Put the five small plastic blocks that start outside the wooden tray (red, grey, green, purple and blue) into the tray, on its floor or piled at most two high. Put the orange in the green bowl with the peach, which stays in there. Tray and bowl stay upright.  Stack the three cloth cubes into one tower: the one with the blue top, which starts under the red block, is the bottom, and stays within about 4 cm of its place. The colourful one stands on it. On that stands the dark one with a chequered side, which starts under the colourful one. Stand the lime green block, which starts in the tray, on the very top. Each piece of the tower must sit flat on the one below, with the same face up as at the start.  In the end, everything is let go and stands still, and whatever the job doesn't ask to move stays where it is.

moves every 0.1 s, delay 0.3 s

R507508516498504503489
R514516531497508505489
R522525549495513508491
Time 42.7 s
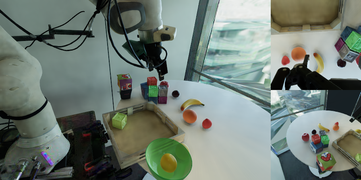C529 R526562391521595522459488591087e408459336

R530531560493515510500
R536535565492517511500
R538537567491518512500
R538536564491517512500
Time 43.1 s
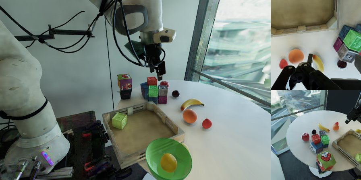C529 R528566399519596519467488594076e415460341

R537534561492517512500
R534530555493515511500
R532526549493514509500
R527522541493512508500
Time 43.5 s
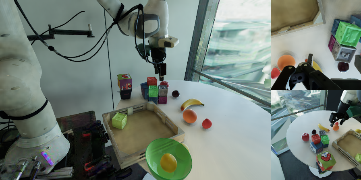C529 R535576418511599510483492598076e434463353

R524519536493511507500
R518518524495508505500
R513518514496505503500
R509513505496503502500
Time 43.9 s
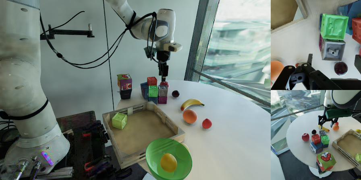C529 R542584432503600505497496600076e450471363

R505507500496502501500
R503501499496502501500
R502498498497502501500
R501497498497501501500
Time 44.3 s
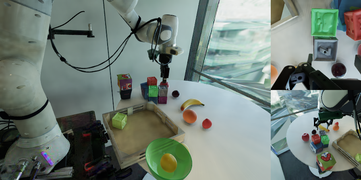C529 R545589437500600503501497600076e456476368

R501498497497501501500
R501499498
hold
hold
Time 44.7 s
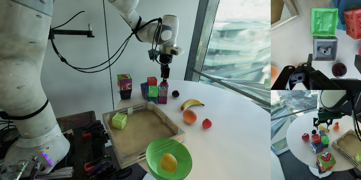C529 R546589437500600502502498600076e457477368

hold
hold
hold
hold
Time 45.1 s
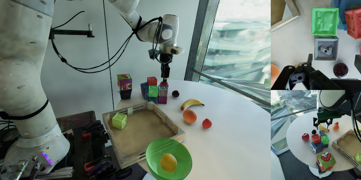C529 R546589437499600500503500600076e457478369

hold
R499514497
R499526494500501500500
R499534492
R500530494
R501527497
R501522500502501497500
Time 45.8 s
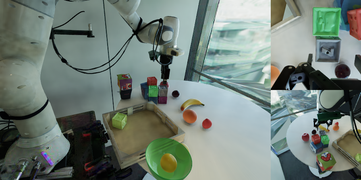C529 R546592436498600499503501600076e458479369

R501519501502501497500
R500517501502501497500
R500515501
R500514500
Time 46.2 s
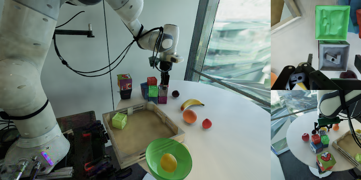C529 R546600435497600499504502600076e461481371

R500513500
R500512500
R500512500
R500509500
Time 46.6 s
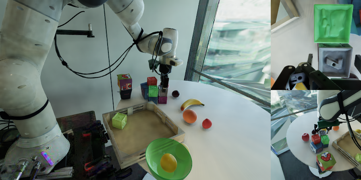C529 R546604435498600499505501600076e462482371

R500506500
R500504500
R500502500502500498460
R499501499501500499460
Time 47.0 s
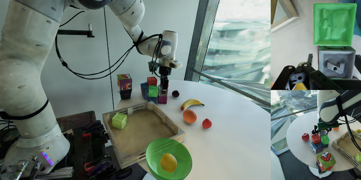C529 R546607435498600499505501600076e462483372

R499500499501500499460
R499499499500500499460
R499498499500500500460
R499498499500500500460
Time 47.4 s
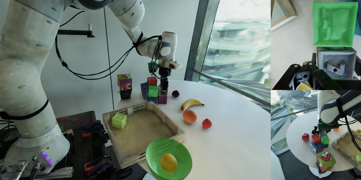C529 R546608435499600500505500600059e463484372

R499499499500500500460
R499499499500500500460
hold
hold
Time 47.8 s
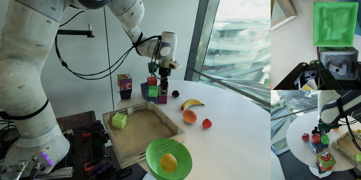C529 R546608435500600500505500600044e462483372

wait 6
R500481500
R500463500
R498442497500496501490
R494427493499492501490
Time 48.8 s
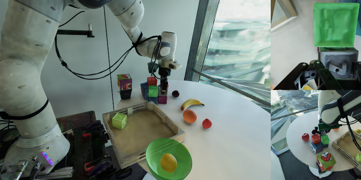C529 R546607435500600500505500600044e462482371

R489423484499489502490
R484425476500487502490
R479445466500488502490
R473464460500488503490
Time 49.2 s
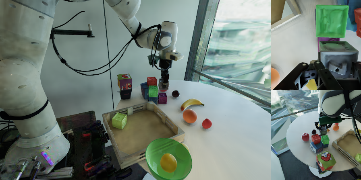C529 R546593434501600500502500600044e457477368

R469478458501489503490
R467491457501490504490
R467498457502490504490
R467503458502490503490
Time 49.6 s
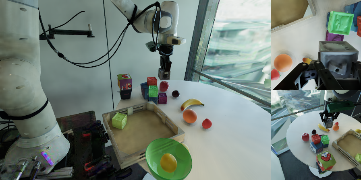C529 R543575425503600499492501600044e447469361

R476502472503492502490
R479508474504492501490
R480513475504492500490
R479518470504491500490
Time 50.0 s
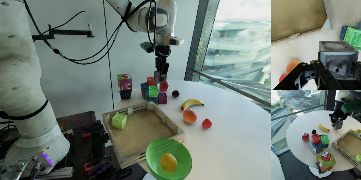C529 R534575412500600497484503599044e439464355

R484513478504493500490
R486518480504493500490
R488523483504493500490
R488531482504492500490
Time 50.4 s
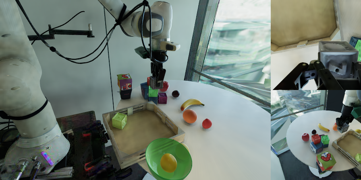C529 R528579403500600497477503597044e433462351

R492524487503493501490
R495528491503493501490
R499532495503492500490
R501540496504492500490
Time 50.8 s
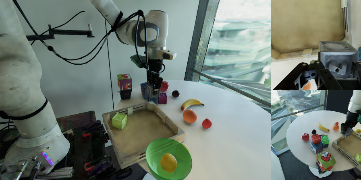C529 R523587396500600497471503596044e431462349

R503534498503493500490
R505538499503493501490
R507537502503493501490
R509538503503493500490
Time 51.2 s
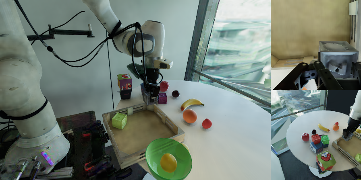C529 R520596392500600498465502594044e433462350

R509535503502494500490
R509531503502496500490
R510525503502497500490
R510521503502497500490
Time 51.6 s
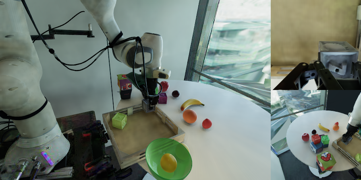C529 R519606392500600498460502592044e439464352

R510517503
R510515503
R511513503
R511513503
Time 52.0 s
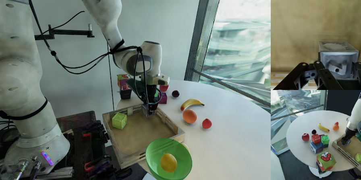C529 R519614392500600499458501591044e444466355

R511513503
R511512502
R511509502
R511506502
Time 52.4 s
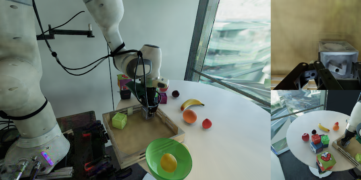C529 R519617392500600499458501591044e447468356

R512504503501499500532
R512503503501499500532
R511503503501499500532
R508503503501499500524
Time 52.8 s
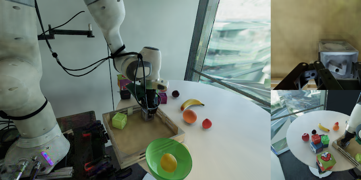C529 R519619392500600499458501591044e448469357

R504502502501500501515
R501501502501500501506
hold
R498499501
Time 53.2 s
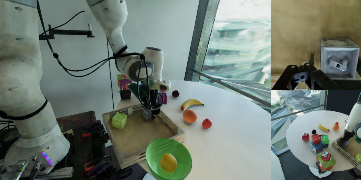C529 R522619392500600499456500590073e450469357

R497499501
R497499501
R497499501
R497499500
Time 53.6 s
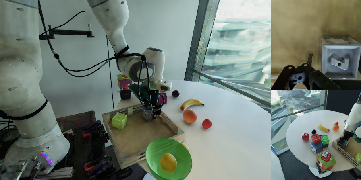C529 R522620392500600500456500590076e451470357

R498499499
R498499499
R498499499
R498499499
R498499499
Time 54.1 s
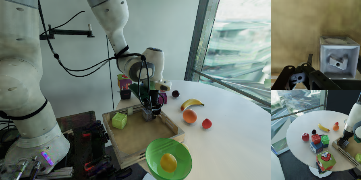C529 R522620393499600500456499590076e451470357

R498499499
R498499499
R498499499
R498499499
R499498499
R499498499
R499498500
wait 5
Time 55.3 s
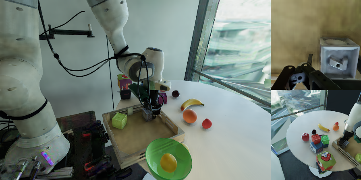C529 R522620392499600500456499590076e450470357

hold
R501481502
R501462503500499500500
R503455511500491499500
R506454519500483499500
R507463527500478499500
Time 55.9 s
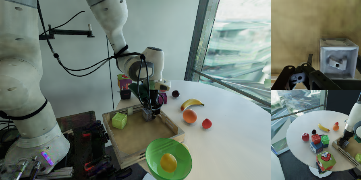C529 R521618392499600500456499590076e449469356

R509473532500475500500
R510480535500474500500
R512484536499474500500
R513485537499474500500
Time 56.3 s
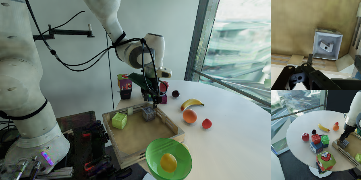C529 R522605398500600500443500582076e442465354

R514485538499473500500
R516486538499473500500
R517488538499473500500
R518489538499473500500
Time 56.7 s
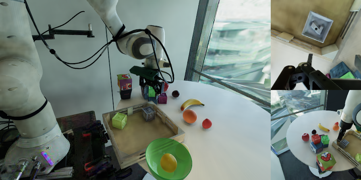C529 R523598407499600501424499565076e440465355

R518490538498473500500
R518490539498473499500
R519490539498472499500
R519491538498473499500
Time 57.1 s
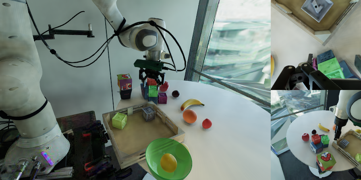C529 R524592418499600501409499542076e441466357

R519492537498474499500
R518502529498480499500
R517513521498486499500
R515517512498492499500
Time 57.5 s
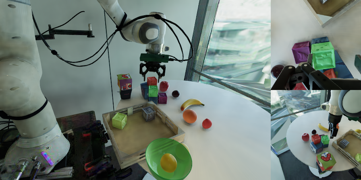C529 R526586428499600501401499516076e443467359

R514516507498496499500
R513512505498497499500
R513508505499498498500
R512507505
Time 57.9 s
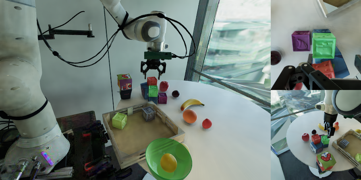C529 R527586433498600501400498503076e446469361

R512507504
R510507504
R508507504
R505504503
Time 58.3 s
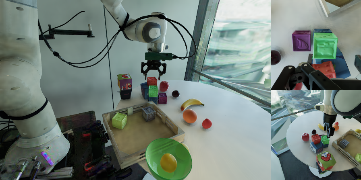C529 R528587433499600501400499502076e447469362

R503502502
R502500501
hold
hold
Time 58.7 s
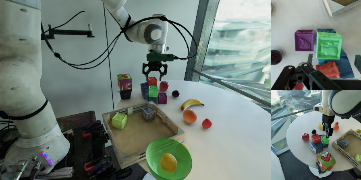C529 R530589434499600500400499500076e449471363

R499499499
R499499498
R498499498
R498499498
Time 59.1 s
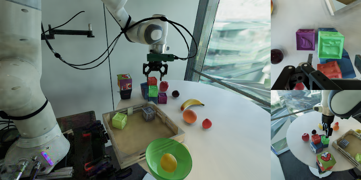C529 R530589435500600500400500501076e450471363

R498499498
R498499498
R498499498
R498499498
R498499498
R498499498
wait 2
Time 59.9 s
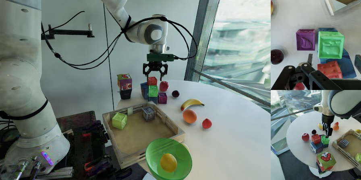C529 R530589435500600500400500501076e449471363

hold
hold
hold
hold
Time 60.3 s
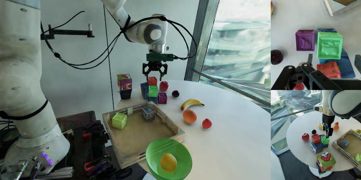C529 R530588434500600500400500501076e449471363

R500515500
R500527499
R499536498
R500532500
R501530502
R503525503
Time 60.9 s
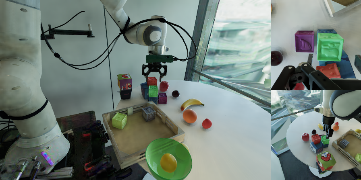C529 R529591434500600500400500501076e449471363

R503523504
R503521504
R503519504
R503517504
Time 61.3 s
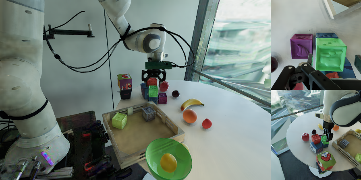C529 R529599433500600500400500501076e452473364

R503516504
R503515503
R503515503
R503513503
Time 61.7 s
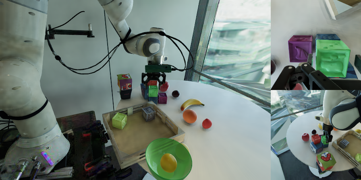C529 R529603433500600500400500501076e454474365

R502510503
R502508504
R502506504499501500460
R502505503499501500460
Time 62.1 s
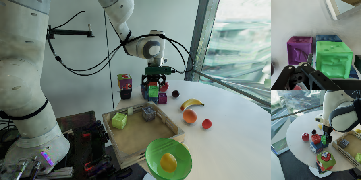C529 R529606433500600500400500501076e455475366

R503505503499500501460
R503505503500500501460
R503504503500500501460
R502504503500500501460
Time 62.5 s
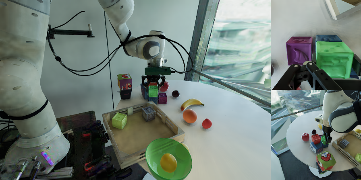C529 R529606433500600500400500502059e455475366

R500504502500500501460
R500503502500500501460
R500503502
R500503502
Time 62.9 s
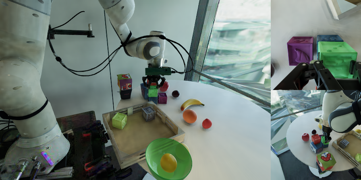C529 R530607433501600500400501502044e456476367

R500503502
R500503502
R500503502
R500503502
R500503502
R500503502
R500503502
R500503502
R500503501
R500503501
R499485499
R498468498500501501490
R490457482500509501490
R480449465500517501490
R472451453500520501490
R466456446500521502490
R463463446500520502490
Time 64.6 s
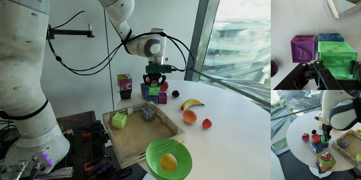C529 R531602433501600499400501506044e454474365

R462468448501519502490
R462470449501519502490
R463471451501519501490
R463471451501519501490
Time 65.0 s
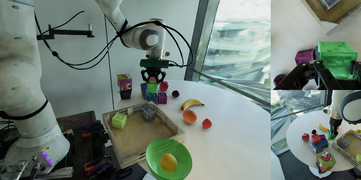C529 R526592421501600499403501525044e443467359

R463472451501519501490
R463473452501518501490
R463480450502519501490
R463486450502519501490
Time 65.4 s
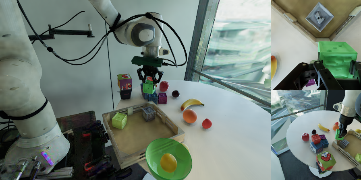C529 R520586409501600498409501542044e433462352

R463492451502519501490
R465506456502519501490
R468517461502519501490
R473525468502519500490
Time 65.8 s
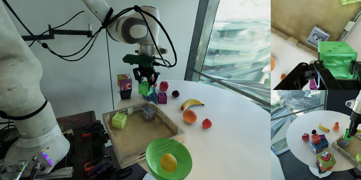C529 R514583396500600498418501557044e422460346

R480533476502519499490
R485539483502519499490
R489541489502519499490
R492545493502519499490
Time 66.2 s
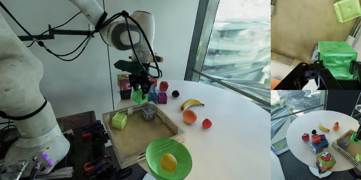C529 R507588385499600498430501571044e417459343

R495544496502518499490
R496541498501516500490
R497532498501513500490
R498526498501509500490
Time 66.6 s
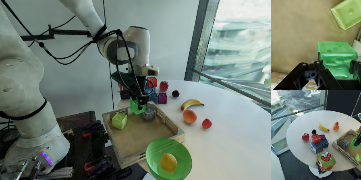C529 R504601382500600499443501582044e422460345

R499520498500506499490
R499516498500503499490
R499512498
R499510498
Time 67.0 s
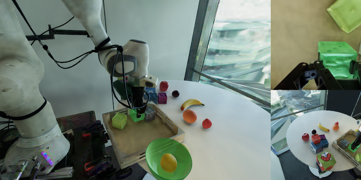C529 R504611382499600500454500589044e431461349

R500508497
R500507497500502499490
R500507497
R500506497
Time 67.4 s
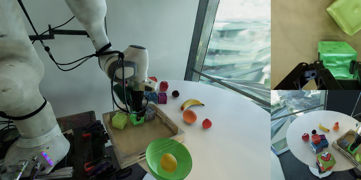C529 R503616382499600500455500589044e436463350

R500503497
R501500497
R501500497500501499532
R501500497500501499532
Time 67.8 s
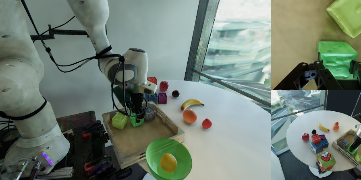C529 R503619382499600500456500590044e439464351

R501500497501501499532
R501499497501500500524
R500498497500500500515
R499498499500500500506
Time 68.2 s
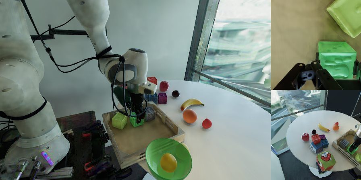C529 R503619382499600499456500590056e439464351

R498498500
R498498500
R499498500
R499498499
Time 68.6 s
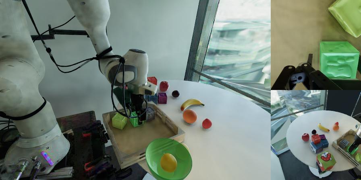C529 R504619382499600500457500590076e439464351

R499498499
R499498499
R499498499
R499498499
R499498499
R498499499
R498499498
R498500499
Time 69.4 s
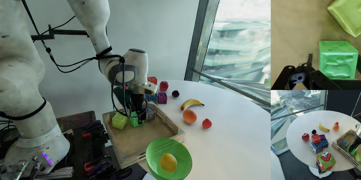C529 R504619382500600500457500590076e439464351

hold
hold
hold
hold
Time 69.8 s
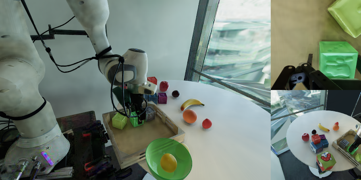C529 R503619382500600500457500590076e438464351

R501479503
R502458507
R511448529500502500500
R519446551501505499500
R524453571502508500500
R525463582502509501500
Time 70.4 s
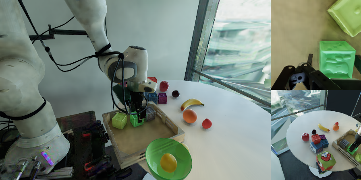C529 R504614382499600499456501590076e435463350

R527470586502510502500
R529475586502510503500
R531479586501510504500
R533482586501510504500
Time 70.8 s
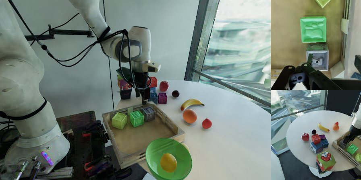C529 R510598398503600499461502592076e428461350

R534484585500510503500
R534485583500509503500
R532488577500508503500
R530490572500508503500
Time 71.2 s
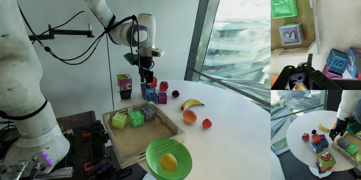C529 R517587421502600500468500595076e434463355

R527494563499507503500
R524497556499507503500
R518509543499505503500
R514519532499504503500
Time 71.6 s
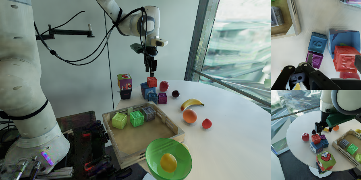C529 R524579441502600501475500597076e443468362

R509522521499503502500
R506520515
R504516512
R503512511
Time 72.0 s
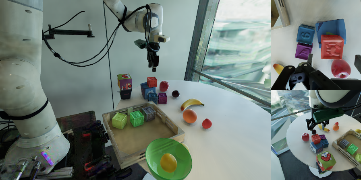C529 R529577451501600500478500598076e449472367

R502511510
R501511510
R501511508
R502509505
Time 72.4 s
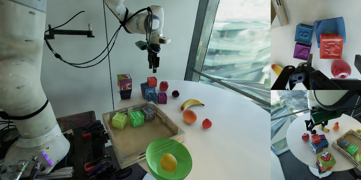C529 R530579452501600500479500598076e451474368

R502505502
R502501500
R501498499
R500497499
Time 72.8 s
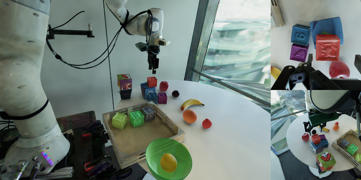C529 R530582454500600500480500598076e452475370

R499497499
R498498498
R498499498
R498499498
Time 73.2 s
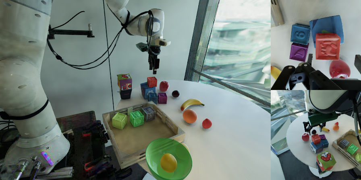C529 R531582454500600500480500598076e453476370

R498499498
R498499498
R498499498
R498499498
R498499498
R498500498
R498500498
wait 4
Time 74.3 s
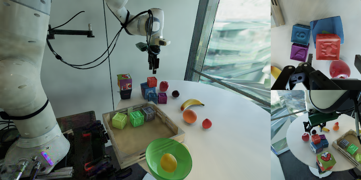C529 R530582454500600499480501598076e453476370

hold
R502515500
R502528499
R503536499
R504532502
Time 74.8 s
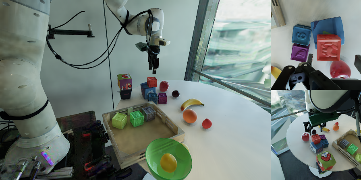C529 R530582454500600499480501598076e452475370

R505530504
R505526506
R505524507
R505522507
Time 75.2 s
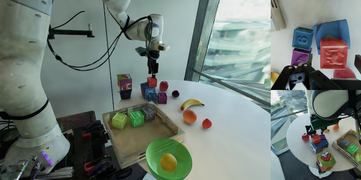C529 R529589452499600498481501598076e454476371

R506520507
R506517506
R506516506
R506516506
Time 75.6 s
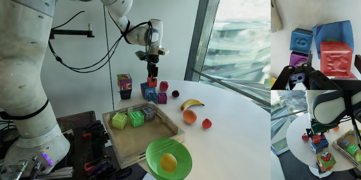C529 R529595452498600499480501598076e455478372

R506516507
R505514507
R505511507
R505508507
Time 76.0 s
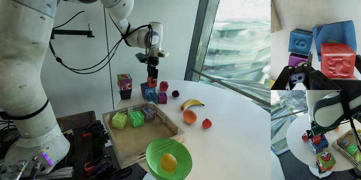C529 R529598451498600499480501598076e456479372

R506506506502500499460
R506506506502500499460
R505506505501500499460
R504505504501500500460
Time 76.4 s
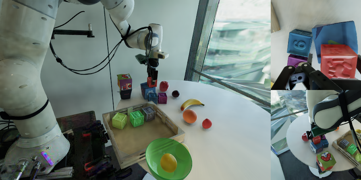C529 R529599452499600499480501598075e457480373

R503502503500500500460
R502501502500501500460
R501501502500501500460
R501501501500500500460
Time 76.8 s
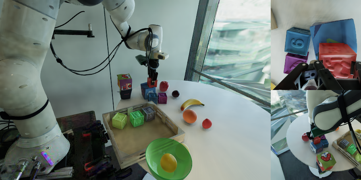C529 R530600453500600500480500598044e457480373

hold
hold
hold
hold
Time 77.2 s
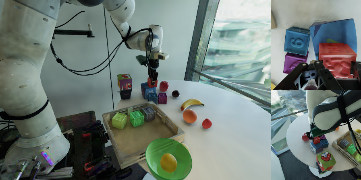C529 R530601453500600500480500598044e458481374

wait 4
R499482499
R499464497
R499454478500498501490
R496448458499497501490
R494457444499496502490
R489469437500496502490
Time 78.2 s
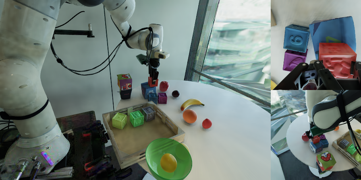C529 R532598454501600500480500598044e457480373

R485481437500495503490
R483488453501496503490
R484490455501497502490
R486490455502497502490
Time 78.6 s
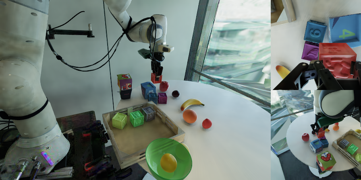C529 R535588442502600499477501597044e453474367

R487489450503496501490
R489489460503497501490
R489488458503497500490
R489488457503497500490
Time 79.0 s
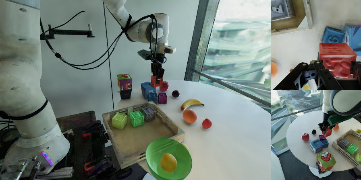C529 R533587429500600497474503597044e449470362

R489488452503496500490
R489489462503497500490
R489489460503497500490
R489489458504497500490
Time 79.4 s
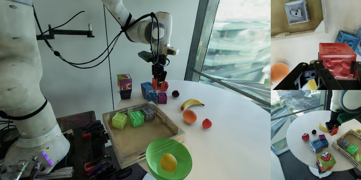C529 R533586417500600497472503596044e445467357

R489489453504496500490
R490490462504497500490
R490492461503497500490
R489494460503497499490
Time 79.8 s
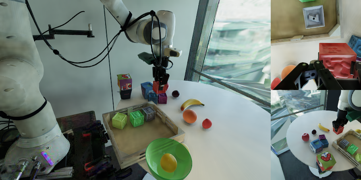C529 R533586406499600497469503595044e441465354

R490497455503496499490
R490496465504497499490
R490502465504497500490
R490508465504497500490
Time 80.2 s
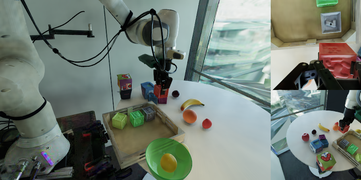C529 R533585394499600497466503594044e438463351

R490513461503496499490
R491523463503496499490
R491529467503496499490
R492535472503496499490
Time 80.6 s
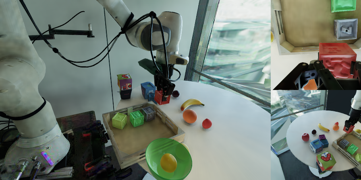C529 R533588383499600497463502593044e437463348

R494541480503496500490
R496542486503496500490
R497539491503497500490
R498531494502498499490
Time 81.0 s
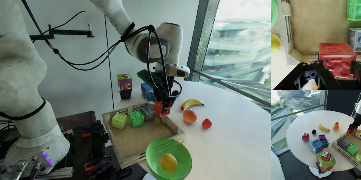C529 R532597373499600498460502592044e439463347

R499525496
R499518497
R499514496
R498511496
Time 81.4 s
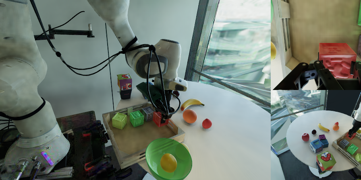C529 R531610371499600498458501591044e447466348

R498508496
R499507496
R499506496502499499490
R499506496
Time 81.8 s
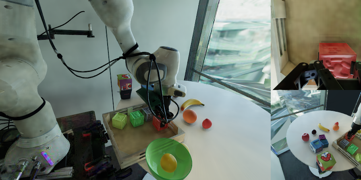C529 R531615371499600498458501591044e451468349

R499505496
R499502496
R499499495
R499498496501500500532
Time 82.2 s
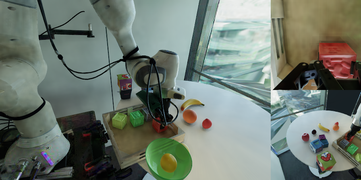C529 R531618371499600499457501590044e453470350

R499498496501500500532
R499498496501500500532
R499498496501500500524
R499498496501500499515
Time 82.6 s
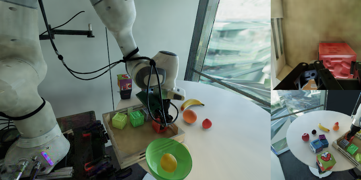C529 R531619371499600499457501590048e453470350

R499498498502500499506
R498498499
R497498500
R497498500
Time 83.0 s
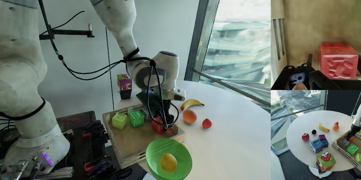C529 R532619370499600499457501590076e454470350

R498497501
R498497501
R499497501
R499497501
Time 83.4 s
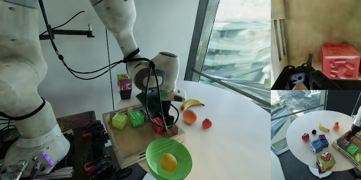C529 R531619370500600500457500590076e454470350

R499498501
hold
hold
hold
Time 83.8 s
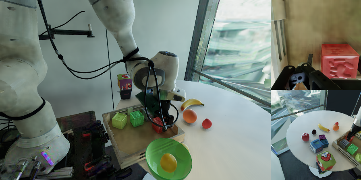C529 R531619370500600500457500590076e453470349

hold
R501479502499501501500
R501458504499502501500
R505444523499507501500
R509438542499512501500
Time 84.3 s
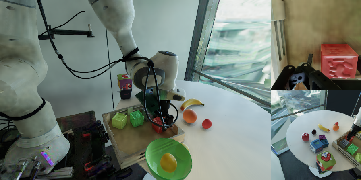C529 R531618370500600500457500590076e452469349

R513454565499516501500
R515473580499517502500
R518491586499518502500
R521502586499519503500
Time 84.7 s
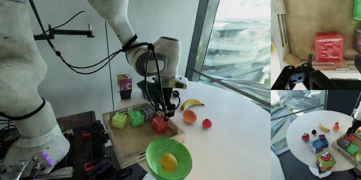C529 R533604376501600501462500592076e445466349

R525508583498519503500
R528510581497519504500
R528510574497518503500
R527510568496516503500
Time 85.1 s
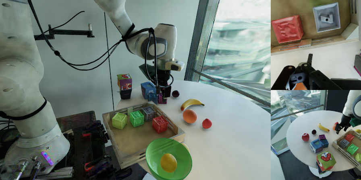C529 R536597401502600503477498597076e445467354

R525510557496514502500
R523510549496513502500
R519516533495510501500
R515522520495507501500
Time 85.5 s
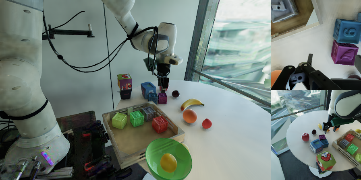C529 R541597424501600504492496600076e453473363

R511521509495505501500
R509517502495503501500
R508512499495503500500
R507508498495502500500
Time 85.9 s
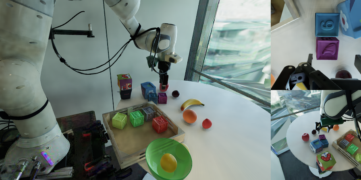C529 R544598435500600505500495600076e458478368

R507507498495502500500
R506508497495502500500
R506508498495502500500
R504507499496501500500
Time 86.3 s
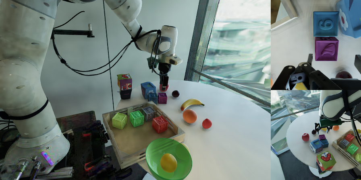C529 R545600435499600504501496600076e459479369

R502504500
hold
hold
R499498499
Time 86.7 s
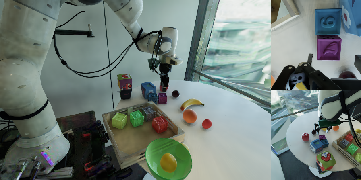C529 R546602435499600500502500600076e460481371

R499498499
R498498499
R498498499
R498498499
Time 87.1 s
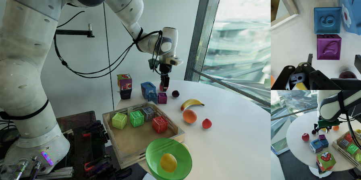C529 R547602435499600500502501600076e461482371

R498498499
R498498499
R498498499
R498498499
R498499499
R498499499
R498500499
R498501499
R498501499
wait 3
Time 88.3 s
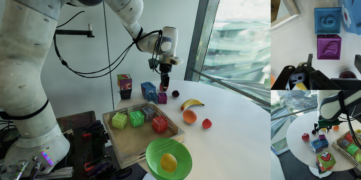C529 R546602435499600499502501600076e461481371

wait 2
R501515500
R501528500
R501536500
R504533502
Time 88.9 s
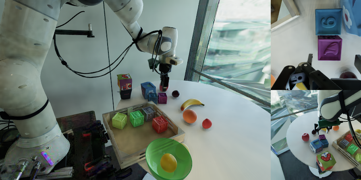C529 R546602435499600499502501600076e461481371

R506532503
R508528503
R508525504
R508523503
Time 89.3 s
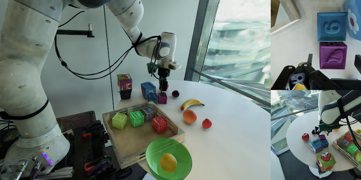C529 R544609434498600499502501600076e462483372

R508521503
R509519503
R509517503
R509517503
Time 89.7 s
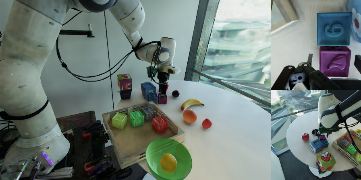C529 R544615434498600499502501600076e464485373

R509517503
R509515503
R509512503
R509509503
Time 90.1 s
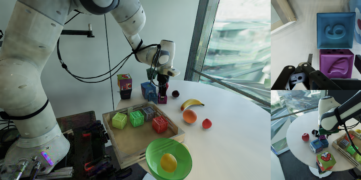C529 R544618434498600499502501600076e465487374

R510507503501499498460
R508506503501499498460
R507505503500499499460
R504503502500499499460
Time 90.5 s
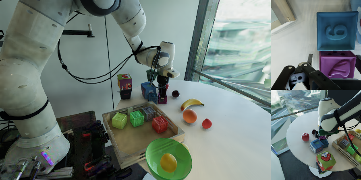C529 R544620434498600500502500600075e466488374

R503501502500500500460
R501501501500500500460
R500502501500500500460
R500502501500500500460
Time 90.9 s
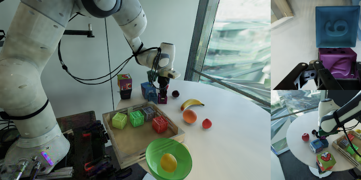C529 R546621434500600500502500600045e466489375

R500502501
R500502501
R500502501
R500502501
R500502501
R500502501
R500502501
R500502501
R500502501
R500502501
R500502501
R500502501
R500484501
R500465501
R499444499500497501490
R494426494499495502490
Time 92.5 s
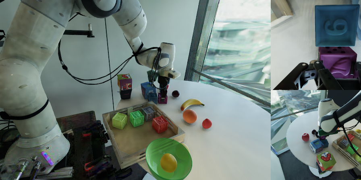C529 R546621434500600500502500600044e466489375

R488415486499493502490
R483413478499492502490
R475421463500492503490
R468431451500492503490
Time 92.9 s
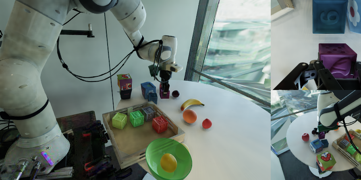C529 R549609436502600500499500600044e463485373

R463450444500493504490
R460464443500494504490
R458474446501495504490
R464484461501497504490
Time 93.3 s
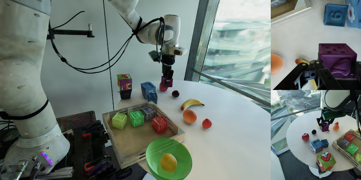C529 R548587429503600499490501600044e454475366

R464488462502497503490
R464491460502496503490
R464492454502495503490
R470492464503497502490
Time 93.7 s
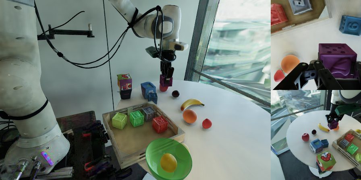C529 R543580415502600498485502599044e446468358

R470491463503497501490
R469492462503496501490
R467493457503495500490
R472494466503497500490
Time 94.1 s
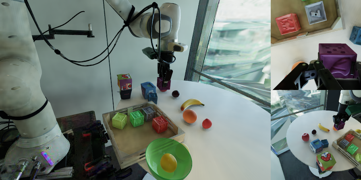C529 R537579404500600497481503598044e440465354

R471494465504497500490
R470495463504496500490
R469496458504496500490
R473496467503497500490
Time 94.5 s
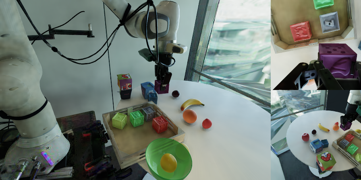C529 R533579393499600497477503597044e433462349

R473499467503497499490
R472503466503496499490
R470508460503495499490
R475506468503497499490
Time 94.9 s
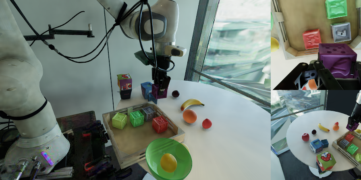C529 R528579382499600497473502596044e427460345

R476512469503497499490
R477519472502496499490
R476526469502495499490
R480520476501496499490
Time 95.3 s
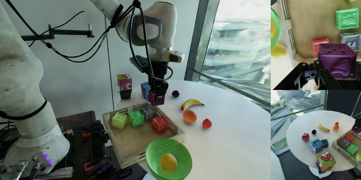C529 R523582373499600498469501595044e423460342

R483525480501496499490
R486530484501496499490
R487539484501495499490
R489532487501496499490
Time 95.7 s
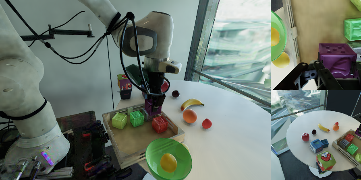C529 R519589365498600499465500594044e423460341

R491536490500496500490
R493536494501496500490
R494536496501497500490
R495533496501497500490
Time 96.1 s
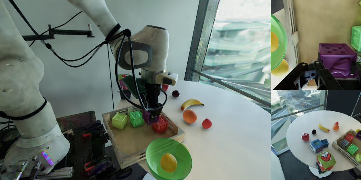C529 R517598362499600499461500592044e427460342

R495528497
R495523498
R495518499
R495514500
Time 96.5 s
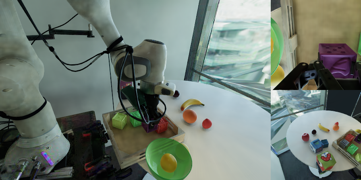C529 R517609361499600498457501590044e434462344

R495511500
R496510501
R496509501
R496509501
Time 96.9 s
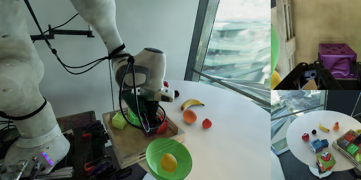C529 R517615360499600498456501590044e440464346

R496507502
R496504502
R496501503
R496499503502501500532
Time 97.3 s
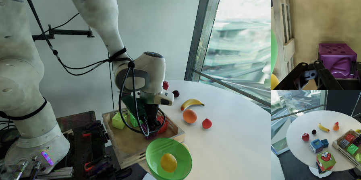C529 R517618360499600498456501590044e443465347

R497498503502501500532
R497498503502501500532
R497498502501501500524
R497498500501500500515
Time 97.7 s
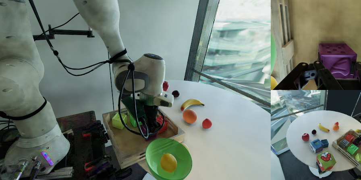C529 R516619360499600498456501590048e444465348

R497498499500500499505
R497498498
R497498498
R497498499
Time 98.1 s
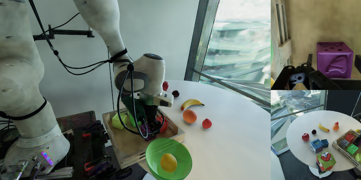C529 R516619361499600500457500590077e444465348

R498498499
hold
hold
hold
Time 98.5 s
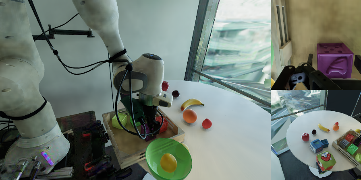C529 R516619361500600500457500590076e443465348

hold
hold
hold
hold
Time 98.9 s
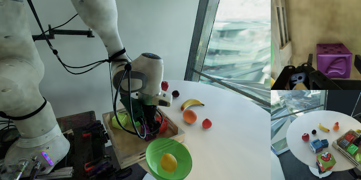C529 R515618361500600500457500590076e443465347

R501480502500499501500
R502459503500498501500
R503446516500490501500
R505439528500483501500
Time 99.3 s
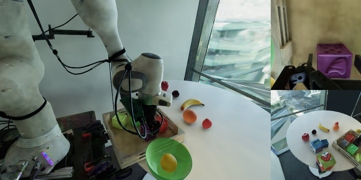C529 R515618360500600500456500590076e442464347

R507452545500477501500
R507468558500473502500
R508485566500471503500
R510496568499470504500
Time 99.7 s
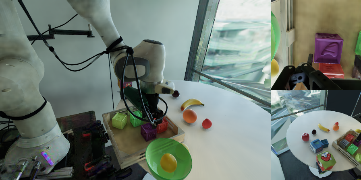C529 R518606365502600499447501585076e434462345

R513502569499471504500
R516505569499471504500
R517506570499471505500
R517507570499471505500
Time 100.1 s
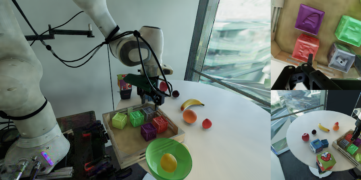C529 R519598383504600500426503567076e431461347

R518507571499470505500
R517507572499470504500
R517507570498471504500
R516507569498472504500
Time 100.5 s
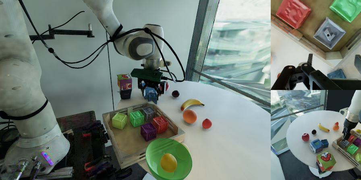C529 R523597402504600500410503544076e437464353

R515507562498474504500
R514508556498477504500
R511514540498483504500
R508521527498488504500
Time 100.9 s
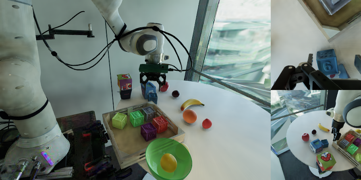C529 R527597421503600501402503518076e444468360

R504520516498492504500
R502516509498495504500
R500511508498496503500
R500507507499497503500
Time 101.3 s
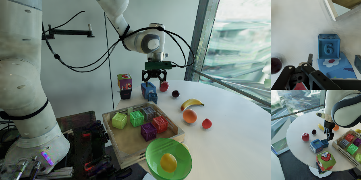C529 R530598432503600501400503503076e450472365

R499506506499497503500
R498506506499497503500
R498506506499498503500
R498505505
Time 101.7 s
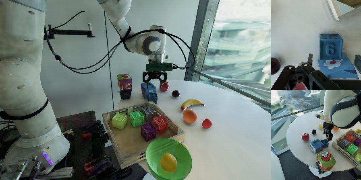C529 R531600432502600501400502501076e452473366

R499503504
hold
hold
R500498499
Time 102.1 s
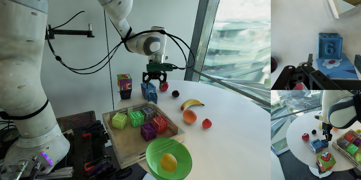C529 R530602434500600499400500499076e453474367

R499498498
R499499498
R499499499
R498499499
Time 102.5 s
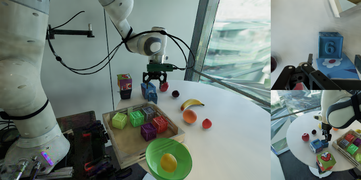C529 R531602434499600499400499499076e454475368

R498499499
R498499499
R499499499
R499499498
R499499498
R499499499
R499499499
R498499499
R498499499
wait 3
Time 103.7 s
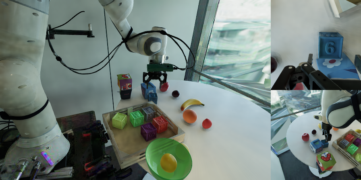C529 R531602434499600500400499499076e453475368

hold
hold
hold
R500515500
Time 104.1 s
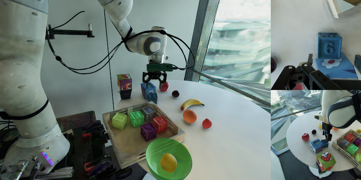C529 R530602434499600500400499499076e453475367

R500528500
R500537500
R503533502
R505532503
R507528504
R508525504
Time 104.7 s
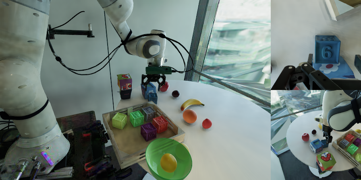C529 R528607432498600499400498499076e454476368

R508523504
R508521504
R508519504
R508518504
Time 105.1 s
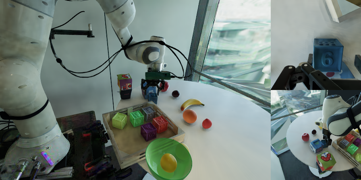C529 R528613432498600499400498499076e457478370

R508517504
R508517504
R508515504
R508512504
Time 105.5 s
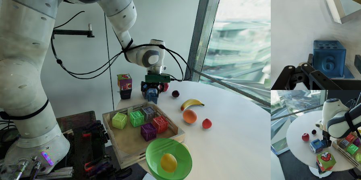C529 R528617432497600500400497499076e459480371

R508509504
R509508504500499497460
R509507504500499497460
R508507503499499498460
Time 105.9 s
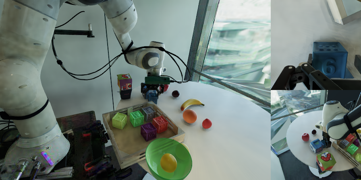C529 R528619432497600500400497499076e459481372

R506506503499500499460
R504503503499501499460
R503504502500501500460
R502504502500501500460
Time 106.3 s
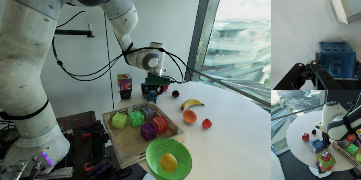C529 R529620433499600500400499498049e460481372

R502504502500501500460
R502504502
R502504501
R502504501
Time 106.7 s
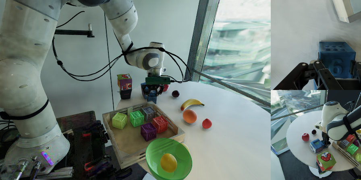C529 R529620433500600500400500498044e460481372

R502504502
R502504502
R502504502
R502504502
R502504502
R502504502
R502504502
R502504501
R502504502
R502485501500502500490
R502466500
R498445492500509500490
R491427481499515501490
R480423462499520502490
R478440464499515502490
R469448453500516503490
R465464450500516503490
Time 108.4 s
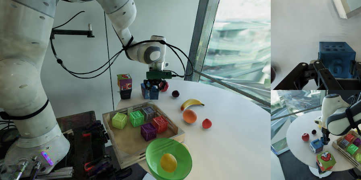C529 R532609433502600500400502506044e456478369

R464472446501516503490
R463476444501516503490
R468480456501512503490
R468481457501512502490
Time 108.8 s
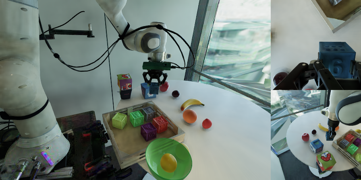C529 R529596422502600499402503521044e446469362

R468481457501513502490
R466481453502514502490
R470483461502512502490
R470482460502512502490
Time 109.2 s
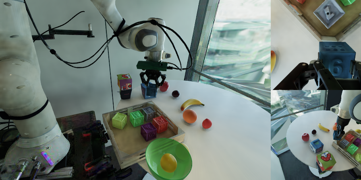C529 R525592410502600498405502532044e438464355

R469482458502513502490
R467482454502514502490
R470484462502511502490
R469483461502512502490
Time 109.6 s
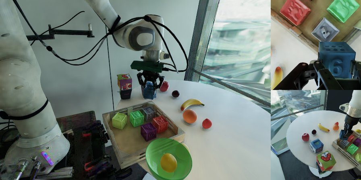C529 R520589399501600498410502543044e431462350

R468482459501513502490
R466482455501514502490
R470484462501511502490
R469486460501511501490
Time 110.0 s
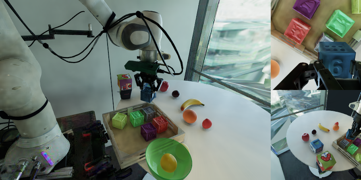C529 R516586388501600499415502553044e423460344

R469489458501512501490
R467491452501513501490
R471492460500511501490
R471500461500511500490
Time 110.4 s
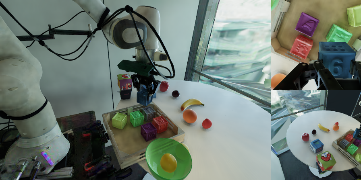C529 R512583378500600499422501562044e415459339

R472508461499512500490
R471515458499513500490
R477513466500510500490
R481521473500510499490
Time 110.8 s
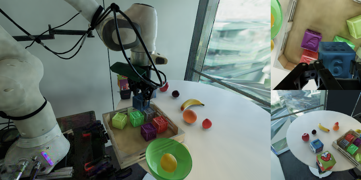C529 R507583367500600500429500571044e407460336

R485528478500511498490
R485537479500513498490
R487532483499510499490
R490536487499511500490
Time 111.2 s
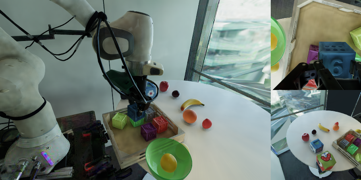C529 R502589358498600500438499578044e405460335

R494537491499511500490
R495539493499512500490
R495536493499510500490
R495532494500507501490
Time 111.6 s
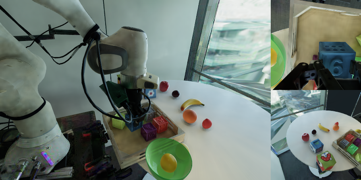C529 R500599354500600500446499584044e410459336

R496526496500505501490
R496521497500504500490
R497517497500504500490
R497513498501503500490
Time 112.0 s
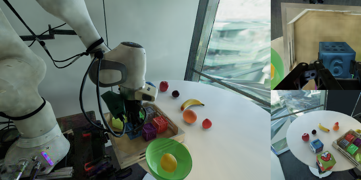C529 R499609353500600500453500588044e420459339

R497511498
R497509499
R497509499
R497508500
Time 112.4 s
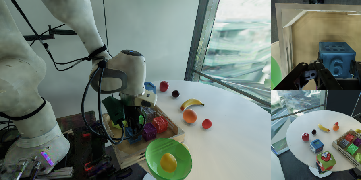C529 R499615353500600499455501589045e428460341

R497505500
R497503500
R498500501501501500532
R498499501501501500532
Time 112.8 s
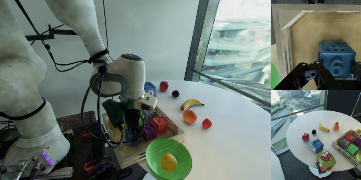C529 R499618352500600499456501590045e431461342

R498498501501501500532
R498498501501501500524
R498498501501501500515
R498498501501500500505
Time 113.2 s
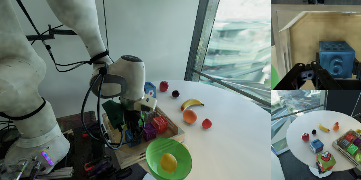C529 R499619352500600499456501590057e432461342

R498498501
R498498500
R498498499
R498498499
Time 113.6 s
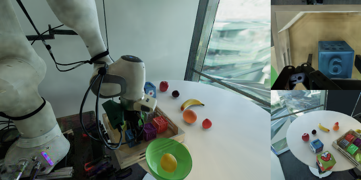C529 R499618352500600500457500590077e432461342

R498498498
R498498499
R498499499
R498499499
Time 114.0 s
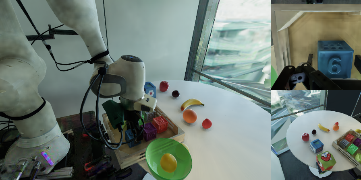C529 R499618353500600500457500590076e432461342

hold
hold
hold
hold
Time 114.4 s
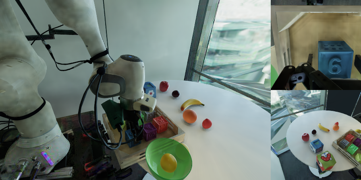C529 R499618352500600500457500590076e431461342

hold
R505481503
R510461505
R534457515500500500512
R556459524499500499512
R572470531499501500510
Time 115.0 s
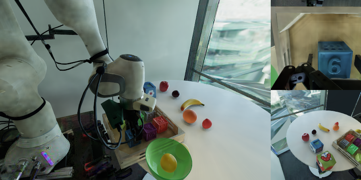C529 R498617353499600500457499590076e430461342

R579483536
R583493540499502503500
R586500541498502503500
R588503542498502504500
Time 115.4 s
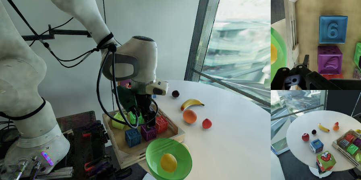C529 R512603358502600501455500589088e425460341

R589504542498503504500
R588504541498503503500
R587505540499503503500
R581506537499503503500
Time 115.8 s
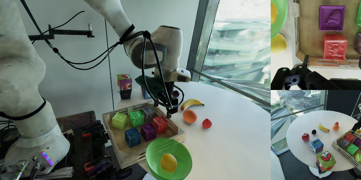C529 R535597369502600501454500589088e438463346

R575508534498503503500
R566509529498503503500
R558511526498503502500
R543519520498503502500
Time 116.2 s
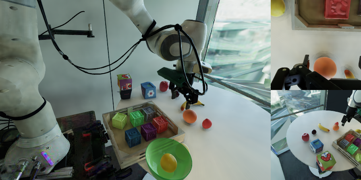C529 R557593379502600502455499589088e453470351

R530527514498503502500
R518527509498503502500
R511524506498503502500
R508519505498503502500
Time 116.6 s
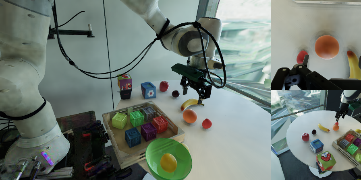C529 R571591385501600502455499589088e463477355

R506515505498503502500
R505514504498503501500
R504514504498503501500
R504513503498502501500
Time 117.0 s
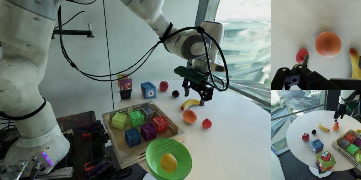C529 R573594386501600502455499589088e467480356

R504510501
R503506498
R502501497
R501498496
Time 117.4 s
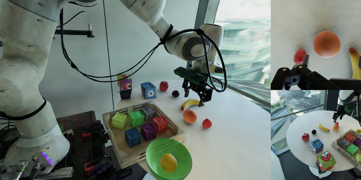C529 R574597388500600501457499590088e468482357

R500496497
R499497498
R498498499
R497499499
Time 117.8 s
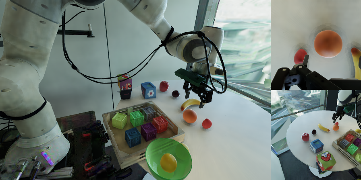C529 R575598388499600500457499590088e469483358

R497499499
R497499498
R498499498
R497499498
R497499499
R497499499
R498499499
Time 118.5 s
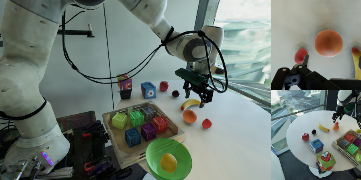C529 R575598388500600500457500590088e469483358

R498499499
hold
hold
hold
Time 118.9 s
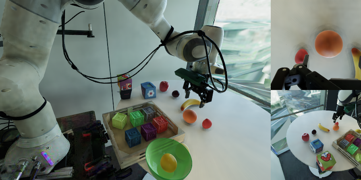C529 R575598387499600500457500590088e469483358

hold
hold
hold
R501516501
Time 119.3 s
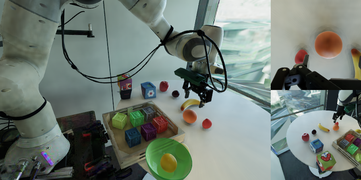C529 R574598387499600500457500590088e469483358

R500531501
R500542501
R503541502
R506539503
R508534505
R508529505
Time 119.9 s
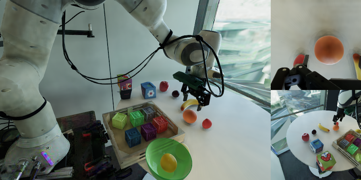C529 R572604387498600499457500590088e470484358

R508526505
R508523506
R508520506
R508518506
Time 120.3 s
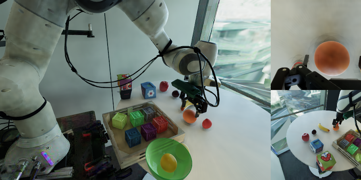C529 R572612386498600499457500590088e473487359

R508516506
R508516507
R508516507
R508514507
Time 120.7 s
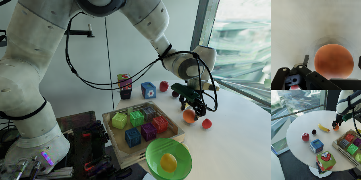C529 R572617386498600498457500590087e474489359

R508511507
R508509507
R509507507
R508506506
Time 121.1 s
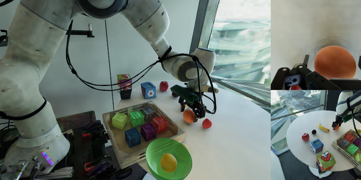C529 R572619386498600498457501590087e475490360

R506505505501500499460
R504503504501500500460
R502501502501501500460
R501499501501501500460
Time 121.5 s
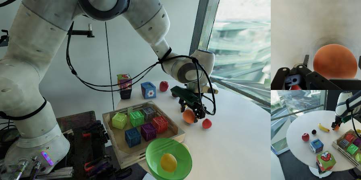C529 R573621387499600499456501590086e476491360

R499500500501501501460
R499500500501501501460
R499500500501500501460
hold
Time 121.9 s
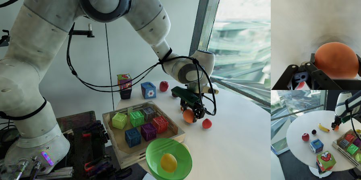C529 R574621387500600499456501590069e477492360

hold
hold
hold
hold
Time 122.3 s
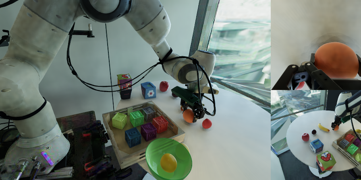C529 R574621388500600500457500590069e477492360

hold
hold
hold
R498481498
R497462497
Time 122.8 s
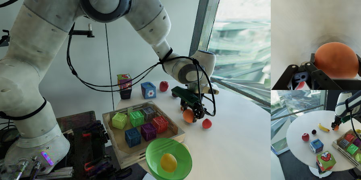C529 R574621388500600500457500590069e477492360

R486450482
R475442468
R465451457
R458463452
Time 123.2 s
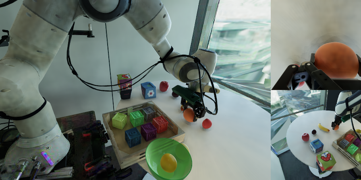C529 R575618387499600500456499590069e476491359

R454474452
R461483464
R463484467
R465484466
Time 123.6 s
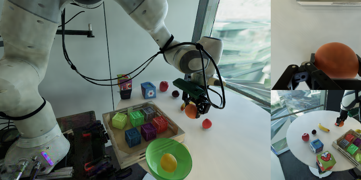C529 R570606377499600501456499590069e469482354

R465483462500500497490
R471484468500500496490
R470483467500500496490
R469482466500500496490
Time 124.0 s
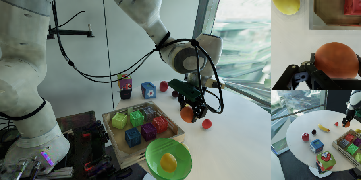C529 R561603367496600500456498590069e462476350

R466482462500500496490
R472484469500500496490
R470484467500500496490
R469483467500499496490
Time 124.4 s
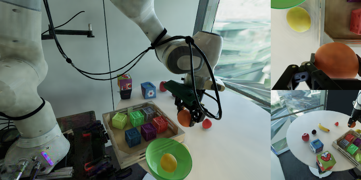C529 R555600358496600500456498590069e456471347

R467483462500499496490
R472485469499500496490
R471484468499500496490
R470484467499499496490
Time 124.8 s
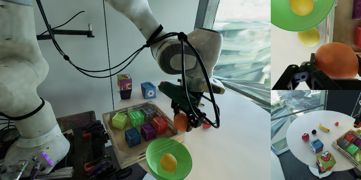C529 R548598349496600500456498590069e450467344

R467483462499499496490
R472485468499499496490
R470486466498499496490
R469486465498499496490
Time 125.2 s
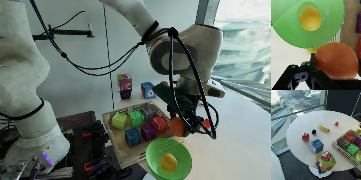C529 R541595340496600501456497590069e443465341

R466486461498499496490
R471488469498499496490
R473502472498499496490
R476513477498499496490
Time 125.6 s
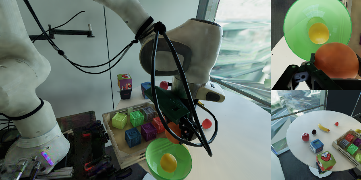C529 R535592330496600502456497590069e437462338

R478522479498499497490
R482520482498499497490
R489520487498499497490
R495518491498499497490
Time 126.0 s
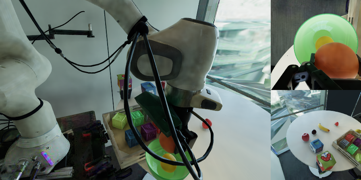C529 R528593322497600502456497590069e432461337

R498517495498499497490
R499516496498499497490
R499514497498500497490
R499512497499500497490
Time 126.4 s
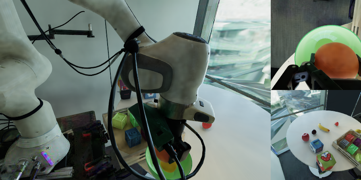C529 R525599319497600501455497589068e434462336

R499510498499500496490
R500509499499500496490
R499508499500500496490
R499506500500500497490
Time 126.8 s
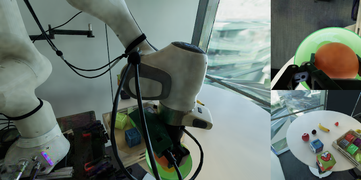C529 R525603318496600500454498589068e438463336

R499503500500500497490
R500501500500501497490
R500499500500501496490
R501499500500501496490
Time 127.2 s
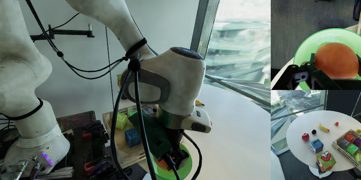C529 R524606318496600500454498589068e440463336

R500499500499500496490
hold
R498498500
R498497500
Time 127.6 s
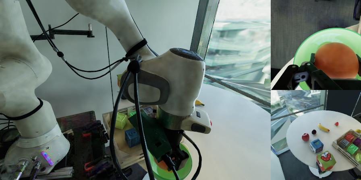C529 R525606318498600500454499589068e440463336

R498496501
R499496501
R499497501
hold
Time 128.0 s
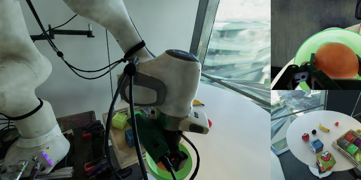C529 R525607318499600500455500589068e440463336

hold
hold
hold
hold
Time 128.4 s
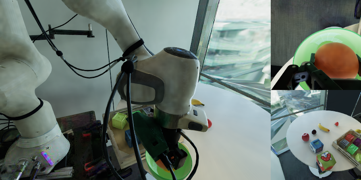C529 R525606318500600500454500589068e438463336

R500505499
R500509499
R500509499500501501520
R501508499500501501520
R503506499500501500520
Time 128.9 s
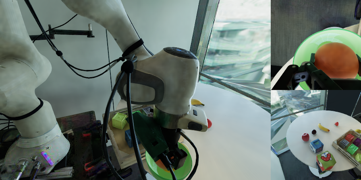C529 R524606318500600500454500589068e438463336

R503505499500501500512
R504505499
R503505499
R503505499
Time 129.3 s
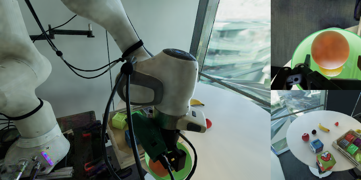C529 R524606318500600500454500589086e439463336

R503504499
R503503499
R503501500
R503499500
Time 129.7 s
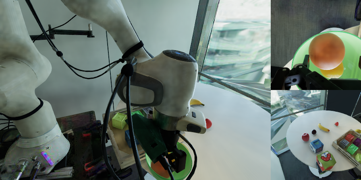C529 R524607318500600500454500589088e439463336

R502499500
R501478501
R499458502
R492445520
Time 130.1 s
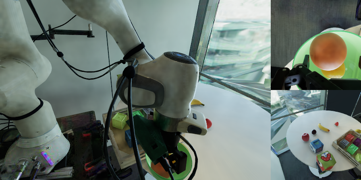C529 R524608318500600500455500589088e440463336

R483438538500501501500
R473448559
R465461573499502501500
R459474578
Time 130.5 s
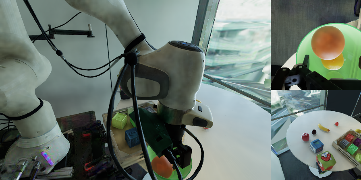C529 R527600320500600501456500590088e435462336

R457481577498502501500
R458482574497503501500
R459482572498503501500
R460481572498503501500
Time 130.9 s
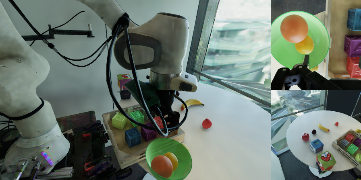C529 R522589341500600502457498590088e421460338

R461481572499504501500
R462481572499504501500
R462482572499504501500
R463482571498504501500
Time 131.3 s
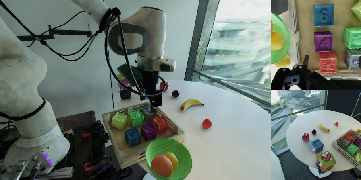C529 R513585365500600501459499591088e412459340

R465482571498504501500
R468481572498504502500
R469481572498504502500
R470483572498504502500
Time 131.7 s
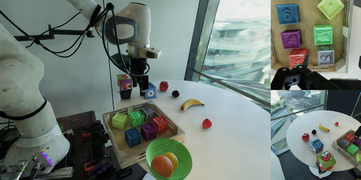C529 R504580389501600501462499593088e408459341

R471485573498504502500
R473487572498504503500
R474488570498504503500
R477490564498504503500
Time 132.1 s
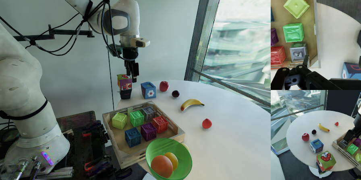C529 R496575412502600502465499594088e407460343

R480491558497504503500
R483493547497503503500
R487494540496502502500
R492502525496502501500
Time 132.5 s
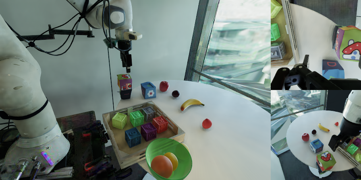C529 R488571434502600503468498595088e412460348

R496509513495501501500
R498510502495501500500
R500507497495500500500
R501503496496500499500
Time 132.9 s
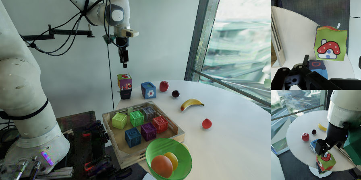C529 R484569447499600504470496595088e417460353

R501500496496500498500
R501499495496500498500
R500499495496500498500
R499499495497500499500
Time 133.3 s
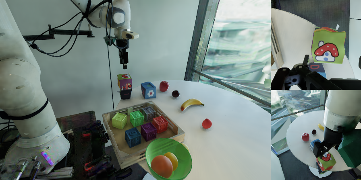C529 R483572448498600503471496596088e420461354

R499499496
R499499497
R500499498
hold
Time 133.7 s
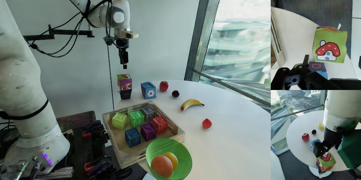C529 R484572448499600501471499596088e420461354

hold
hold
R502515503500505500500
R503529506500511500500
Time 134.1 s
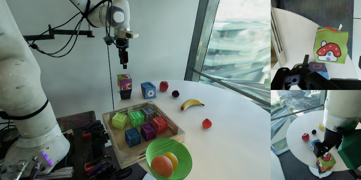C529 R484571447499600500471500596088e420461355

R503531507500510500500
R504539508501507500500
R504541507502504500500
R503540506502503499500
R502530504502502499500
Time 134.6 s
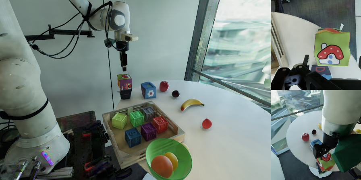C529 R484577447499600498479502598088e423461356

R501526504
R501521504503500499500
R500520503503500498500
R500519502
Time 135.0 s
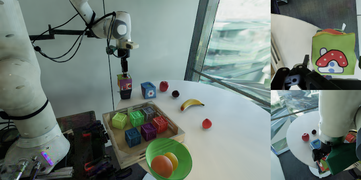C529 R484586448498600498482502598088e429463360

R500518501
R500516502
R500515502
R500515502
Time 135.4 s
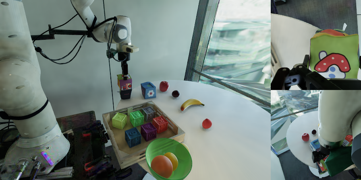C529 R485591449499600498482502598088e432464361

R499514501
R499511501
R500508501
R500506501
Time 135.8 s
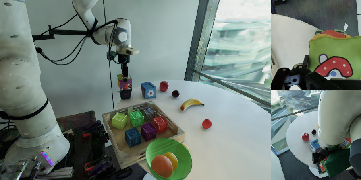C529 R485594449499600498482502598088e433465362

R500505501
R500504500502500499460
R500503500501500500460
R500501499500500500460
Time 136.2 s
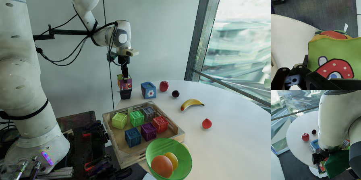C529 R485595449499600499482501598088e434465363

R501500500500500500460
R500500500500500500460
R500500500500500500460
R500500500500500500460
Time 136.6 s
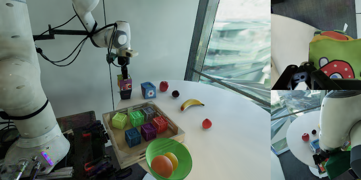C529 R484596449500600500482500598070e434465363

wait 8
R502484500
R504467500
R518463501500498500490
R530463501499496501490
R535470501499495502490
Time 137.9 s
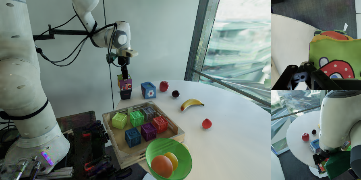C529 R485596449500600500482500598070e434465363

R541480501499495503490
R545487503499494504490
R545493505499494504490
R548495506498493504490
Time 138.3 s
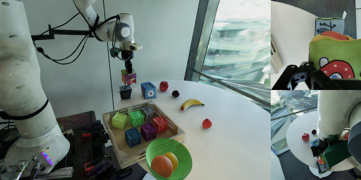C529 R493587450503600501480500598070e433464361

R550496507498493503490
R549496507498492503490
R548500507498492503490
R544505506498493503490
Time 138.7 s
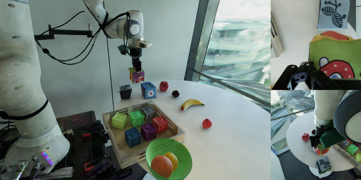C529 R506584450502600501476499597070e439466363

R538508506498494503490
R529507505499495503490
R519510503499496503490
R511511501498496503490
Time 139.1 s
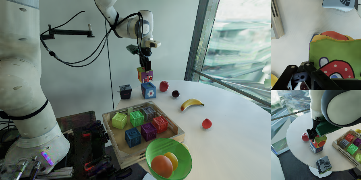C529 R519584452502600501471500596070e446470365

R507512500498497503490
R505511500499497502490
R505509500499497502490
R505508501
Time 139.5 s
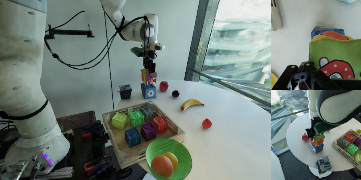C529 R524588453501600501469499595070e451474368

R506507501
R507508502
R507506502
R507503503
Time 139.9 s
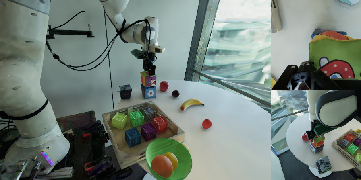C529 R523592452500600500469500595070e453475368

R507501503
R506499503
R506499503
R506499503
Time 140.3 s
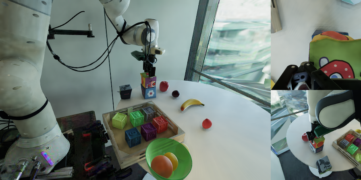C529 R524594452499600499469500595070e454476369

R505499502
R504500501
R502500500
hold
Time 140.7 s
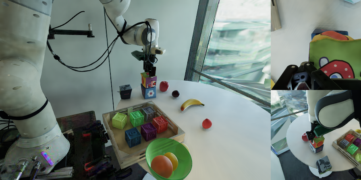C529 R524593453500600500468500595070e454476369

hold
R499499498
R499499498
R498499498
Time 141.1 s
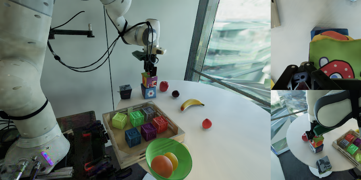C529 R525594453500600500467500594070e455477369

R498499498
R498499499
R498499499
R498499499
R498499499
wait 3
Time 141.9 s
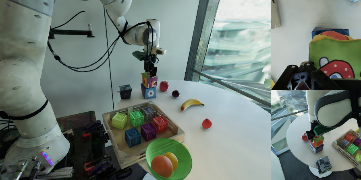C529 R525594453499600500467500594070e455477369

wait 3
R500503499
R500507499
R500507499
R500507500
R500506500500501500518
R500506500500501500518
R500506500500501500518
R500506500500501500512
R500506500
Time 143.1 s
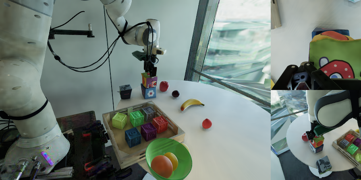C529 R525594453499600500467500594073e455477369

R501505501
R501503501
R502501502
R502500502
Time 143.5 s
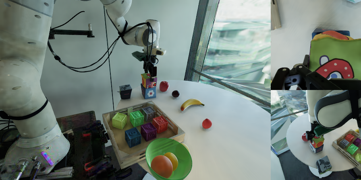C529 R525595452499600499467500594088e455477369

R502500502
R502500502
hold
R499479501
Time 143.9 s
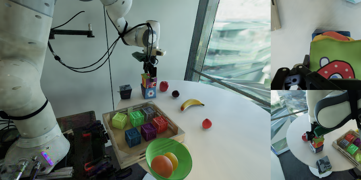C529 R525595452498600499467500594088e456477369

R497457500
R473453497500503500500
R448454493500506501500
R423474489499508502500
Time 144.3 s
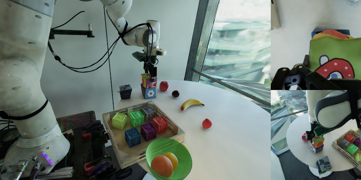C529 R526594453500600500468500595088e455476369

R409493484499509502500
R411506481499509502500
R419511481500509501500
R433510482501508501500
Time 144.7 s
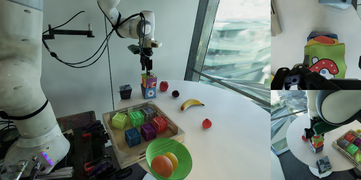C529 R516584454501600501472500596088e447471366

R443507484501507501500
R460508487501506501500
R473510490501504501500
R484507494501503501500
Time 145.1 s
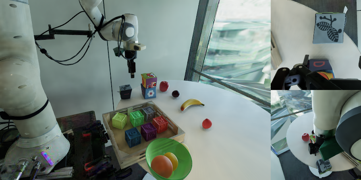C529 R494589451500600499480501598088e436466363

R490503496
R493499499
R494497500
R494496500
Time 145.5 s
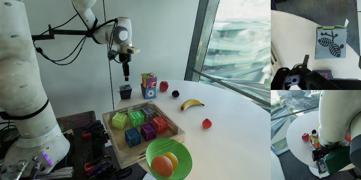C529 R487592448501600499483501599088e432464362

R494496500
R494496500
R495497499
R496497498
R498498498
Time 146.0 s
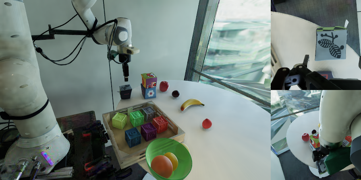C529 R486592448500600499484501599088e432464362

hold
hold
hold
hold
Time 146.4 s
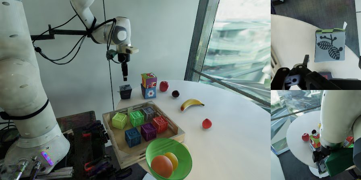C529 R485591448500600500485500599088e431464361

hold
R501516503
R500530506
R500533507
R501541507
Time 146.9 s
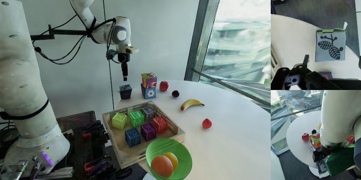C529 R485591448500600500484500599088e431464361

R503542507
R504540506
R505531505
R505527504
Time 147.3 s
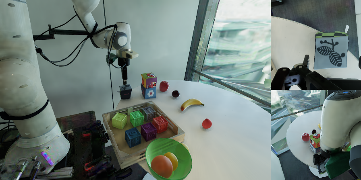C529 R484599448498600500483499599088e435466364

R505524504
R505522505
R505521505
R504519504
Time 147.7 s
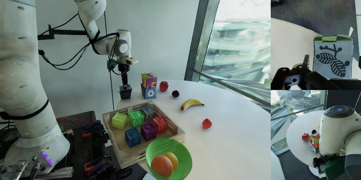C529 R484607449497600500483499599088e440468367

R505518504
R505517504
R505517504
R504515505
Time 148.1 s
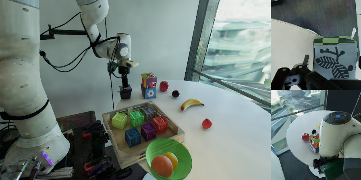C529 R484611449497600501483499599088e442470369

R504513505
R504510505
R505508505
R505507505
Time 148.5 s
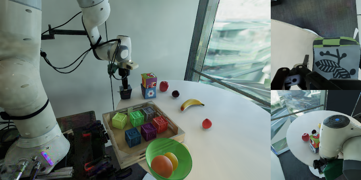C529 R484614449497600501483499599088e444471370

R505507505499501497460
R504506505500501498460
R503505504500501499460
R502503502500501500460
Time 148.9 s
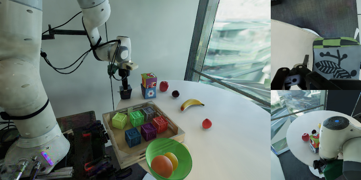C529 R484615449498600500483499599086e444471370

R502502501500500500460
R501501500500500500460
R500501499500500500460
R499501499
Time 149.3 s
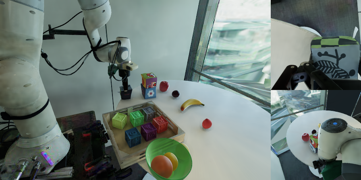C529 R485616450500600500484500599071e445472372

R499501498
R499501498
R499501498
R499501498
R499501498
R499501498
R499501498
R499501498
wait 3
R499482499
R499463499
R499440498500498501490
R498419497499496501490
R497429497499495501490
R498425496499494501490
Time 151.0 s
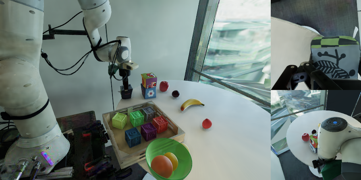C529 R486614450500600501485499599071e444471371

R499424496499494502490
R508420497499493503490
R517416499500493503490
R531423500500492503490
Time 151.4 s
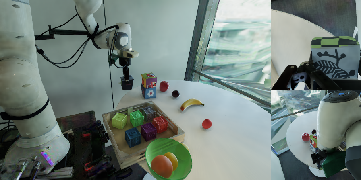C529 R487596451502600500482500598071e435466364

R542432502500492503490
R546451503500493504490
R546467504500493504490
R545479506500493505490
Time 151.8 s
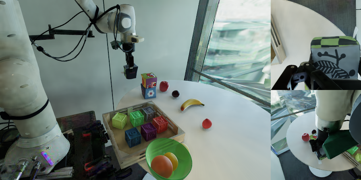C529 R495575450503600500477501597071e430463360

R532487507500494504490
R533492507499494504490
R533493507499493503490
R534493506499493503490
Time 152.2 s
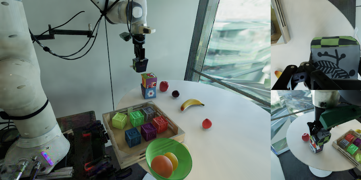C529 R510566450503600501474500596071e434464360

R529492505499494503490
R519498504499495503490
R509502504499495503490
R502504503499496502490
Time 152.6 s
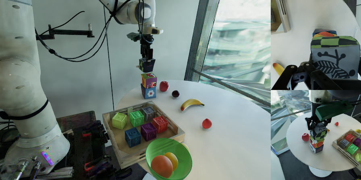C529 R520567451502600501471500596071e441467363

R500504502499496502490
R500501503500496501490
R500500504501496501490
R501499504501497500490
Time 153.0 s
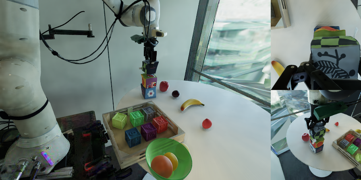C529 R524571452500600500470500595071e446470365

R501500504501497500490
R501499504501497500490
R500497504501497500490
R500494503501497500490
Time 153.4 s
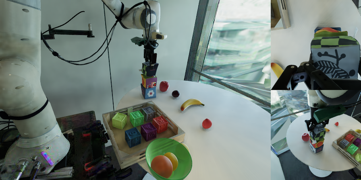C529 R524574451500600499469501595071e447471366

R500493503501497500490
R500492503501497500490
R499492503501497500490
R499493502
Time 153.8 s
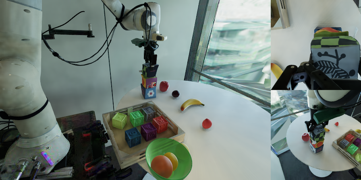C529 R524575452499600499469501595071e448471366

R498494501
R497496500
R497497500
R497498499
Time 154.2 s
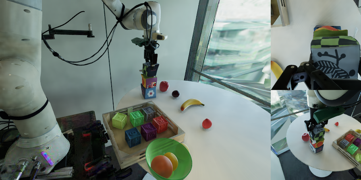C529 R525574452500600499467501594071e448471366

R497499498
R498500498
R498500497
R498500497
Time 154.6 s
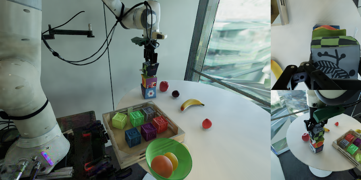C529 R525573453501600500466500594071e447471366

R498500498
R498500499
R498500500
hold
hold
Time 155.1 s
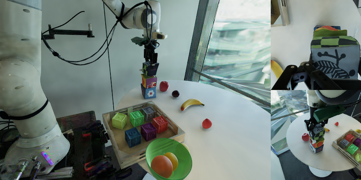C529 R525573452500600499466501594071e447471366

hold
hold
R499504500
R499508500
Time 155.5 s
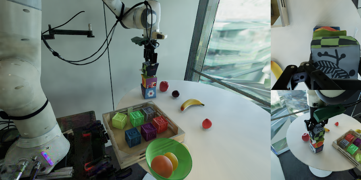C529 R524573452499600500467500594071e447471366

R500508500
R501507501
R502505502501500499517
R503504502501500499517
R503503503501500499517
R503503503501500499510
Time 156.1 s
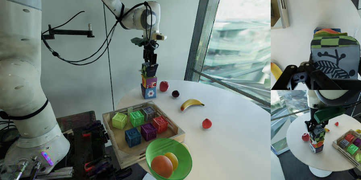C529 R523574452499600499467501594071e447471366

R503503503
R503503502
R502503501
R502502501
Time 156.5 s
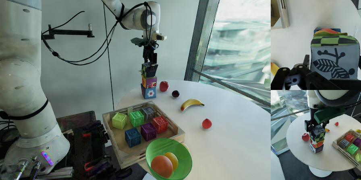C529 R523575452499600499467500594087e447471366

R502501501
R501501500
hold
R501479499
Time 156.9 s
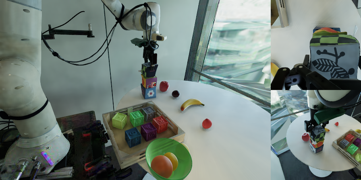C529 R524575452499600500467500594087e447471366

R501457499
R492442484500506500500
R481433468499511501500
R467455447499516501489
R457481432498519501489
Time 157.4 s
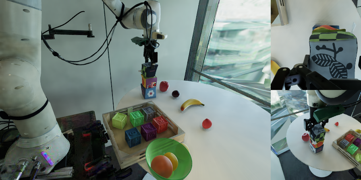C529 R525571453500600501467499594087e446470365

R449509422498520501491
R446525419498520501500
R448531420499521500500
R449531421500521499500
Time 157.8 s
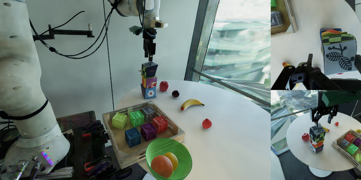C529 R520559442500600501479499598076e436464358

R450529422500521498500
R450527423501521497500
R450526424501521497500
R451525424501521497500
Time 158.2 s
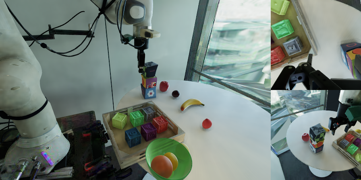C529 R507569420497600499497501600076e421460349

R453526427501521497500
R456526431501520497500
R463531443501518497500
R469535454501517497500
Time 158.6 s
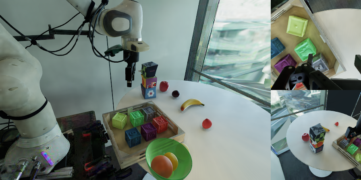C529 R495579399497600499516501599076e406460341

R478537469501515497500
R486537480500513498500
R492531490500510498500
R497526496500507499500
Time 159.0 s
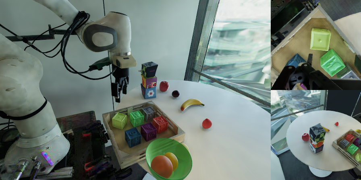C529 R485589382498600500531501595076e395462336

R499517500500505500500
R500509502500504500500
R500503502500503500500
R500500502
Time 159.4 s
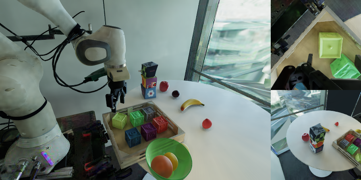C529 R482599378500600500538500592076e396461337

R500499502
R500499502
R500499502
hold
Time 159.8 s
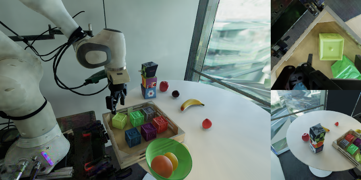C529 R482601378500600501539500592076e399461338

hold
hold
hold
hold
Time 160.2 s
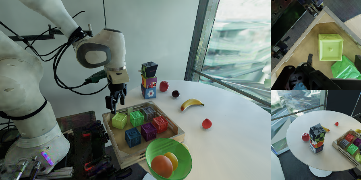C529 R482601379500600500541500591076e399461339

hold
R500514500
R500526500500498500500
R499536499
R497533498499497502500
R497532498499498503500
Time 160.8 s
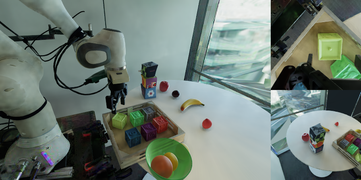C529 R482601379501600501541499591076e400460339

R498528498499498502500
R499525499
R499523499
R499520499
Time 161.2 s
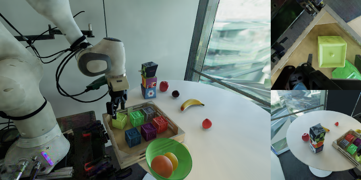C529 R482609379501600501541499591076e409459343

R500518499
R500516499
R501515499
R501514499
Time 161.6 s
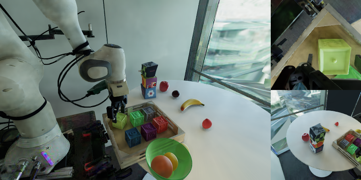C529 R482615379500600501541499591076e417460346

R500512499
R500509500
R500507500
R500505500499498501460
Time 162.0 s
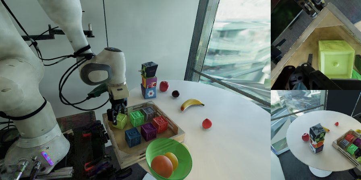C529 R482618379500600501540499591076e422460348

R500504499499498500460
R500503499499498500460
R500503499499499500460
R500502499500499500460
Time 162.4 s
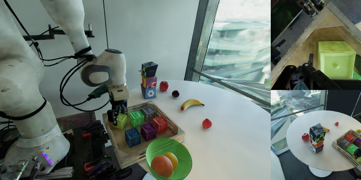C529 R482619379500600501540499592069e424460349

R499502499500500501460
R499502499500500501460
R499502499500500501460
R499502499
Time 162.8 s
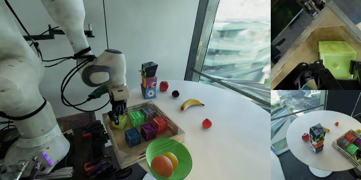C529 R482619379500600500539500592044e424460349

R499502499
R499502499
R499502499
R499502499
R499502499
R499502499
R499502499
R499502499
R499502499
R499502499
R499502499
R499483499
R499463499500499501490
R499440499500495501490
R499420500501490500490
R499409505502487499490
R495429506503489499490
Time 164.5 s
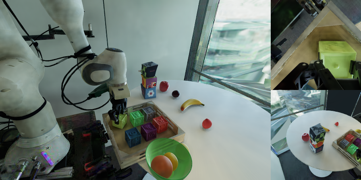C529 R482616379499600499539501592044e420460347

R494431510503488499490
R496434518503487501490
R502430526503485502490
R511431539503484502490
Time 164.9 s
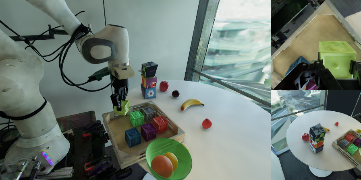C529 R485596379501600497531502595044e398461339

R517435548503483503490
R519450549502484503490
R519464547501485504490
R518476545500486505490
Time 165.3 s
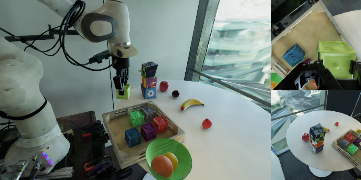C529 R489577386503600499520501598044e389463335

R512486535499489505490
R512488536499489505490
R514488538499489505490
R516485543499488504490
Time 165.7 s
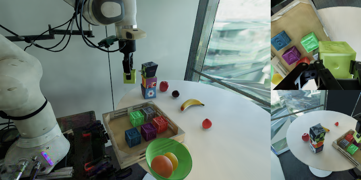C529 R496565398504600501509499600044e395462337

R512487536499490504490
R512487538499489504490
R513487539499489504490
R516484543500488504490
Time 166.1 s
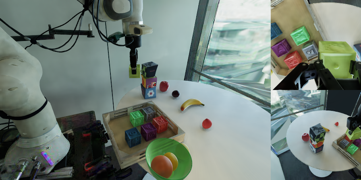C529 R501562408503600500502500600044e405460341

R512487535500489504490
R513487536499489504490
R514487538499489504490
R516484543499488504490
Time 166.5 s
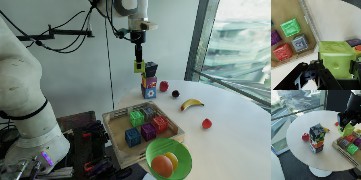C529 R507559418503600501494499600044e413459346

R511487536499489504490
R513487537499489504490
R514486539499489503490
R516484543499488503490
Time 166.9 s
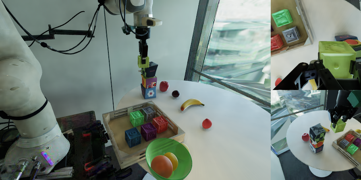C529 R513556428503600501487499599044e422460350

R512487536499489503490
R513490538499489503490
R514493538499489503490
R513494539498488503490
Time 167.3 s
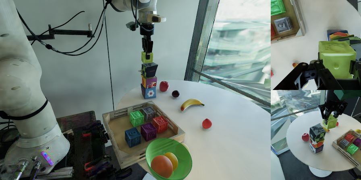C529 R519552438503600501480499598044e430462355

R510495535498489504490
R505503525499491504490
R500509517499493503490
R496512510499495503490
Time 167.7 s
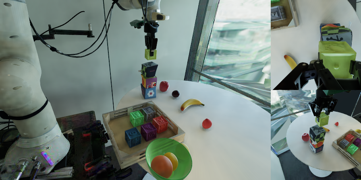C529 R524551447503600501473500596044e438466360

R494511507499495502490
R493508508499495502490
R494507508500495501490
R494507508500495500490
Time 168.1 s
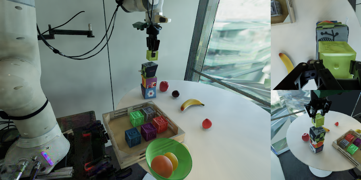C529 R527554451501600500471500596044e443468363

R495507508501495500490
R494507508501496500490
R494505507501496500490
R493503506500496500490
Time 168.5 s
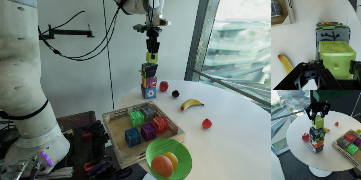C529 R527557451500600499470501596044e445469364

R492501505500496500490
R492499505500496500490
R492499505500496500490
R492499505501496500490
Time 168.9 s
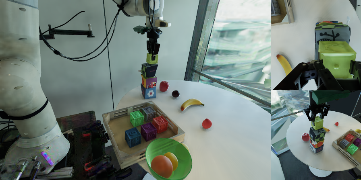C529 R527559452500600500470500595044e445470365

R493499504501496500490
R496499501
R497499499
R499499497
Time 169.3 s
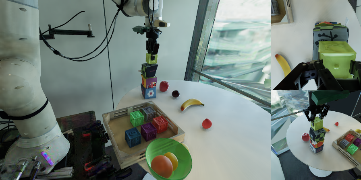C529 R526559453500600500468500595044e445470365

R499498497
R498498498
R497498500
R497499501
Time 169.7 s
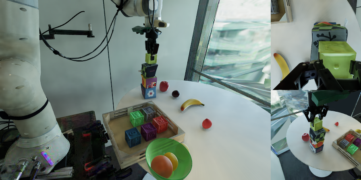C529 R526559453500600500466500594044e445470365

R497500501
hold
hold
hold
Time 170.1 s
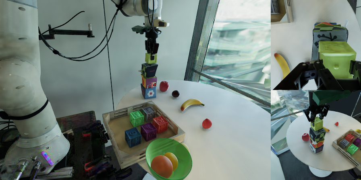C529 R525558453500600500466500594044e444469365

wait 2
R501504501
R501508501
R501508501
R501506501
R501504501499500500532
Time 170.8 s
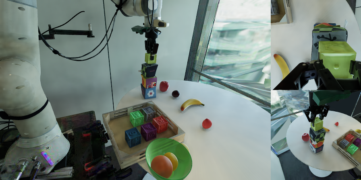C529 R525559453500600500466500594044e444469365

R501502501499500500532
R502502501499500500532
R502502501499500500524
R502502501499500500515
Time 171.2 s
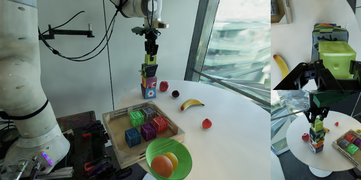C529 R525560452500600500466500594048e444469365

R502502501499500500506
R502502501
R502501501
R502500501
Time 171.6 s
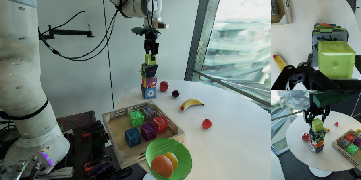C529 R525560453500600500466500594076e444469365

R503499501
R502499500
R502499500
hold
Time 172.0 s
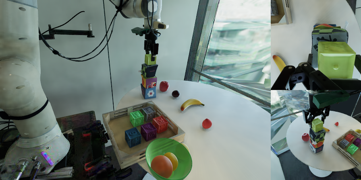C529 R525561453499600500466500594076e445469365

R500481499
R499463498
R499449498
R498441498
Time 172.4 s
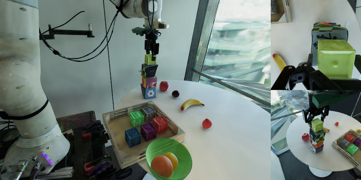C529 R526560453500600500466500594076e445470365

R496456498
R495473498
R494490498
R495499497
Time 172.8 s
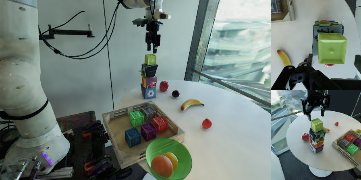C529 R527548453501600499466501594076e444469365

R495500497
R495500497
R495500498
R496500499
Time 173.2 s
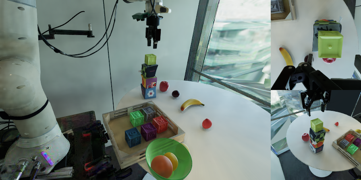C529 R526543453501600499466501594076e443469365

R496500499
R497500499
R497500499
R497499499
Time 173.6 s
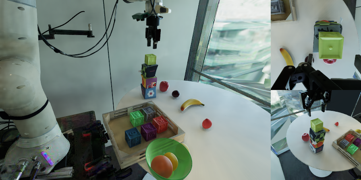C529 R526543453500600499466501594076e443469365

R498499499
R499499499
hold
hold
hold
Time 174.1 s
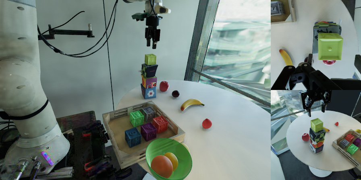C529 R525543453500600499467501594076e443469364

hold
hold
hold
hold
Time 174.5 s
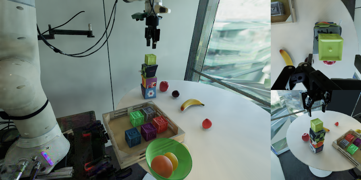C529 R525543453500600499467501594076e443468364

hold
hold
hold
hold
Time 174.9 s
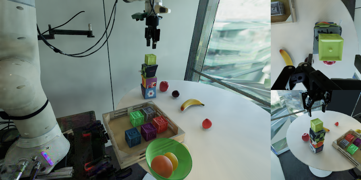C529 R525543453500600499466501594076e443468364

hold
hold
hold
hold
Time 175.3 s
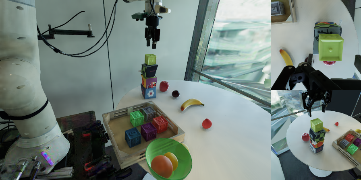C529 R525543453500600499466501594076e443468364

done
